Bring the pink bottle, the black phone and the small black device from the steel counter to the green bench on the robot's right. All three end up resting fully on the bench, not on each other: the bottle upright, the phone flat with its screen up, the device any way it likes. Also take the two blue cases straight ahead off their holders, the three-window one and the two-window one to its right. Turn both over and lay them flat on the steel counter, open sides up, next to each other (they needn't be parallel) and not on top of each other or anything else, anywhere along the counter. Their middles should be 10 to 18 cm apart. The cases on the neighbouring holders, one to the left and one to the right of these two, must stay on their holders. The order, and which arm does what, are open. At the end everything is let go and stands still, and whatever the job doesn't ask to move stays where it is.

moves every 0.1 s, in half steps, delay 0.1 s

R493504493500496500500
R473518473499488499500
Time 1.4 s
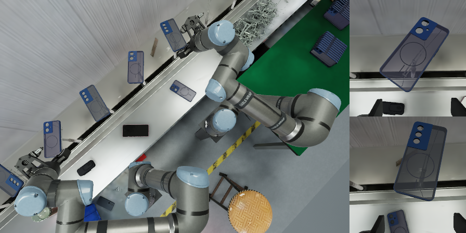C581 R513717368470590532575501567088 L376714242468588535574500568087

R446538444497476494500
R418560407496462493500
R396580369496448490500
R386598336494436489500
R388608312494430486500
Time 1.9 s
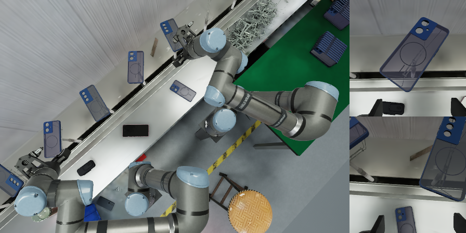C581 R504724358468591527564500577088 L376714242468588535574500568087

R399614298496426484500
R417612297497426486500
R439604309500432486500
R457590336500442489500
R474568376500456492500
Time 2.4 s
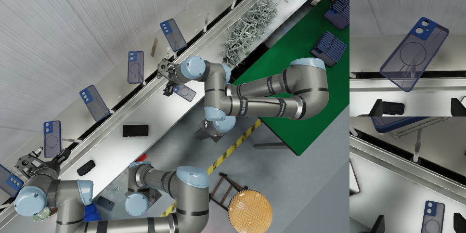C581 R489740329468594513532498595088 L376714242468588535574500568087

R486544418500470494500
R493526453500482497500
R497514475500492497500
R499506487
R500502494
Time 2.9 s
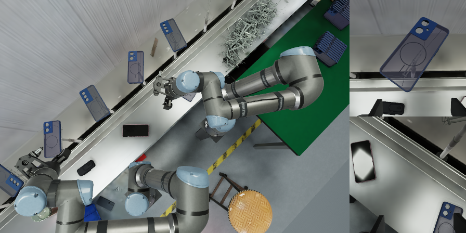C581 R487747316469595508517497599088 L376714242468588535574500568087

hold
hold
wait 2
R492502497
R472512489500498503500
R442528476500496503500
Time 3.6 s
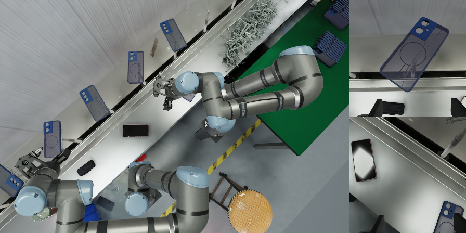C581 R487747316470595508517497599088 L376714242468588535574500568087

R409548461500494503500
R380574442499492501500
R357598425499490501500
R343622411497488503500
R340644397497486503500
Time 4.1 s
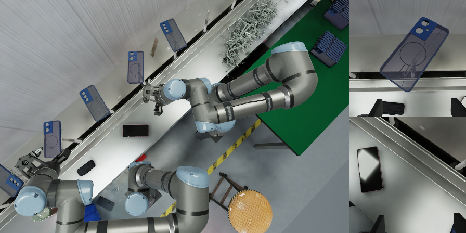C581 R470757308469595506513497599088 L376714242468588535574500568087

R346664389497486503500
R360676386497484503500
R378684387497486503500
R401682393497486503500
R422674403497488503500
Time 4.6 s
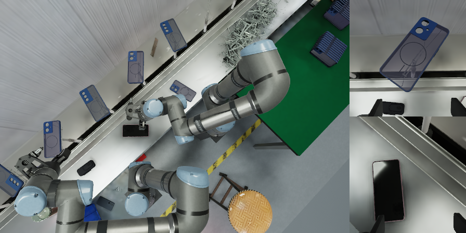C581 R450779293467594503506499600088 L376714242468588535574500568087

R443656415497488503500
R460630432499490501500
R476596451499492501500
R486562469
R494536483
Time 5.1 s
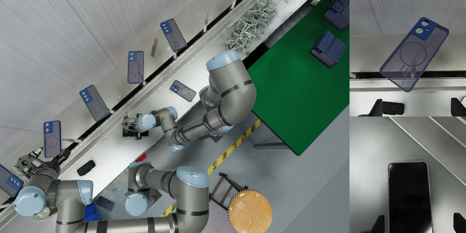C581 R441800281466594500500500600088 L376714242468588535574500568087

R497518492
R500510494
R500504497
hold
hold
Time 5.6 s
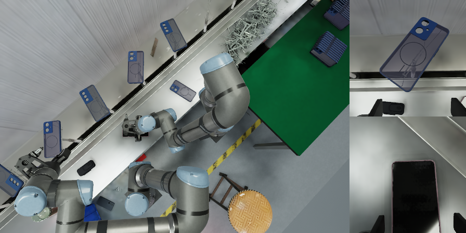C581 R440804280466594500499500600088 L376714242468588535574500568087

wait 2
R500506500
R500510500
R497522500500496500500
R494530497
R492536497
R490540499
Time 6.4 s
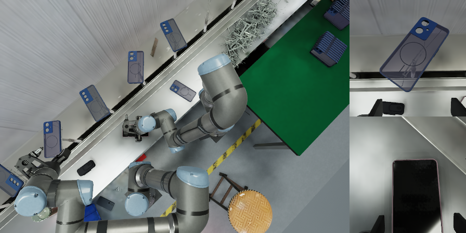C581 R440806279466594499498500600088 L376714242468588535574500568087

R489540500
R489538500
R489532500
R490528501
R490524501
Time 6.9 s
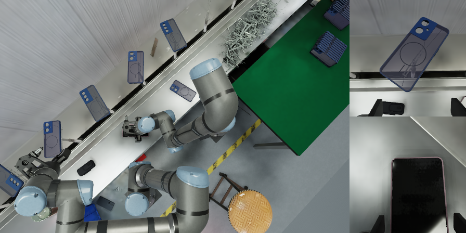C581 R438812279466594499498500600088 L376714242468588535574500568087

R490522501
R490518501
R492514500
R492508500
R494504500
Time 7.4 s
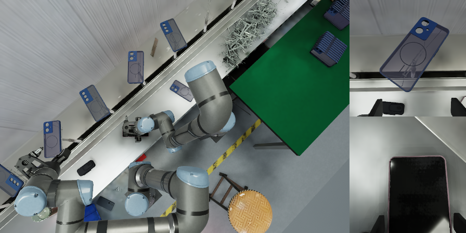C581 R438815279466594499498500600088 L376714242468588535574500568087

R494502500500498500470
R497500500500498500470
R497500500500498500470
hold
R497498500500500500478
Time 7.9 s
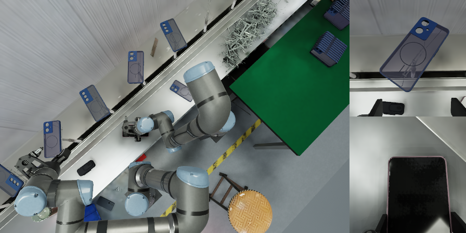C581 R437816279466594499497500600080 L376714242468588535574500568087

R499498501500500500478
R500498500500500500478
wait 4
R500482500
R500466500
R507450493
R513438484
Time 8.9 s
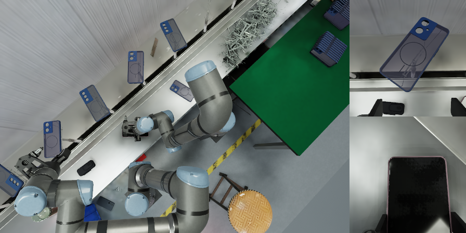C581 R437814279466594499497500600081 L376714242468588535574500568087

R513448484
R510464487
R504478493
R501490496
R501496499
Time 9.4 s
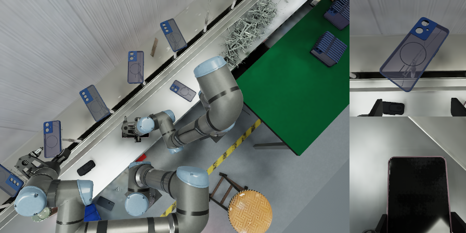C581 R439807277466594499497500600081 L376714242468588535574500568087

R499498499
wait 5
R507496507
R526480525
R554460551499502496490
R592438580497502494490
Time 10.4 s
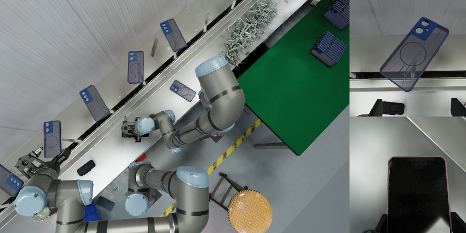C581 R439806278466594499497500600081 L376714242468588535574500568087

R630424604496504493490
R664418621494504492490
R694424628493504490490
R714438625490504490490
R724456615490504490490
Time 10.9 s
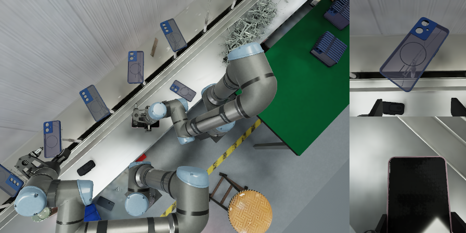C581 R459794293469595497499503600081 L376714242468588535574500568087

R721476598491506492490
R701494579491504492490
R670508559492504494490
R627512539493502496490
R583512524
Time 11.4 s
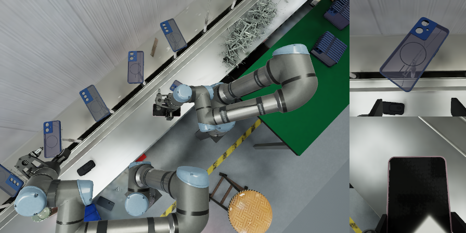C581 R491790308473596493501508600081 L376714242468588535574500568087

R550510513
R527506507
R514504503
R507504501
R506504500
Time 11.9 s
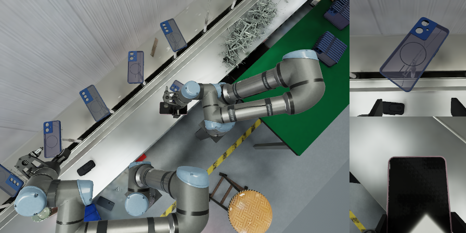C581 R497791310474596492501509600081 L376714242468588535574500568087

R503504500
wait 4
R499498504501502501490
R503498517501508501490
R510496535501516501490
R519494558501526501490
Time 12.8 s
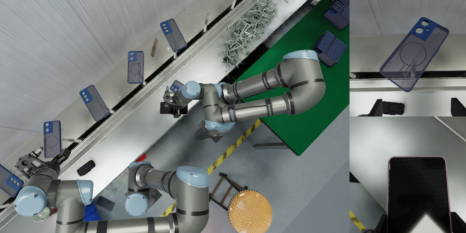C581 R498792311474596492503509600081 L376714242468588535574500568087

R528490582500536500490
R541490603500544500490
R555486623500554503490
R572484637500562503490
R592482648500570503490
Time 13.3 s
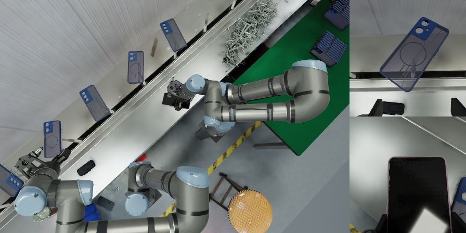C581 R502791323472596498521509597081 L376714242468588535574500568087

R612480654500576503490
R633480652501580504490
R655478648501584504490
R674478640501588504490
R690478627501590504490
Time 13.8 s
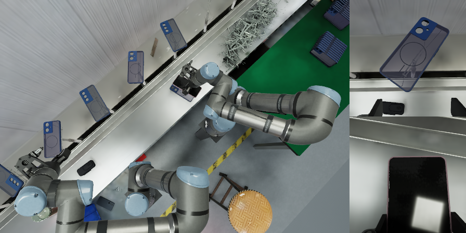C581 R520788346472596509557509582081 L376714242468588535574500568087

R703476611501590504490
R711478591503588503490
R714478572503586503490
R712478550503584503490
R707480531503580503490
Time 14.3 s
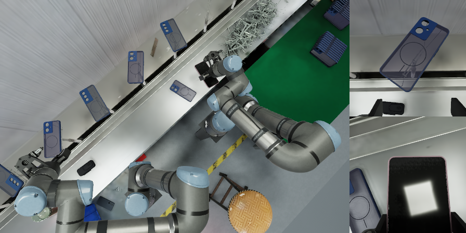C581 R550785362478595522587510547081 L376714242468588535574500568087

R695480514503574503490
R678482500503568500490
R658484491503560500490
R633486486503550500490
R607488483503540500490
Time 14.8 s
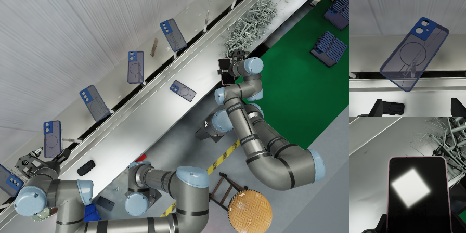C581 R578783365487595530599510512081 L376714242468588535574500568087

R578490487501528501490
R549492490500518500490
R527494496500510500490
R513496499
R506498500
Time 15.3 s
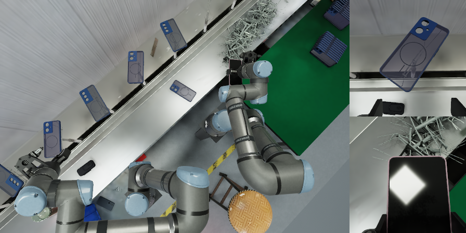C581 R589782363491594532599510498081 L376714242468588535574500568087

R503498500
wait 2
R506496506500502500490
R516494516501506499490
R535492532501514499490
R560492554503522497490
R591494573501530496490
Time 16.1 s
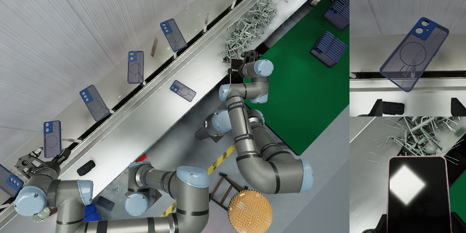C581 R591781364493594532599510494081 L376714242468588535574500568087

R622500590500538494490
R653512601500546494490
R686528606500552494490
R717546603499556493490
R742568591500560492490
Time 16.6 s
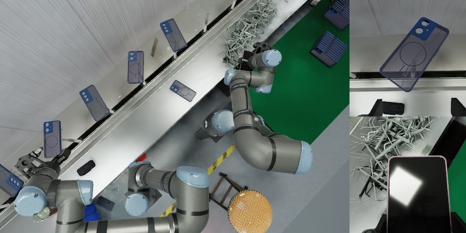C581 R610782378502594533596507474081 L376714242468588535574500568087

R694560563500546494490
R707578548499546493490
R715594528499546493490
R733614512499548493490
R685596504499538496490
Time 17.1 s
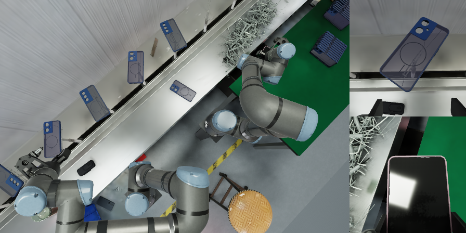C581 R642792388514594530586504450081 L376714242468588535574500568087

R687604488499538496490
R675608474499536496490
R668610464499534496490
R650602460499530496490
R614582464500524497490
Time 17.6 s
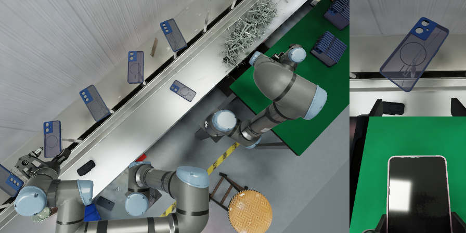C581 R673809386522594525573501432081 L376714242468588535574500568087

R575556476499516499490
R544534484499510499490
R521518493
R510508496
R504504499
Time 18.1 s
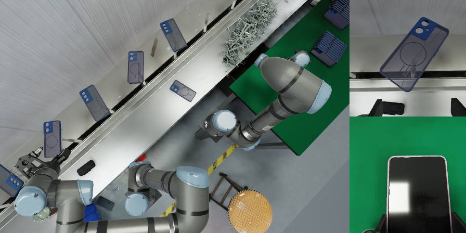C581 R683816382525594523568500427081 L376714242468588535574500568087

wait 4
R499502501
R499504501
R497506500
R497506500
R499508499
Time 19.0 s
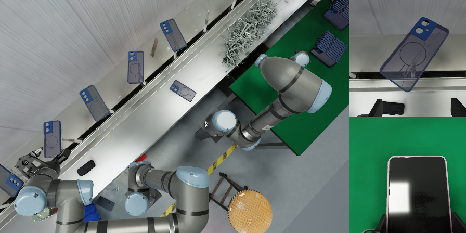C581 R683816382525594523568500427081 L376714242468588535574500568087

R499508499
R499510499
R499510499
R499510499
R499510499
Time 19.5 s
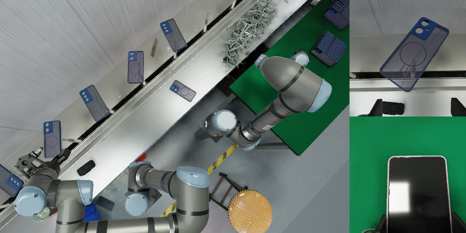C581 R683817383525594523568500427081 L376714242468588535574500568087

R499508499
R499508499
R499508499
R499508499
R499510499
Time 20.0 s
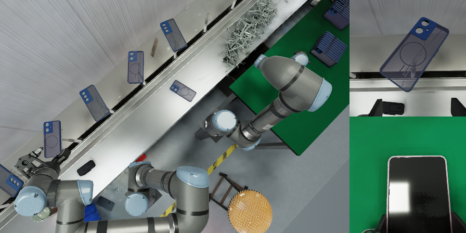C581 R683819383525594523568500427081 L376714242468588535574500568087

R497508497
R497508497
R497508497
R499510499
R499510499
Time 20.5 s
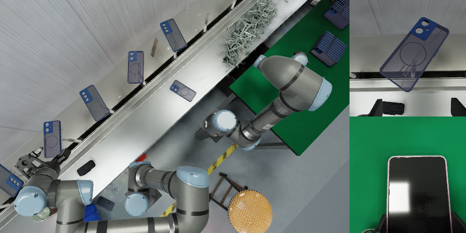C581 R683819383525594523568500427081 L376714242468588535574500568087

R500500500
R500500500
R499498499
R499496499
R499494499
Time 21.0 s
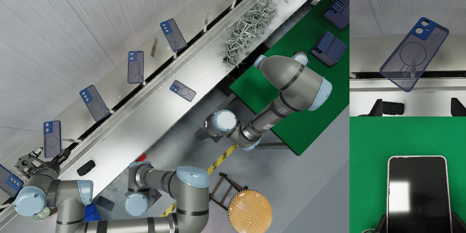C581 R683820383526594523568500427081 L376714242468588535574500568087

R499492499
R499492499
R500492500501500499514
R500494500501500499507
R500496500501500499507
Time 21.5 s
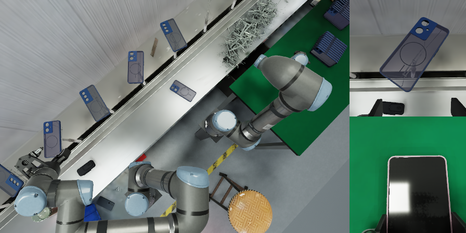C581 R683819383525594523568500427081 L376714242468588535574500568087

R500496500501500499507
R500498500501500499507
hold
hold
hold
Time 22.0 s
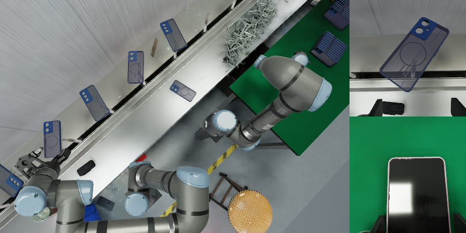C581 R683819383526594524568500427088 L376714242468588535574500568087

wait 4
R499478499
R497456497
R496434496
R496420496
R497434497
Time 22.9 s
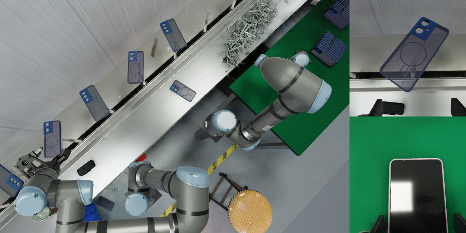C581 R683815382526594524568500427088 L376714242468588535574500568087

R499452499
R500472500
R500484500
R501492501
R501494501
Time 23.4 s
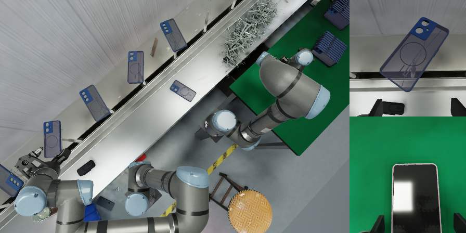C581 R682808382526594524568500427088 L376714242468588535574500568087

hold
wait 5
R500498503
R501488507
R504472518499500501500
R507452530
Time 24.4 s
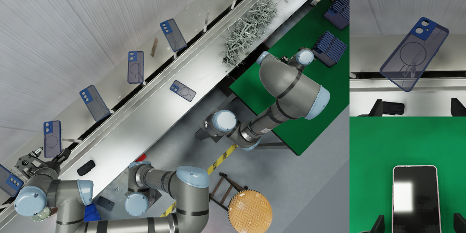C581 R683807382526594524568500427088 L376714242468588535574500568087

R510426541497498503500
R510402549
R510376555496498504500
R506350559496496504500
R500326557494496506500
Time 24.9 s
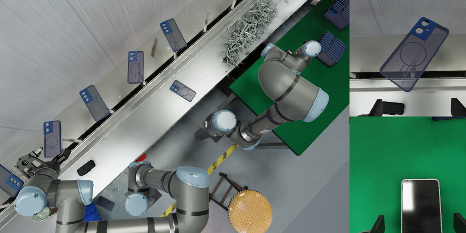C581 R684795389525594523569499427088 L376714242468588535574500568087

R492302554493496504500
R482280544493496504500
R470262533493496504500
R459246516493496504500
R465302504496498504500
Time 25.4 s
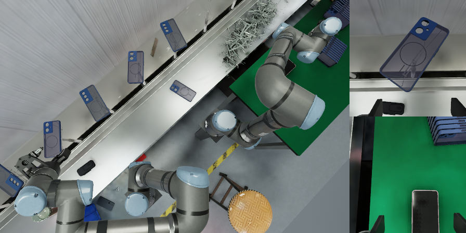C581 R683766396522596520570499429088 L376714242468588535574500568087

R455294489496498504500
R443288472494498503500
R429268455493496504500
R416252437493496504500
R432308444494496503500
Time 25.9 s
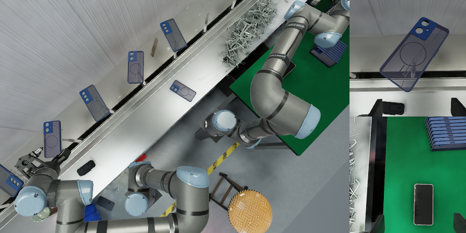C581 R675729394519597517571498430088 L376714242468588535574500568087

R423310429494498503500
R418314415494498503500
R409308398494498503500
R404308384494496503500
R402320374494496503500
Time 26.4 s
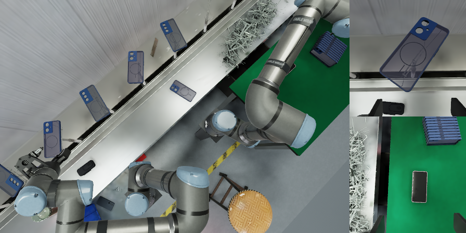C581 R664702384518597515572497431088 L376714242468588535574500568087

R405338374494496503500
R413360380494498503500
R423386393
R439410411
R456438434
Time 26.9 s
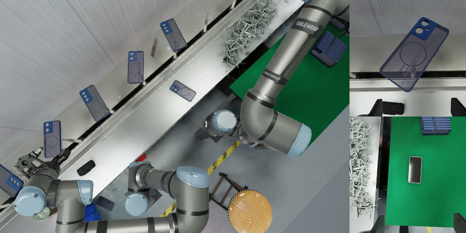C581 R651679366516598512573496432088 L376714242468588535574500568087

R472460458
R483478475
R490490487
R496496493
R497498497
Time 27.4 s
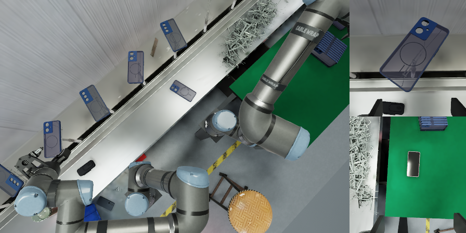C581 R646673359516598512573496432088 L376714242468588535574500568087

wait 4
L491504486500494500500
L470514451503480497500
L447528403504462496500
L430540360507444493500
L429546342507438493500
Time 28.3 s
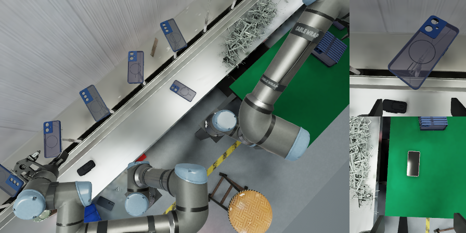C581 R646672359516598512573496432088 L373716237466588533569499573087

L442542357507444493500
L460530395504460496500
L477520435503474497500
L487510465501486499500
L494506483501494499500
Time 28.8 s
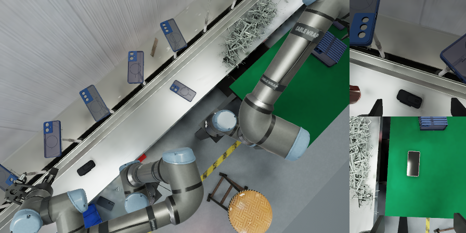C581 R646672359516598512573496432088 L365721218461588526548495588087

L497502492
hold
hold
hold
hold
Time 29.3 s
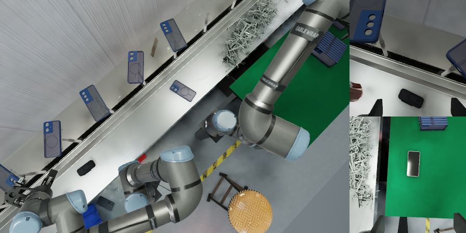C581 R646672359516598512573496432088 L364722217461588526546494588087

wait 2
L493504496500498503500
L477516480500492506500
L455536455503484511500
L431560425506476517500
L412580393506466523500
L406598364506460528500
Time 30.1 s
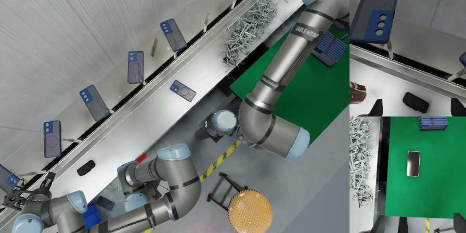C581 R646672359516598512573496432088 L359725212457587525542495591087

L411610343506454531500
L422618332504452533500
L440618330503452534500
L460610339501454533500
L478598354500460531500
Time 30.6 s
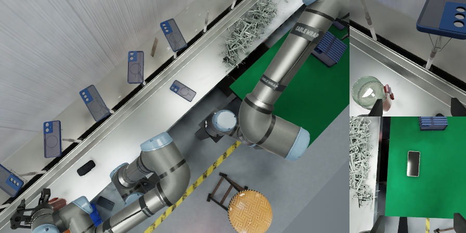C581 R646672359516598512573496432088 L345743187437576514519498598087

L491582381497466525500
L500560412497474520500
L503540443499484513500
L503524469499490507500
L501512484500494503500
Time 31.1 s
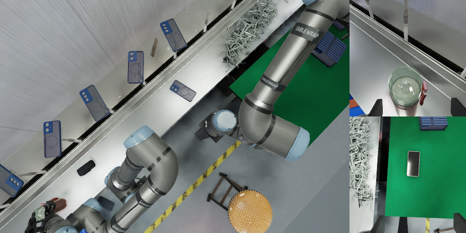C581 R646672359516598512573496432088 L344753173428569504505500600087

L501506493
L500504497
L501504499
hold
hold
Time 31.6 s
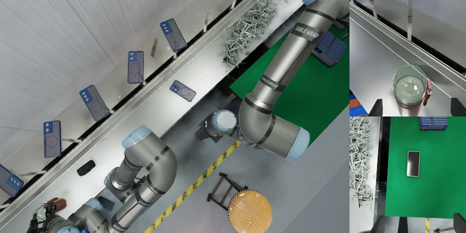C581 R646672359516598512573496432088 L344754172427569502503500600087

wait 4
L496502499
L492506497
L482514496
L475520494
L469526494
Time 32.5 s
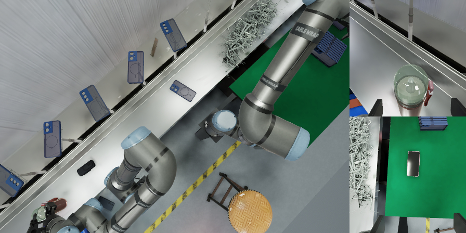C581 R646672359516598512573496432088 L343755171427569502503500600087

L466530494
L465532496
L463534497
L463534497
L465534499
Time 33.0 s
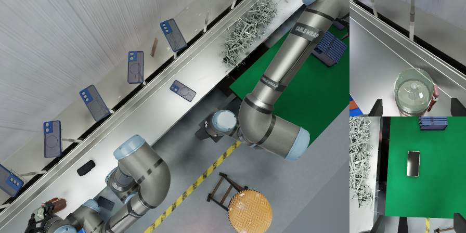C581 R646672359516598512573496432088 L339759170427569502503500600087

L463534500
L465534502
L465534502
L466532503
L473524501
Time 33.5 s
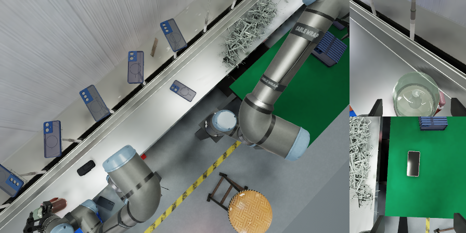C581 R646672359516598512573496432088 L333764170428569502503500600087

L476520501
L477516500
L482514501
L483510500
L489506500
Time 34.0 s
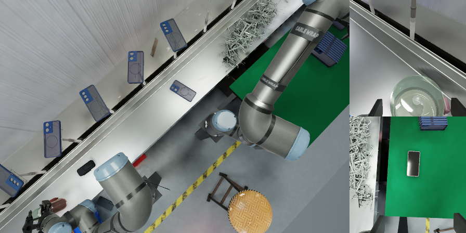C581 R646672359516598512573496432088 L330767170428569502503500600087

L492504500
L494502500499502501460
L497500500499502501460
L497498500499500501460
hold
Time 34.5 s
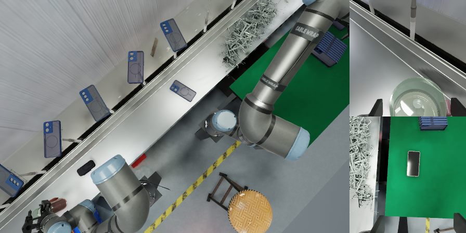C581 R646672359516598512573496432088 L329768170427569502503500600079

L499500501500500500476
L500500500500500500479
L500500500500500500479
L500500500501500499479
hold
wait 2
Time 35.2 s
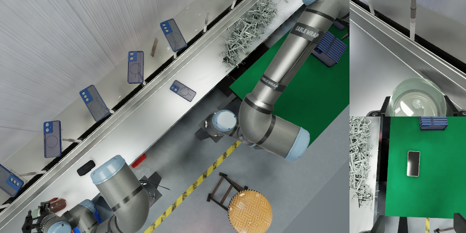C581 R646672359516598512573496432088 L329768170427569502503500600068

hold
L501482501
L501466501
L500448500
L499434499
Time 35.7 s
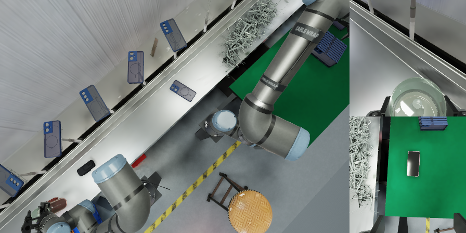C581 R646672359516598512573496432088 L329766170428569503503499600068

L499444499
L499460499
L499474499
L499486499
L499490499
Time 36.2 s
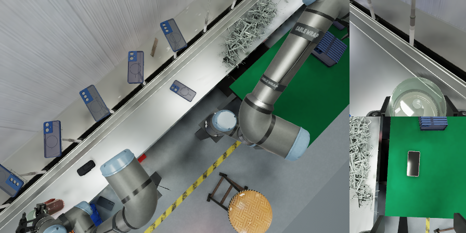C581 R646672359516598512573496432088 L329760170428569503503499600068

L499494499
L499494499
hold
hold
hold
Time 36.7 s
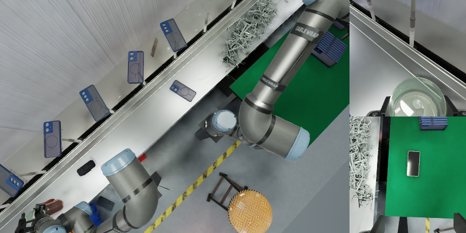C581 R646672359516598512573496432088 L329759170428569503503500600068

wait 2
L504500513
L517494545500502497490
L536486592500502492490
L565478644500504486490
L601470685499504482490
L639464709497504480490
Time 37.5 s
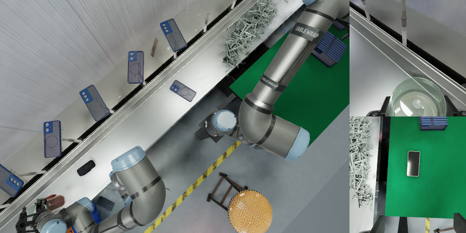C581 R646672359516598512573496432088 L332757179429571503504500600068

L621470665496504484490
L646468659494504486490
L667468644493502490490
L686466634491502492490
L693468613492502494490
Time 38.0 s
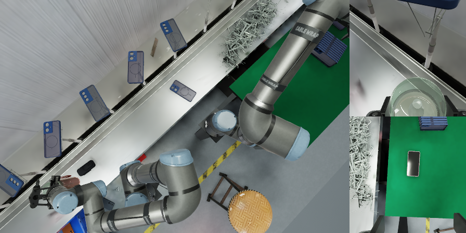C581 R646672359516598512573496432088 L352752206435576503506502600068

L677474586492502497490
L639482556493502499490
L595490532
L557496517
L530500507
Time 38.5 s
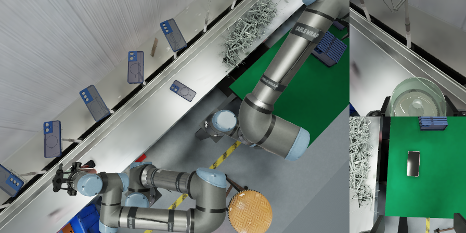C581 R646672359516598512573496432088 L375747219436577500507505600068

L514502503
L507504501
L504504501
L503504500
hold
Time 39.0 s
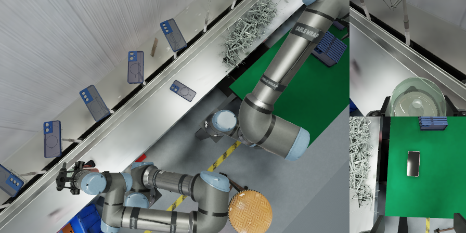C581 R646672359516598512573496432088 L378747219436577500507506600068

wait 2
L500500506500502500490
L507500521500508500490
L516498547500518500490
L528498576500528497490
L546496607500540497490
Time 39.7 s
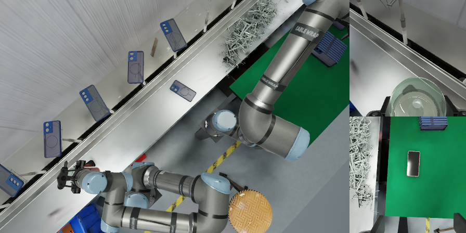C581 R646672359516598512573496432088 L379748222437578502510506599068

L567494634500552497490
L589494657500562497490
L616494675500572497490
L645494683500580497490
L674494688500586497490
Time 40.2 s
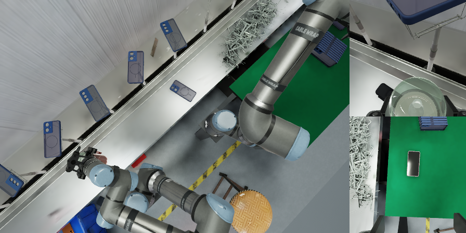C581 R646672359516598512573496432088 L390748242441579519537506593068

L703494682500592497490
L663496637500572500490
L683496625499572499490
L701496613499574499490
L731498605499580499490
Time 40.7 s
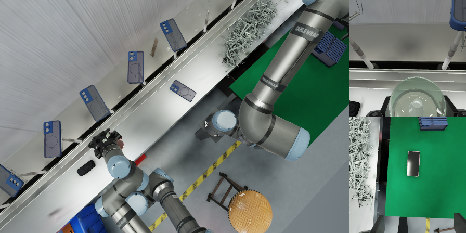C581 R646672359516598512573496432088 L416748266455580540572505569068

L753498591499586499490
L701498565499566499490
L704498548499566499490
L704498531499564499490
L709500519499564499490
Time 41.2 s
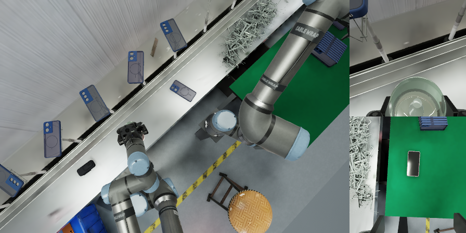C581 R646672359516598512573496432088 L451748279476581554594505534068

L706500505499562499490
L687500497499556499490
L657500490499546499490
L615498490500534500490
L575498493500522500490
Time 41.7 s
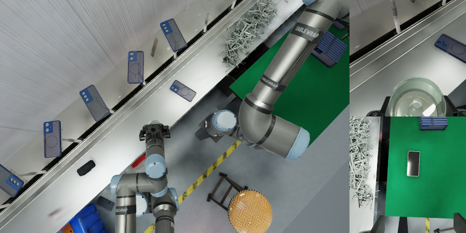C581 R646672359516598512573496432088 L479749279493581558600505506068

L544496496500512500490
L523496500500506500490
L510496501
L504496501
L501496501
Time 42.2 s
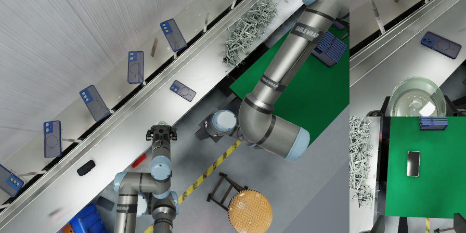C581 R646672359516598512573496432088 L484749278496582558600505501068

hold
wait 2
L504496504500502500490
L517488517500508500490
L537474537499518499490
L564458561499528499490
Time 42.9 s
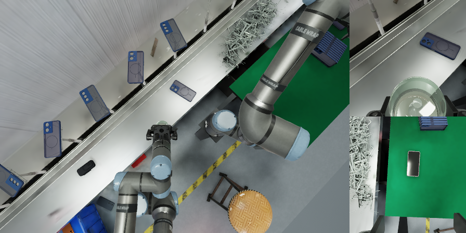C581 R646672359516598512573496432088 L485747279496581558600505500068

L594444587496540499490
L625432613494550497490
L657426634494562497490
L690424652494570497490
L656444621497558497490
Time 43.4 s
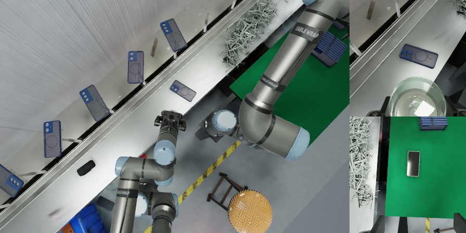C581 R646672359516598512573496432088 L500739292509583556598504478068

L680450628496562496490
L707460635497570494490
L670472607499556496490
L707480618500566494490
L741496621500572492490
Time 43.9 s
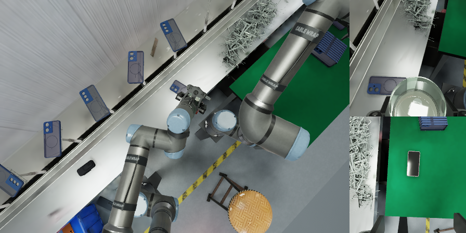C581 R646672359516598512573496432088 L529731314530583547583501445068

L698500596500558494490
L735516596500566492490
L763534590501574490490
L715532567501560493490
L746550562503566489490
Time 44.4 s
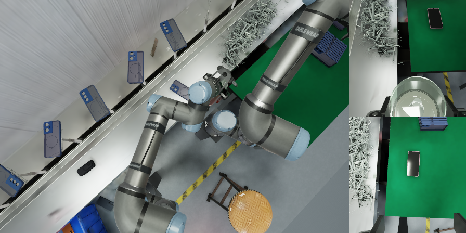C581 R646672359516598512573496432088 L560731328546582535562498422068

L769570547504570487490
L716560532503556489490
L738578519504562487490
L749596502504564487490
L698580497503552489490
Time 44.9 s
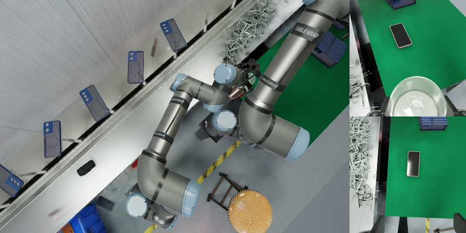C581 R646672359516598512573496432088 L599741336561578517530497405068

L709594483504554487490
L708602467504554484490
L712612454504556484490
L704616443504554484490
L678608440504548484490
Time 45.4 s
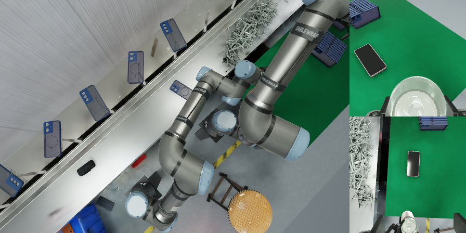C581 R646672359516598512573496432088 L628754333568573502505498400068

L644594443503540486490
L605570454501528490490
L565546469501518493490
L538528482500510497490
L518514490
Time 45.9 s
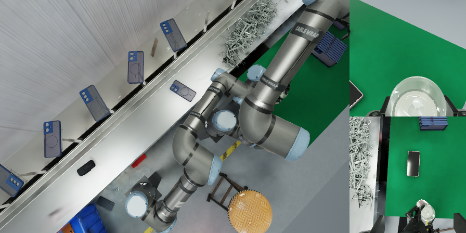C581 R646672359516598512573496432088 L649767326572569489486500401068

L508508494
L504504496
L503504497
hold
hold
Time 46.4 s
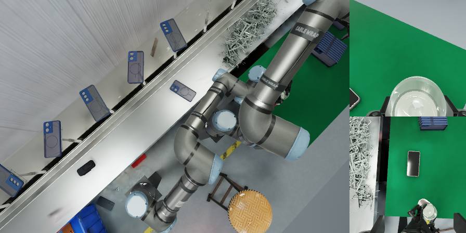C581 R646672359516598512573496432088 L650768325572569488484500401068

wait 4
L499502501
L499504501
L499506501
L499508501
L499510501
L499510501
L499510501
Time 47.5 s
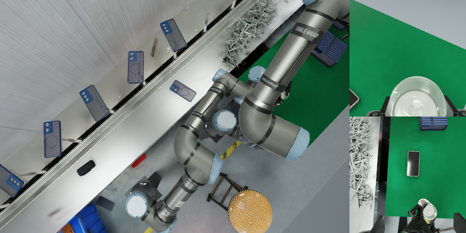C581 R646672359516598512573496432088 L651769325572569488484500401068

L499510501
L499510501
L499510501
L499508501
L499508501
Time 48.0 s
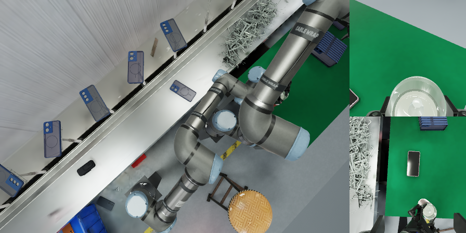C581 R646672359516598512573496432088 L651770325572569488484500401068

L499510501
L499510501
L499510501
L499510501
L499510501
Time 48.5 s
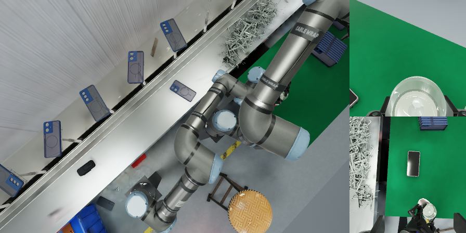C581 R646672359516598512573496432088 L651771325572569488484500401068

L499510501
L499510501
L499510501
L499508501
L499508501
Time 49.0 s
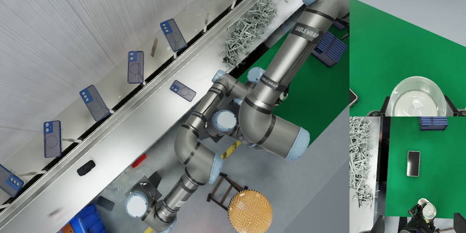C581 R646672359516598512573496432088 L651772325572569488484500401068

L500510500
L499510501
L499510501
L497510500
L497512500
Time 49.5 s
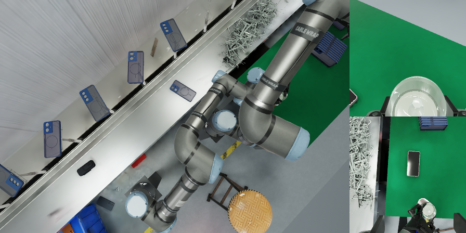C581 R646672359516598512573496432088 L651772325572569488484500401068

L500500500
hold
L500498500
hold
L500498500500500500520
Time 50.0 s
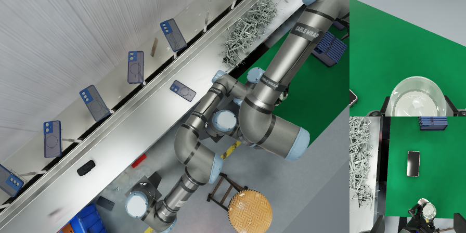C581 R646672359516598512573496432088 L651773325572569488484500401068

L500498500501500499520
L500498500501500499520
L500500500501500499520
L500500500500500500512
hold
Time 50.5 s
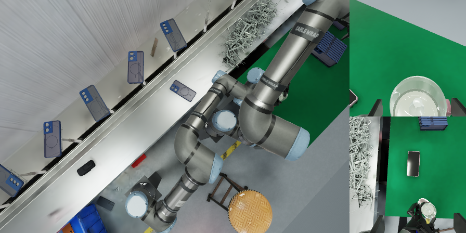C581 R646672359516598512573496432088 L651773325572568488484500401087

hold
hold
hold
hold
hold
hold
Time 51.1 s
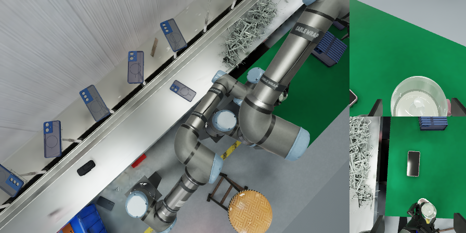C581 R646672359516598512573496432088 L651772325572569488484500401087

L489470503
L477440503
L467412504
L459392507
L467414507
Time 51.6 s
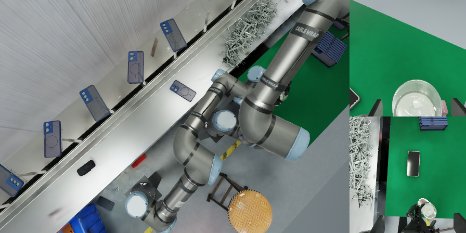C581 R646672359516598512573496432088 L649766325572569488484500401087

L476440504
L484466504
L492484503
L494492503
L497498503
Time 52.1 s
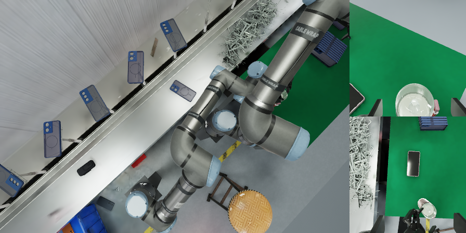C581 R646672359516598512573496432088 L646757325572569488484500401087

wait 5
L499502501
L492502509506500500500
L482504518513502499500
L469508531521504499500
L453508544533504499500
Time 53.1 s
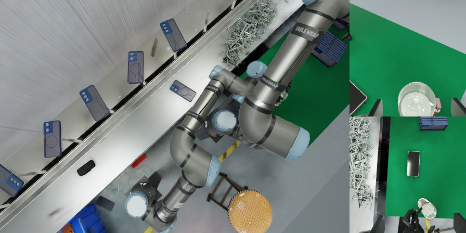C581 R646672359516598512573496432088 L644757327572568489483502401087

L438508557541506498500
L422510567551506500500
L405510575558508501500
L390508582566508504500
L373506585572508507500
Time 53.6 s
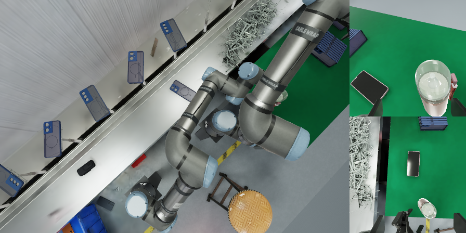C581 R646672359516598512573496432088 L635759335573569502480524405087

L356504585579508511500
L339502582585508514500
L323498575589508518500
L309492567592506524500
L295486556595504529500
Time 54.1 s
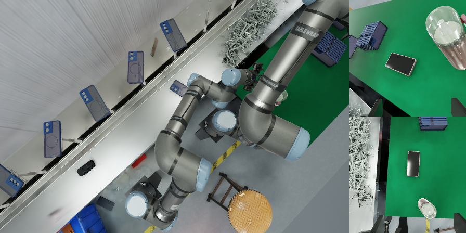C581 R646672359516598512573496432088 L613759348570566528474559424087

L282480540596500534500
L270474525596498539500
L262468506595496544500
L255462485593492548500
L252458465591488554500
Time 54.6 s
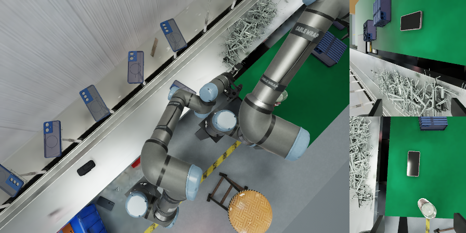C581 R646672359516598512573496432088 L581756355559556558461583461087

L250452443588486556500
L249448423584482561500
L310460433562484545500
L315458420558482547500
L317456403555478549500
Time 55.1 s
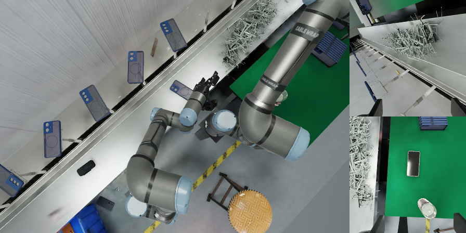C581 R646672359516598512573496432088 L545749347541538583439579494087

L307450385557476554500
L302446365557472556500
L304444351554468559500
L313444342550468558500
L326448338544466555500
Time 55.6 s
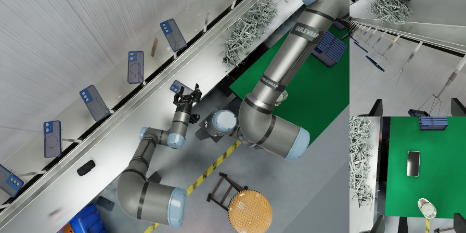C581 R646672359516598512573496432088 L517742330522520596420559506087

L341450339540466551500
L360456343534468545500
L379460355530470541500
L396466369524474535500
L416472386518476530500
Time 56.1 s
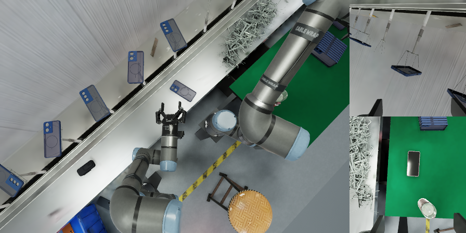C581 R646672359516598512573496432088 L494734307503502600407536501087

L435478407514482523500
L455484432509486517500
L470492456506490511500
L483496475503494506500
L490498487
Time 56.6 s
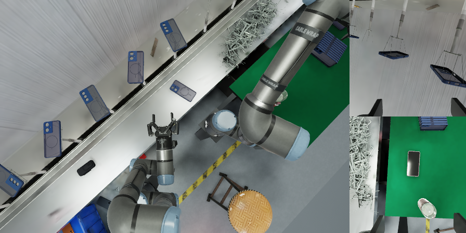C581 R646672359516598512573496432088 L485731294494495600403525495087

L494500494
L497500497
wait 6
L497498511503500500500
L485488541510502501500
L462480584521502504500
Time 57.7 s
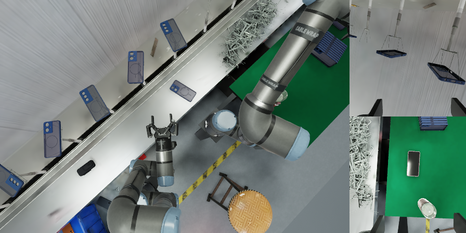C581 R646672359516598512573496432088 L484730293492494600403524494087

L431474623534502508500
L399482650545502517500
L367498656551500525500
L345524642551500534500
L339550614548498539500
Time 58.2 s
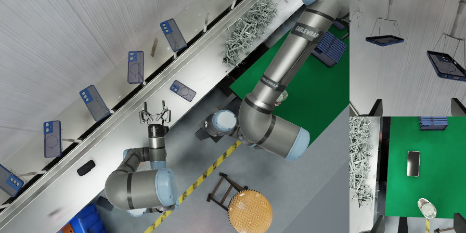C581 R646672359516598512573496432088 L473727311494476597402520499087

L350568582540496540500
L381566551530496532500
L421552528518498524500
L452534514511498514500
L475520506506500508500
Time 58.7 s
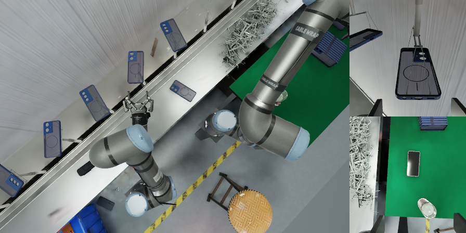C581 R646672359516598512573496432088 L452735324499457590400502500087

L487510504
L494506503
L499504501
L499502501
hold
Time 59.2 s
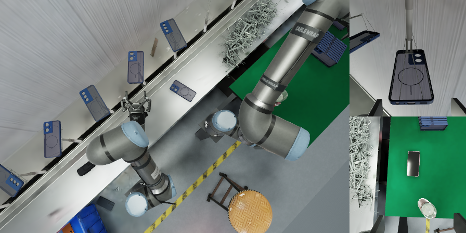C581 R646672359516598512573496432088 L451737324500456590400500500087

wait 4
L501496504
L503494508
L504490518
L507484527
L509480534500498500500
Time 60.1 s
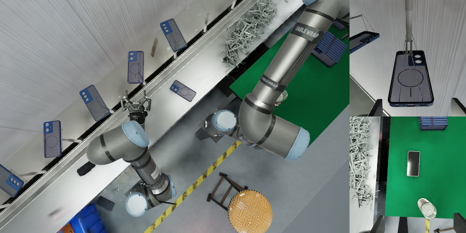C581 R646672359516598512573496432088 L451737325500456590400500500087

L510478538
L509476540
L507476541
L504476541
L503476542
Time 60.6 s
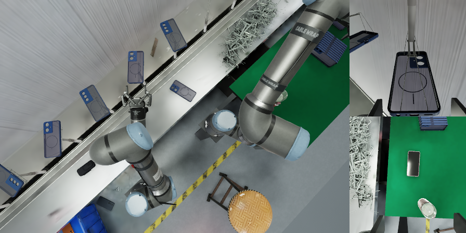C581 R646672359516598512573496432088 L452734332499456590400500499087

L502476541
L502478538
L502480535
L501482530
L501484524
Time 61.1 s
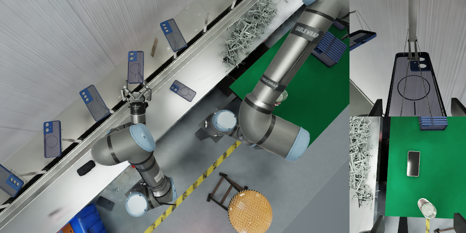C581 R646672359516598512573496432088 L452731337499456590400500499087

L501486518
L501490513
L501492507
L503494503501500501468
L501496501501500501468
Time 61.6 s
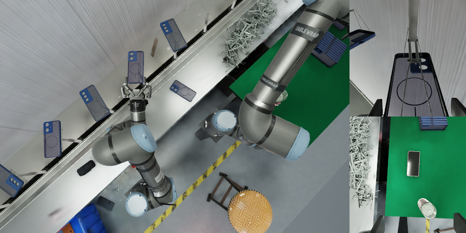C581 R646672359516598512573496432088 L452730340499456590400500499087

L503496500501500501468
hold
L501498499500500500479
L501498499500500500479
L499498499500500500479
L499500499
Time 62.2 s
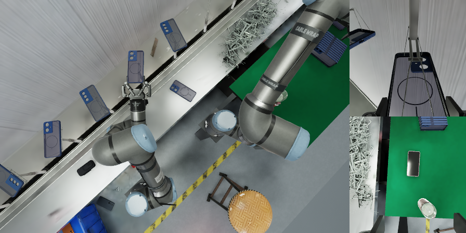C581 R646672359516598512573496432088 L452729340499456590400500499076

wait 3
L499482501
L500460500
L500442492
L500430480
L500442480
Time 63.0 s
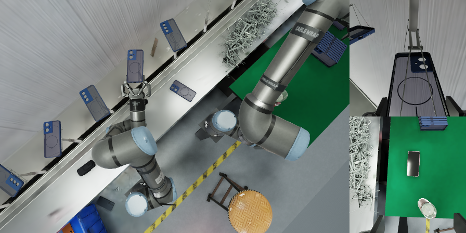C581 R646672359516598512573496432088 L452725339499456590400500499076

L501460484
L500476492
L501488496
L501494499
L500498500
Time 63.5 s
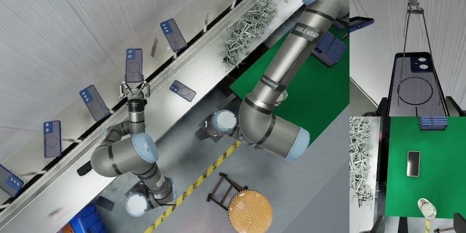C581 R646672359516598512573496432088 L452719337499456590400500499076

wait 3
L504500499499498501490
L518500496497496506490
L540500491494494514490
L566498484492490525490
L590498477486488537490
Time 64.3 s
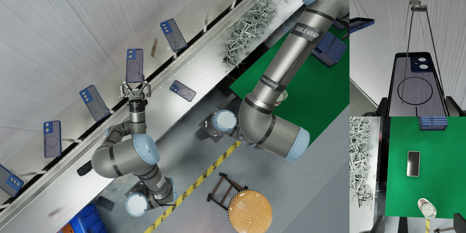C581 R646672359516598512573496432088 L454719337499457590400498498076

L612500467483484548490
L629504456480484557490
L640508445478484565490
L645514433478484571490
L645518425476486575490
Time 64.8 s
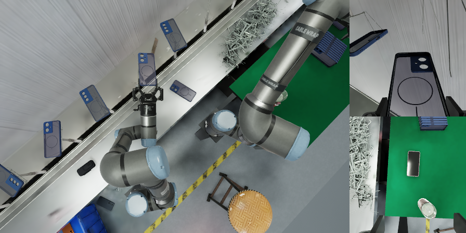C581 R646672359516598512573496432088 L471719332502465594404473491076

L640524419476488578490
L630526415479490578490
L616528415480494574490
L599526421483496568490
L579524432486498557490
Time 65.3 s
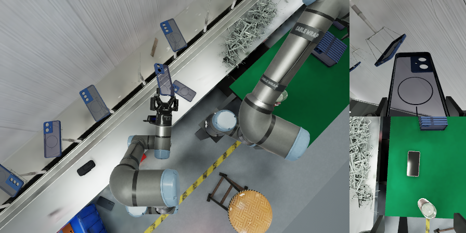C581 R646672359516598512573496432088 L493722319507479598425434492076

L556518449489498542490
L537512466494500528490
L521508479497500517490
L511504489500500508490
L506502494
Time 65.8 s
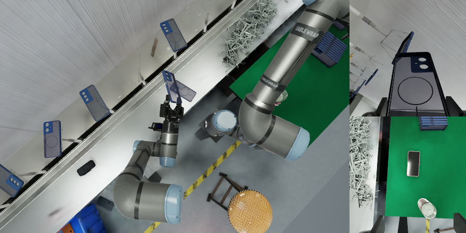C581 R646672359516598512573496432088 L499725313510485598437422494076

L503500497
hold
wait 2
L499510504497498503490
L497528514492494509490
L494556528483488520490
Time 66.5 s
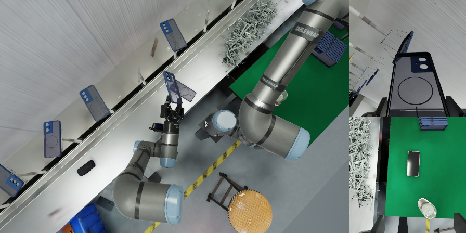C581 R646672359516598512573496432088 L500725313510485598439421494076

L492592542472482534490
L489630554459476550490
L486668559448472567490
L485700555439472584490
L485726544430474599490
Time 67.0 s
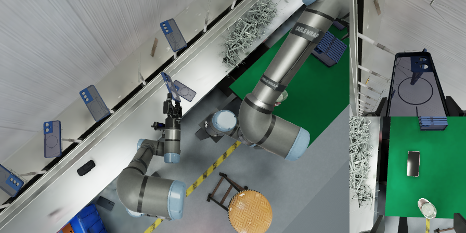C581 R646672359516598512573496432088 L498740319501502600456410502076

L485742527423478615490
L483750509415484627490
L482744487411490637490
L482730468407498642490
L480708452408504643490
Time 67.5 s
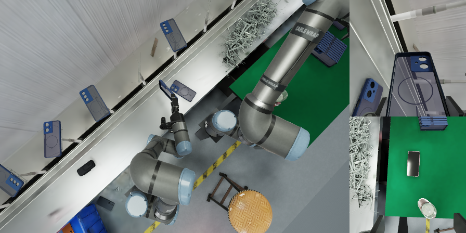C581 R646672359516598512573496432088 L496776323478536591510408539076

L481682442410510639490
L484652436415514633490
L487622439421516622490
L491594446431516606490
L494568455444516588490
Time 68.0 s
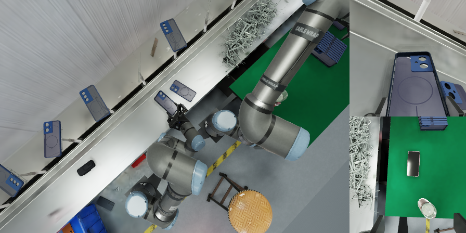C581 R646672359516598512573496432088 L494805314448548571565468569076

L497546469459512564490
L499528479473508541490
L500514489485504524490
L500506494492502511490
L500502500497500506490
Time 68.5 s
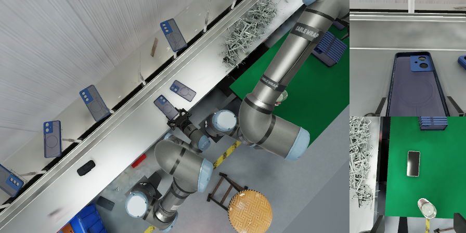C581 R646672359516598512573496432088 L493811310439544566573498569076

hold
hold
hold
L500502500
L500504500
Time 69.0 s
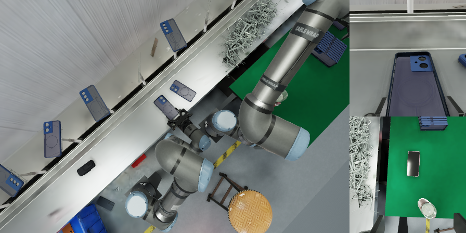C581 R646672359516598512573496432088 L493811310438544565573500568076

L500506500
L500506500
L500508500
L500508500
L500508500
L500508500
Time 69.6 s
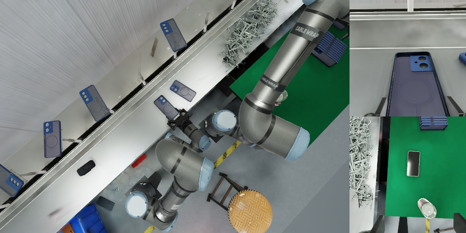C581 R646672359516598512573496432088 L493812310438544565573500569076

L500508500
L500508500
L500500500
hold
L500498500
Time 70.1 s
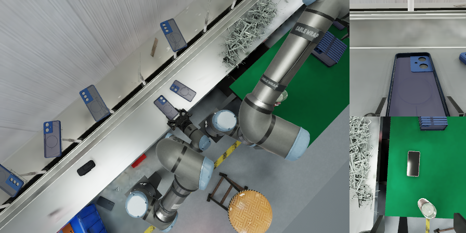C581 R646672359516598512573496432088 L493812310438543565573500569076

L500496500
L500494500
L500494500
L500494500500500500514
L500496500500500500511
L500496500500500500511
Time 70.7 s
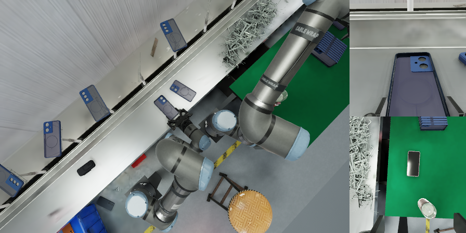C581 R646672359516598512573496432088 L493812310438544565573500569076

L500496500500500500511
L500498500500500500506
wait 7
L501482496
L504462493
L507442490
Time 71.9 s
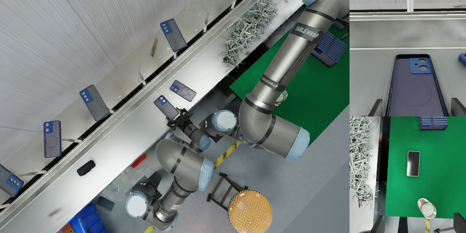C581 R646672359516598512573496432088 L493811310438544565573500569087

L511430489
L510442490
L507460493
L504476496
L503488497
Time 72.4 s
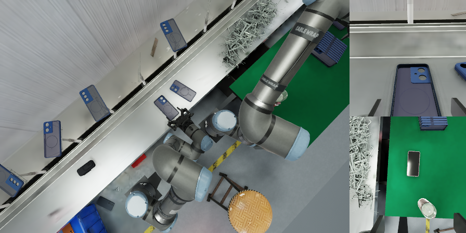C581 R646672359516598512573496432088 L494803308438544565573500569087

L501494499
L501496499
hold
hold
hold
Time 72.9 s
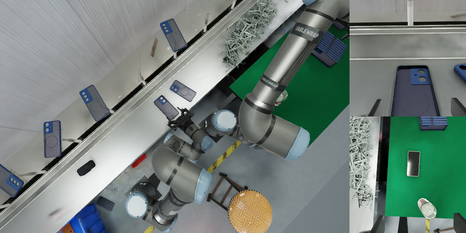C581 R646672359516598512573496432088 L495802308438544565573500569087

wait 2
L489498500500498500500
L455492500496492499500
L402482496492482497500
L340472488484470493500
L284466465479458490500
L238462434473448485500
L288472438479458487500
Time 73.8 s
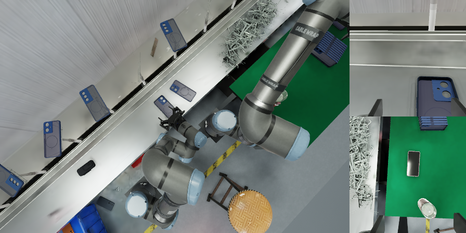C581 R646672359516598512573496432088 L474798306431550553563503578087

L273476404477452483500
L269484369476446479500
L317490386480456483500
L313496351479450479500
L323506321479444476500
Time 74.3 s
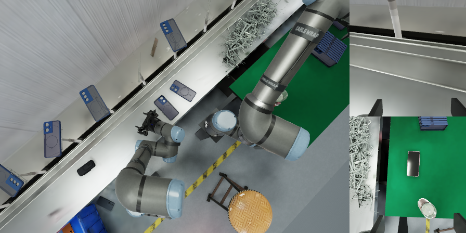C581 R646672359516598512573496432088 L441795291426561529542509590087

L333516291480440472500
L375516328484452476500
L399522323487452476500
L427526335489456477500
L443528347490458479500
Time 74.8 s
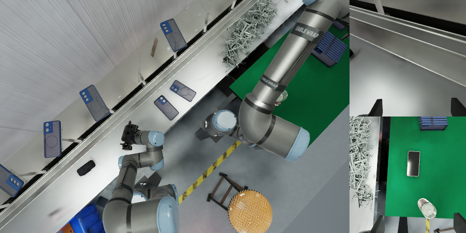C581 R646672359516598512573496432088 L421796267429571505520513597087

L462524377491466483500
L477518415496476487500
L489512449499486493500
L496506473499492496500
L499504487
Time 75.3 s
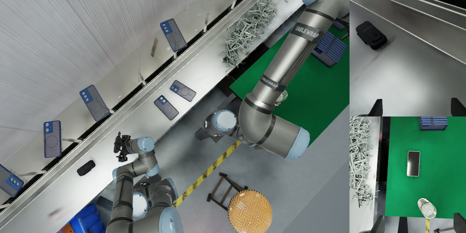C581 R646672359516598512573496432088 L415799250435576492506515599087

L500502494
hold
hold
hold
hold
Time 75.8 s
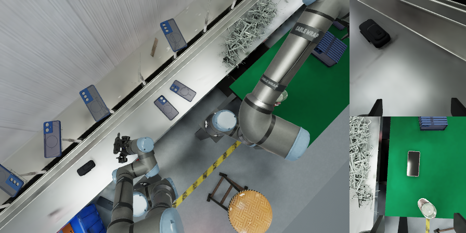C581 R646672359516598512573496432088 L415799249436576491505516599087

hold
L492500500503498500500
L473500496504488499500
L445502487510476496500
L412504475513460493500
L380504459518444493500
L354504442523432491500
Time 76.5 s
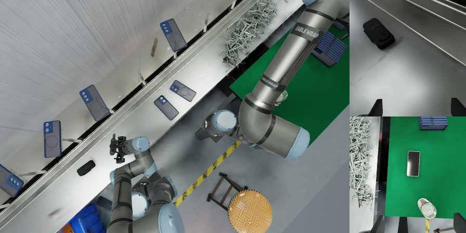C581 R646672359516598512573496432088 L408800247439578486493512599087

L339504424525424491500
L331502408528422494500
L336500396528422494500
L348500391527428499500
L372498398523438500500
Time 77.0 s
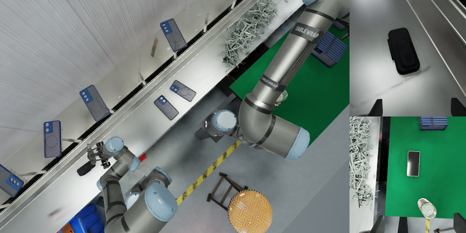C581 R646672359516598512573496432088 L386800236449583476459501591087

L406498418517454500500
L439498445511470500500
L466500466506482500500
L482500482503490500500
L491500492
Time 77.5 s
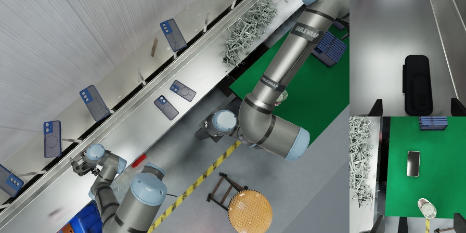C581 R646672359516598512573496432088 L373800225455585472439494579087

L496500496
hold
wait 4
L499504499
L496510499500502500500
L492520494499504499500
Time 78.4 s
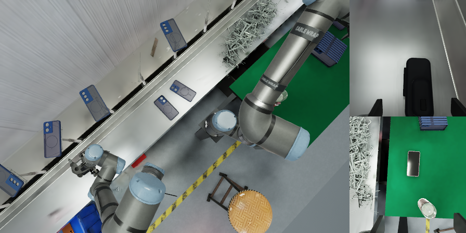C581 R646672359516598512573496432088 L372800224455585472438494578087

L489528492
L487536487
L486540486497504497500
L483542486
L483542486
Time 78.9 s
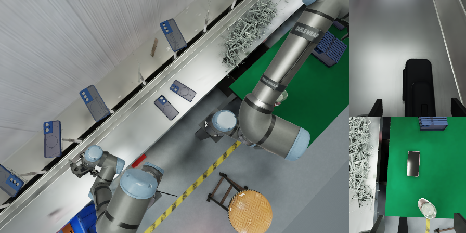C581 R646672359516598512573496432088 L370805223456585472439495579087

L483540486
L483538486
L484534487
L486532489
L489526492
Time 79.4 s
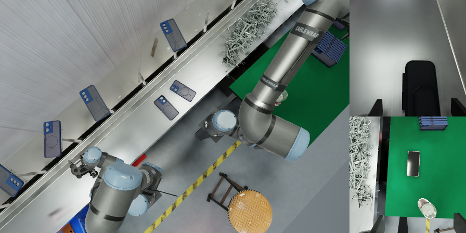C581 R646672359516598512573496432088 L367810221456585472440495580087

L492520494
L496514496
L497508497
L500504497500500500460
L501502499500500500460
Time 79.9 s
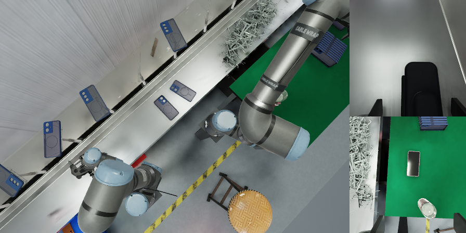C581 R646672359516598512573496432088 L366812220456585472440495580087

L501502499500500500460
hold
L501500499500502500460
L501500499500502500475
L500500500500500500478
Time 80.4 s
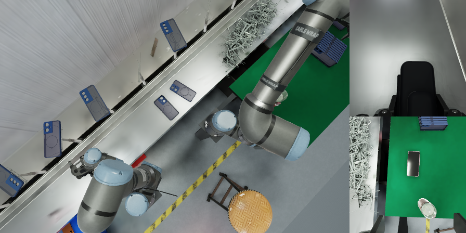C581 R646672359516598512573496432088 L366813220456585472440495580052

L500500500500500500478
L500500500500500500478
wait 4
L500482500
L500464500
L507448493
L510434487
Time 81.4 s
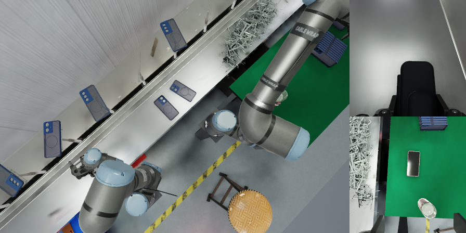C581 R646672359516598512573496432088 L366811220456585472440496580052

L510446487
L507462490
L506478494
L503488497
L501494499
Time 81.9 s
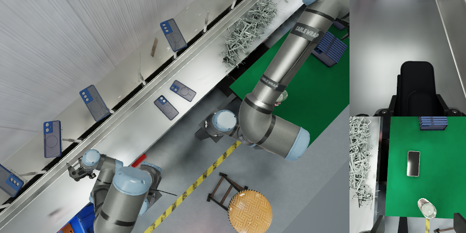C581 R646672359516598512573496432088 L367804219456585472440496580052

hold
hold
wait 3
L504498507503498500490
L517494523507496499490
L538488544517494497490
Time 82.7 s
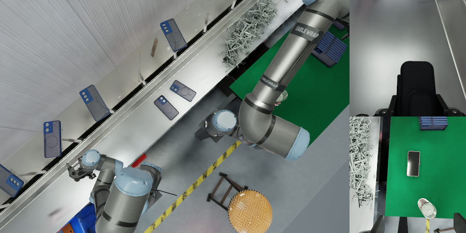C581 R646672359516598512573496432088 L368804219456585472440495580052

L565480571525490494490
L595472592534486491490
L626466606541480487490
L654460609544476484490
L677456603544472479490
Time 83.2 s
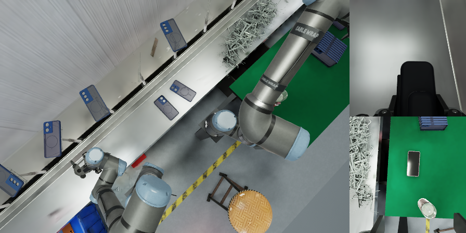C581 R646672359516598512573496432088 L378801229460590481435487575052

L690456590542470474490
L693458573538470473490
L684462553532472473490
L661466536525476477490
L623474524518482482490
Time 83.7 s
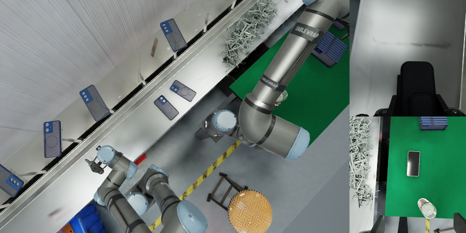C581 R646672359516598512573496432088 L405795242473596496423481561052

L582482514511488489490
L548490508507494493490
L524494504
L511496503
L504498501
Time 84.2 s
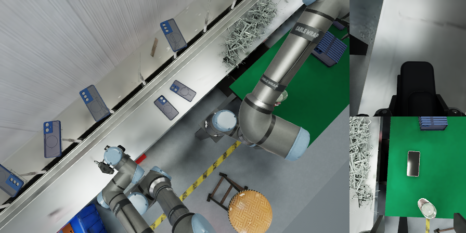C581 R646672359516598512573496432088 L418792244479598501418482555052

hold
hold
L503498506
L513496516500498497490
L527492532501496496490
L544488552501494493490
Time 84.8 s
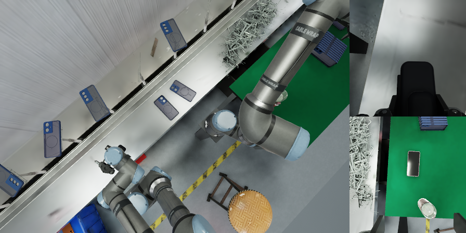C581 R646672359516598512573496432088 L419792245480598501418483555052

L565486571501494490490
L589482589503492489490
L613482602503490486490
L640482609500488486490
L664484610499486484490
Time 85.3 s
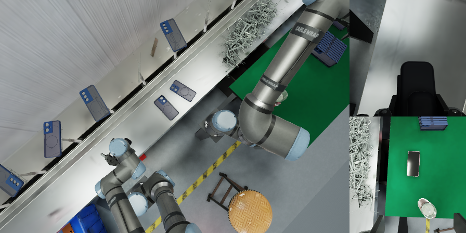C581 R646672359516598512573496432088 L429790255485599502415486551052

L687488607494486486490
L708492597491486486490
L722498583490486487490
L731502566489486492490
L732508548489486494490
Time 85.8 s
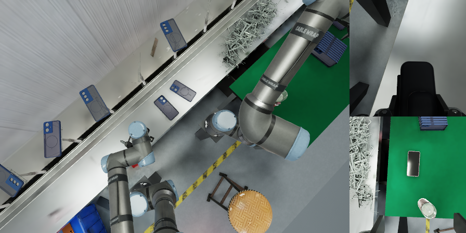C581 R646672359516598512573496432088 L457788271493600499411494545052

L725510529487486496490
L709514514487486499490
L687514502489488500490
L654514495490490501490
L613512491493494501490
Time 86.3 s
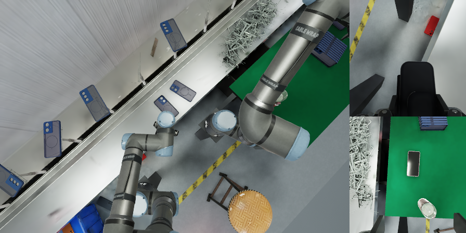C581 R646672359516598512573496432088 L489789276495600492408499539052

L572508493496496501490
L541506496
L521504499
L508502500
L504502501
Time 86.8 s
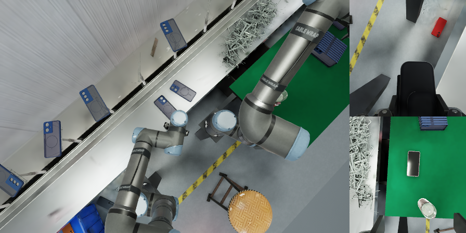C581 R646672359516598512573496432088 L501790275495599490407499537052

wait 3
L501500504
L507498513500496500490
L518494527501490499490
L531492542503482497490
L547488561504476496490
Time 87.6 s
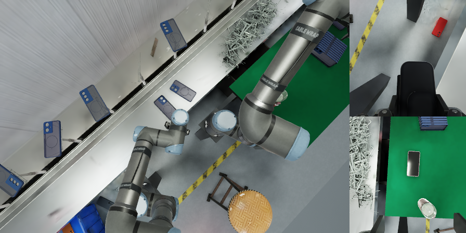C581 R646672359516598512573496432088 L503790277495599490406499535052

L561486580504468493490
L577484599506462492490
L592484614506454489490
L608484627504448487490
L622486638503442486490
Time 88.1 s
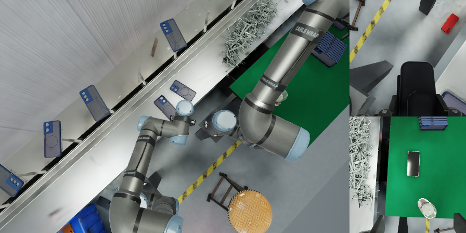C581 R646672359516598512573496432088 L512788289500600492402502519052

L636490647501438484490
L649496651500434483490
L660502654499432482490
L671508654497428480490
L680514651494426480490
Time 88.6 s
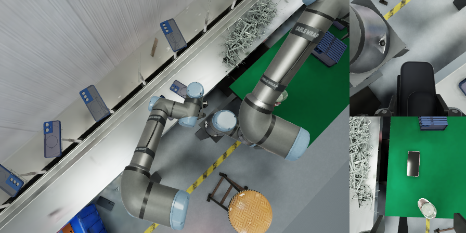C581 R646672359516598512573496432088 L532787311511599494401510486052

L688522645490426479490
L694530640487424476490
L698536630484426476490
L700544617482426476490
L700550606479428476490
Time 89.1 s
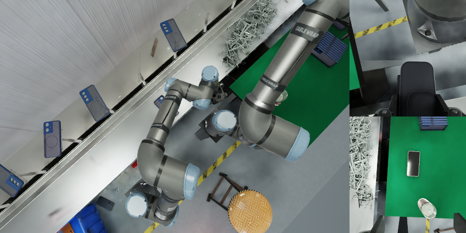C581 R646672359516598512573496432088 L563791334525597496418519446052

L698554593476430476490
L695558579474432477490
L687562565473434479490
L680564552472438480490
L670564539470442482490
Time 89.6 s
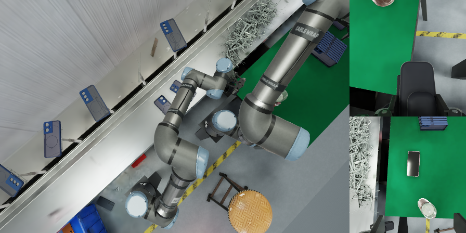C581 R646672359516598512573496432088 L592799347538593496445518418052

L658562528470446482490
L646560518470450485490
L632558510472456486490
L615554504473460487490
L598548498476466487490
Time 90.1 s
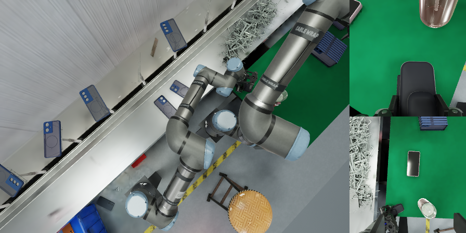C581 R646672359516598512573496432088 L615808351547588493470509405052

L581540496479472490490
L564532496483478492490
L547522496489484494490
L528514497493490496490
L516508499496494499490
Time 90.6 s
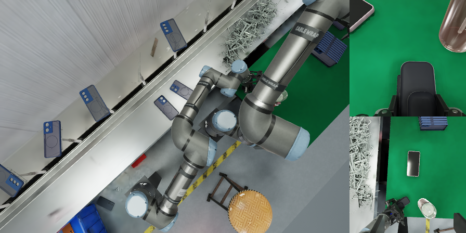C581 R646672359516598512573496432088 L625814350551585491483501402052

L508504500
L503502500
hold
hold
hold
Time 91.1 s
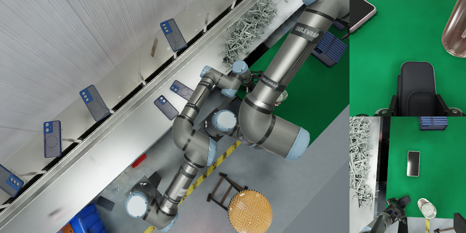C581 R646672359516598512573496432088 L626814350552585491484500401052

hold
L500502500
L500504500
L500506500
L500508500
L500508500
L500508500
L500508500
L500508500
L500508500
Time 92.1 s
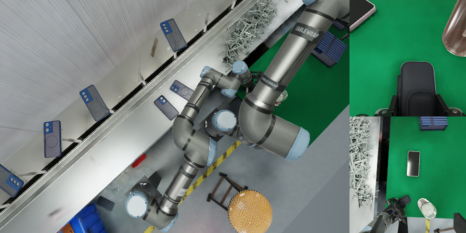C581 R646672359516598512573496432088 L626815350552585491484500401052

L500510500
L500510500
L500508500
L500508500
L500508500
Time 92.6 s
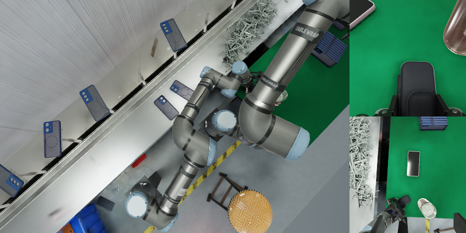C581 R646672359516598512573496432088 L626816350552585491484500401052

L500508500
L500510500
L500508500
L500508500
L500500500
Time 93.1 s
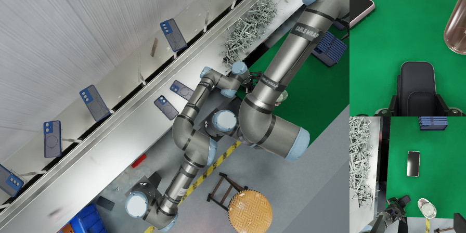C581 R646672359516598512573496432088 L627817350552585491484500401052

hold
L500498500
hold
L500498500500500500535
L500498500500500500535
L500498500500500500535
L500498500500500500535
L500498500500500500525
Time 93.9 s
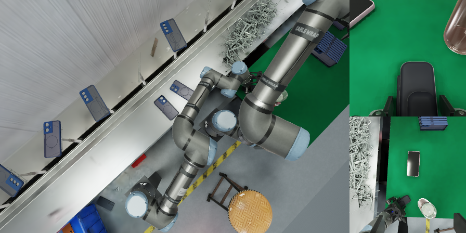C581 R646672359516598512573496432088 L626817350552585491484499401070

L500498500500500500509
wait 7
L497476500
L496452501
L493428501
L489414503
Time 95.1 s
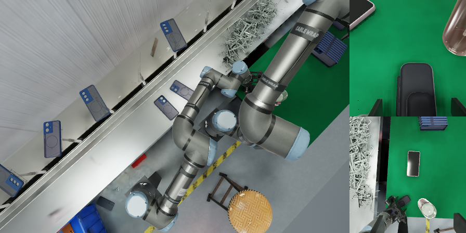C581 R646672359516598512573496432088 L626814350552585491484499401087

L490430504
L492450503
L494470503
L497484503
L497492503
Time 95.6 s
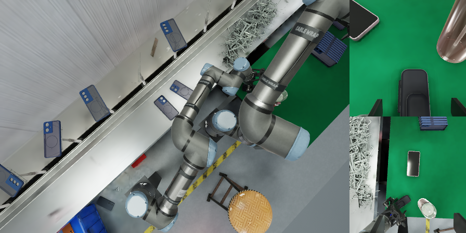C581 R646672359516598512573496432088 L626806350552585491484499401087

L497496503
L497498503
hold
hold
hold
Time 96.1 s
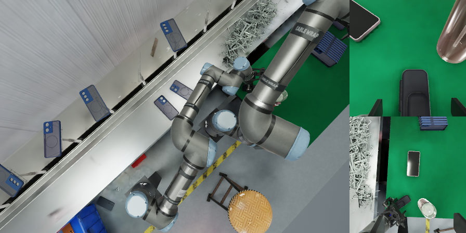C581 R646672359516598512573496432088 L625805350552585491484499401087

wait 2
L499500501501502499500
L489496509508504497500
L476490518514510494500
L458482528525516491500
L439474538537524489500
L419468544547530487500
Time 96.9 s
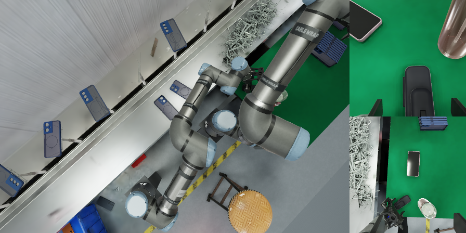C581 R646672359516598512573496432088 L622803353554584495480507402087

L398460546557534486500
L380454541565538486500
L364448531572542487500
L350444517579544491500
L340440502585546494500
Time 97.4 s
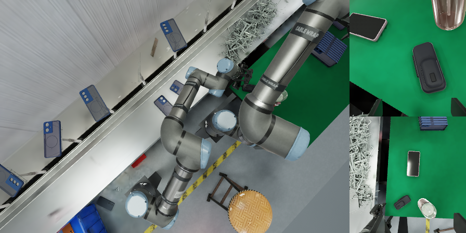C581 R646672359516598512573496432088 L607798359560580508465535413087

L334438485588546500500
L330436466591544503500
L333436450589542507500
L339438435586540510500
L347442424583536513500
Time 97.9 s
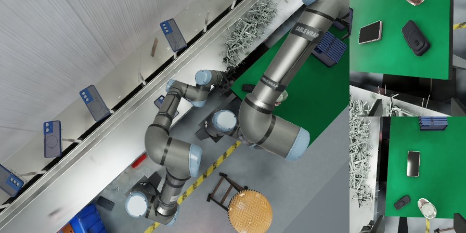C581 R646672359516598512573496432088 L580787356565570530447570452087

L360446417578532515500
L375452415569528515500
L397460420561524515500
L418468429550518513500
L440478446535512510500
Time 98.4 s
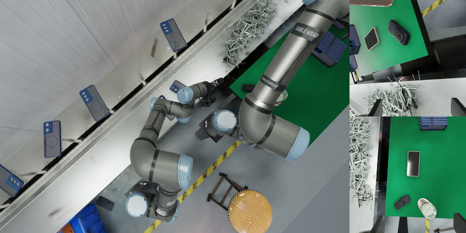C581 R646672359516598512573496432088 L562780346566561543438577486087

L462486465523508506500
L479492479513504504500
L489496489506502503500
L496498496
L497500497
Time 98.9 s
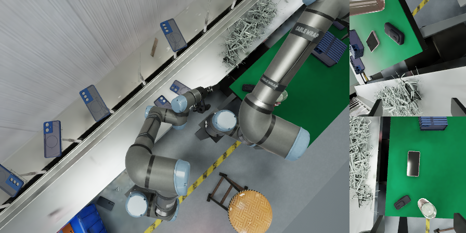C581 R646672359516598512573496432088 L557778340566558548435576498087

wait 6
L497502503
L490504507504496501500
L475506514508492503500
L455512523513488504500
L434516530518482507500
L412518537523476508500
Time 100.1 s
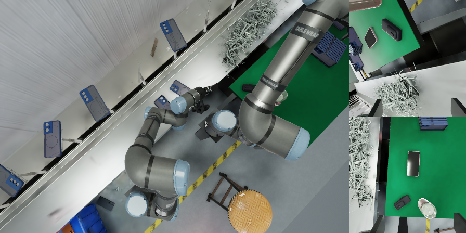C581 R646672359516598512573496432088 L553778341564557551434575499087

L393518540527470510500
L371516541531462511500
L352510539535458513500
L335504533540452514500
L319494523542448514500
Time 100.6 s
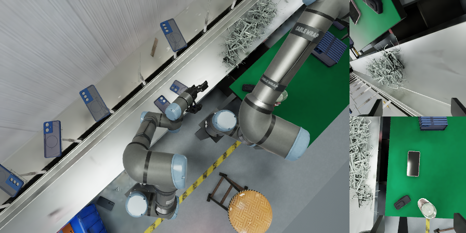C581 R646672359516598512573496432088 L534780348549550571429571498087

L303484510545444514500
L292472493547440513500
L284462476548438511500
L279452455550434510500
L275442434551434508500
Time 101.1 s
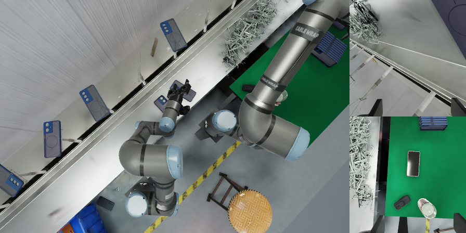C581 R646672359516598512573496432088 L507777349524535591426567494087

L276434413552432507500
L281428392551432506500
L289424372551432503500
L300422355550434501500
L313422342548436500500
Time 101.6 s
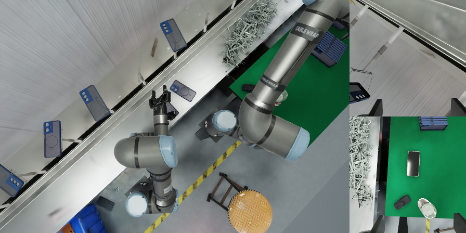C581 R646672359516598512573496432088 L474767336489509599427567486087

L326424332547438498500
L343426326545442497500
L360432326542446497500
L377438332540452497500
L395446342537456497500
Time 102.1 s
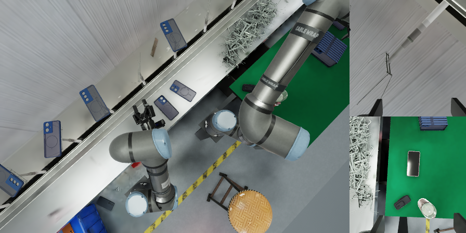C581 R646672359516598512573496432088 L449756311459486590433571480087

L413456357531462497500
L430464377527468496500
L447472400523474497500
L463482427516482499500
L476488453510488499500
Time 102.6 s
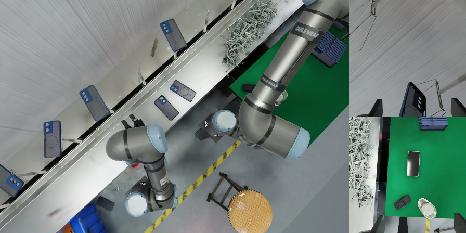C581 R646672359516598512573496432088 L436749291442474577438576479087

L487494473506494500500
L493498487
L497500494
hold
hold
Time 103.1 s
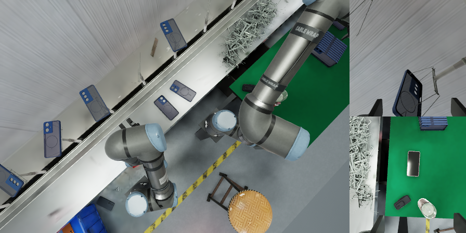C581 R646672359516598512573496432088 L434748287439471574439576480087

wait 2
L496498501499500504500
L483488503494496517500
L465476502489490537500
L446462500480484559500
L432450495473476581500
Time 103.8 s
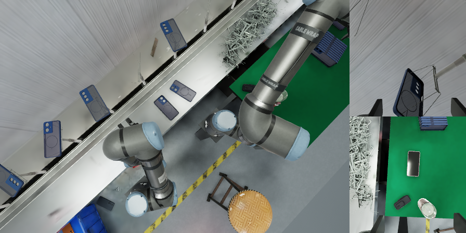C581 R646672359516598512573496432088 L432746287440469574434572477087

L426446489466470596500
L426448483462466606500
L435456480459462606500
L448468479462464595500
L462478482469470576500
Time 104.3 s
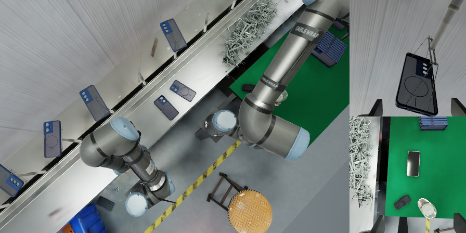C581 R646672359516598512573496432088 L421739285448454572414529457087

L476488487479480550500
L487494493487488530500
L493496496493494516500
L496498499496496507500
hold
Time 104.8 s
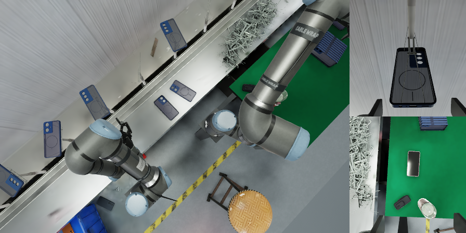C581 R646672359516598512573496432088 L417737283454448572415501447087

hold
hold
hold
hold
hold
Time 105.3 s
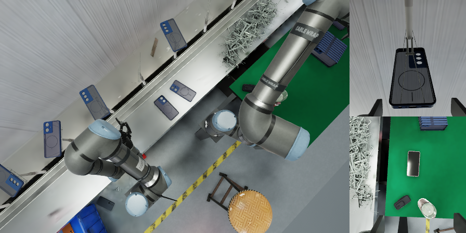C581 R646672359516598512573496432088 L417737283454449572416500446087

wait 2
L500498506
L499496510
L494490517
L490484524
L486480528
L485478533
L483476534
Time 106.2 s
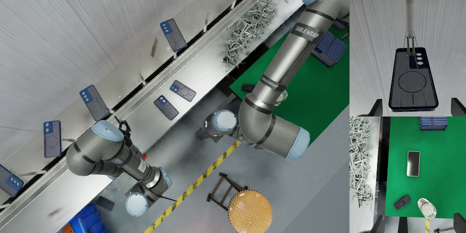C581 R646672359516598512573496432088 L416735286453449572416500446087

L482476535
L482476535
L479476535
L480476534
L480476531
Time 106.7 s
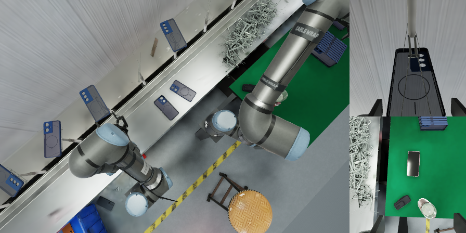C581 R646672359516598512573496432088 L413732291453449572416500446087

L483480528
L485482524
L489486520
L490488516
L494492511
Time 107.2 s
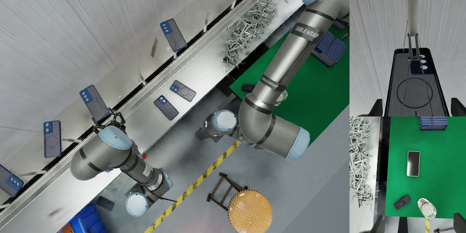C581 R646672359516598512573496432088 L411729295453449572416500446087

L496496507
L499498504501502501469
L499498501501502501469
L499500501501502501469
hold
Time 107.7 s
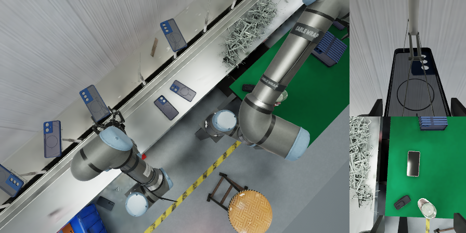C581 R646672359516598512573496432088 L410728296454448572416500446082

L499502501500500500479
L499502501500500500479
L500502500499500499479
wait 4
L500480500
L500460500
L506440492
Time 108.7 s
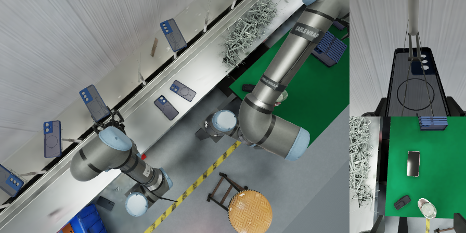C581 R646672359516598512573496432088 L410727296454449573415500447078

L511426483
L511440483
L510456484
L507474490
L506486494
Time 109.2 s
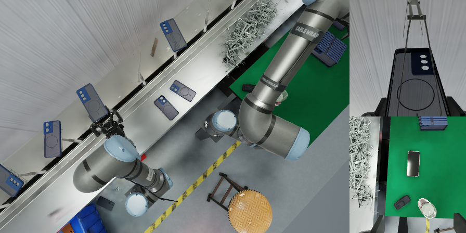C581 R646672359516598512573496432088 L411719294454449573415500447078

L503492497
L503494497
L501496499
hold
hold
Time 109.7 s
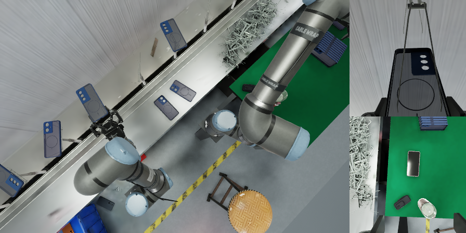C581 R646672359516598512573496432088 L411718294454449573415500447078

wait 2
L504500501499498501490
L513500504496498504490
L525498508489496509490
L542496514482492513490
L562494520472490517490
L579494522463488523490
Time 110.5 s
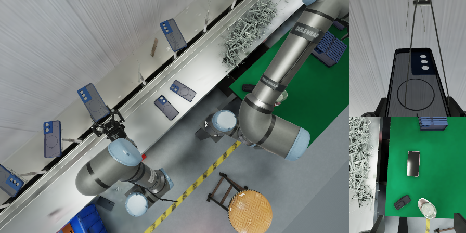C581 R646672359516598512573496432088 L414717295454450574416495445078

L596496522456488530490
L610498520449488537490
L624504514444490543490
L632508507441492548490
L637514498438494554490
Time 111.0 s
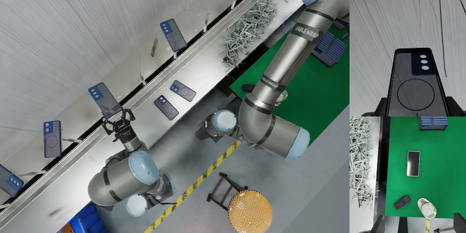C581 R646672359516598512573496432088 L429717298457461581423470444078

L639518488438496557490
L636522480438498560490
L630526474442500561490
L619528469445502561490
L607528466451504558490
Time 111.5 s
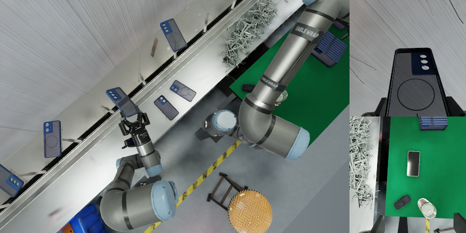C581 R646672359516598512573496432088 L449719296464477590438433458078

L590526466458504551490
L573522469466504543490
L552516476476504533490
L534512483484502521490
L518508490490502513490
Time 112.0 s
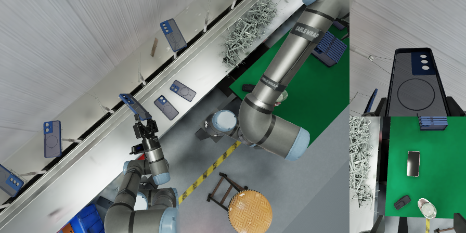C581 R646672359516598512573496432088 L462722292470488595457413475078

L510504496494500506490
L504502499
hold
hold
hold
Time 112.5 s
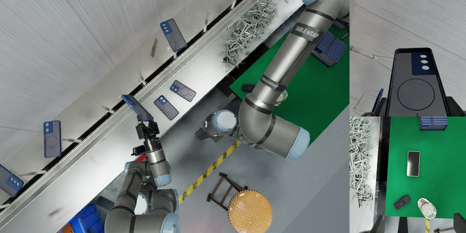C581 R646672359516598512573496432088 L464723291471490595460411478078

L500506503499500501490
L499522510492498509490
L499550518480496517490
L499582530466494528490
L500618537451492541490
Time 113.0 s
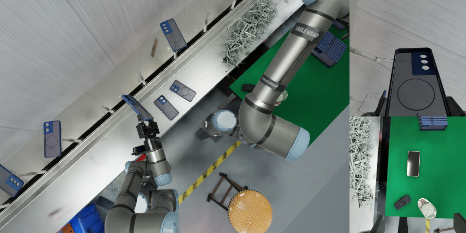C581 R646672359516598512573496432088 L464726292470492595463409481078

L502652541436492555490
L504682538424492568490
L507706533414496578490
L510722521405500589490
L511732506398506596490
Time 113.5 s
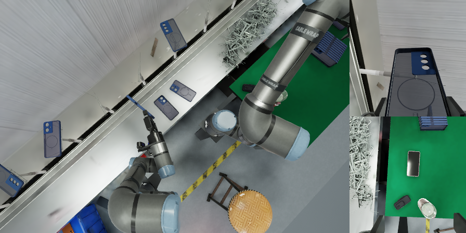C581 R646672359516598512573496432088 L464748298465515593492401513078

L513736490396512602490
L511732475393518605490
L510720462393522605490
L508704452397526603490
L507684445403528598490
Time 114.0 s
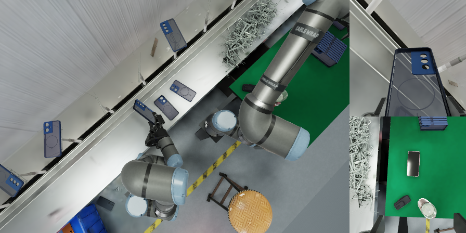C581 R646672359516598512573496432088 L466783297455541579541431559078

L503660443413528588490
L501632445424526577490
L498604453437524561490
L498574465453518544490
L499548476469512528490
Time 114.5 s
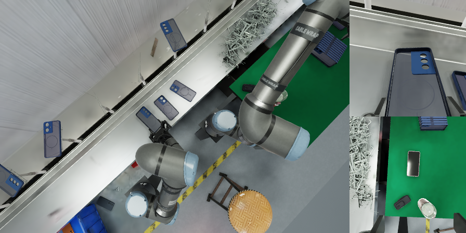C581 R646672359516598512573496432088 L467806289444551565569486570078

L500528486483506517490
L499516493492504509490
L499510496
L499506499
hold
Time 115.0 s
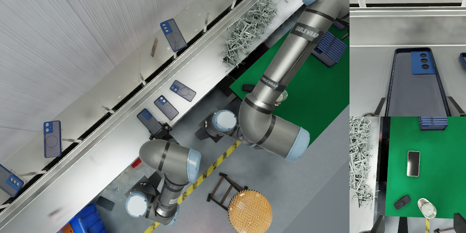C581 R646672359516598512573496432088 L467810287442552563573500568078

hold
hold
L500504500
L500504500
L500506500
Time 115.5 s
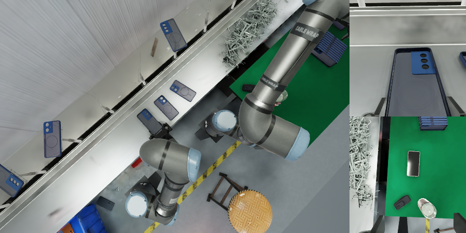C581 R646672359516598512573496432088 L467811287442552563573500568078

L500506500
L500506500
L500506500
L500506500
L500508500
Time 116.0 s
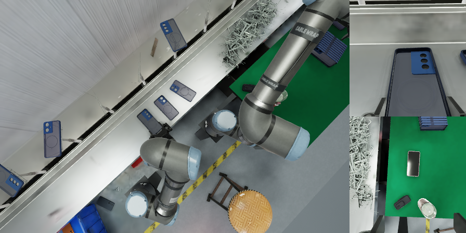C581 R646672359516598512573496432088 L467812286442552563573500568078

L499508501
L500508503
L500506503
L501506501
L501506501
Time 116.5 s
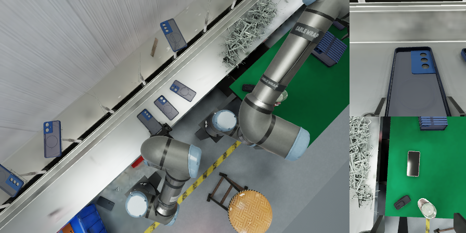C581 R646672359516598512573496432088 L467813287442552563573500568078

L500506500
L500508500
L500500500
hold
L500498500
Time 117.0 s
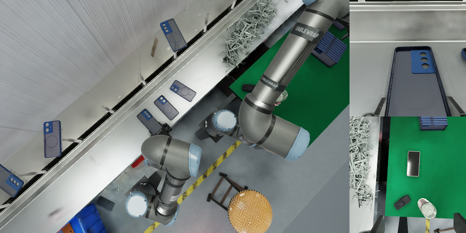C581 R646672359516598512573496432088 L467813287442552563573499568078

L500496500
L501492501
L501492499
L501492499
L501492499500500500514
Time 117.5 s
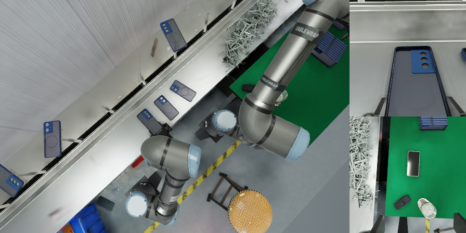C581 R646672359516598512573496432088 L467813287442552563573500568078

L501494499500500500510
L501496499503500500510
L501496501503500500510
L500498500501500501506
hold
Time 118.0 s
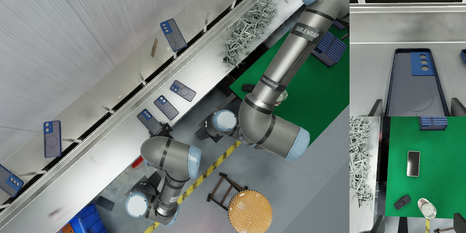C581 R646672359516598512573496432088 L467812287442551563573499568087

hold
hold
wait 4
L510474490
L520448480
L530424470
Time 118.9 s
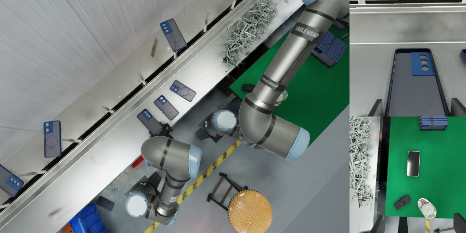C581 R646672359516598512573496432088 L467812286442551563573500568087

L535408462
L538400456
L539396455
L530420465
L520444474
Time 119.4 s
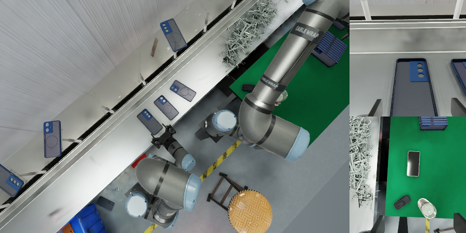C581 R646672359516598512573496432088 L472799281442551563573500568087

L510468484
L504484490
L503492494
L500496497
hold
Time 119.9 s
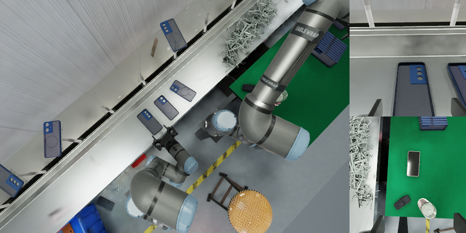C581 R646672359516598512573496432088 L474794279442551563573500568087

hold
hold
hold
hold
hold
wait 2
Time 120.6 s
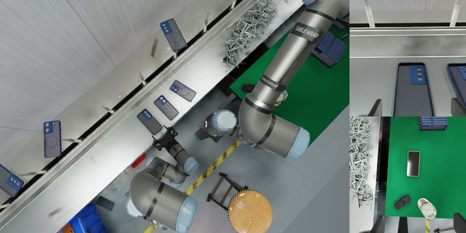C581 R646672359516598512573496432088 L474793279442551563573500568087

hold
hold
hold
hold
hold
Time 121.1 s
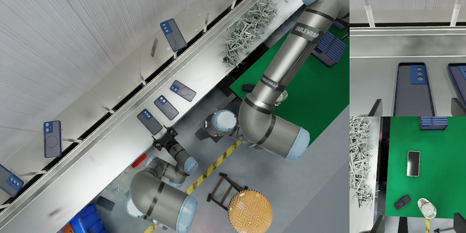C581 R646672359516598512573496432088 L474794279442551563573500568087

hold
hold
hold
hold
hold
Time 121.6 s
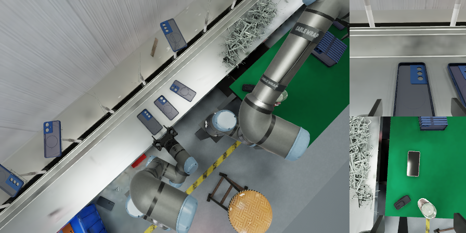C581 R646672359516598512573496432088 L474794279442551563573500568087

done
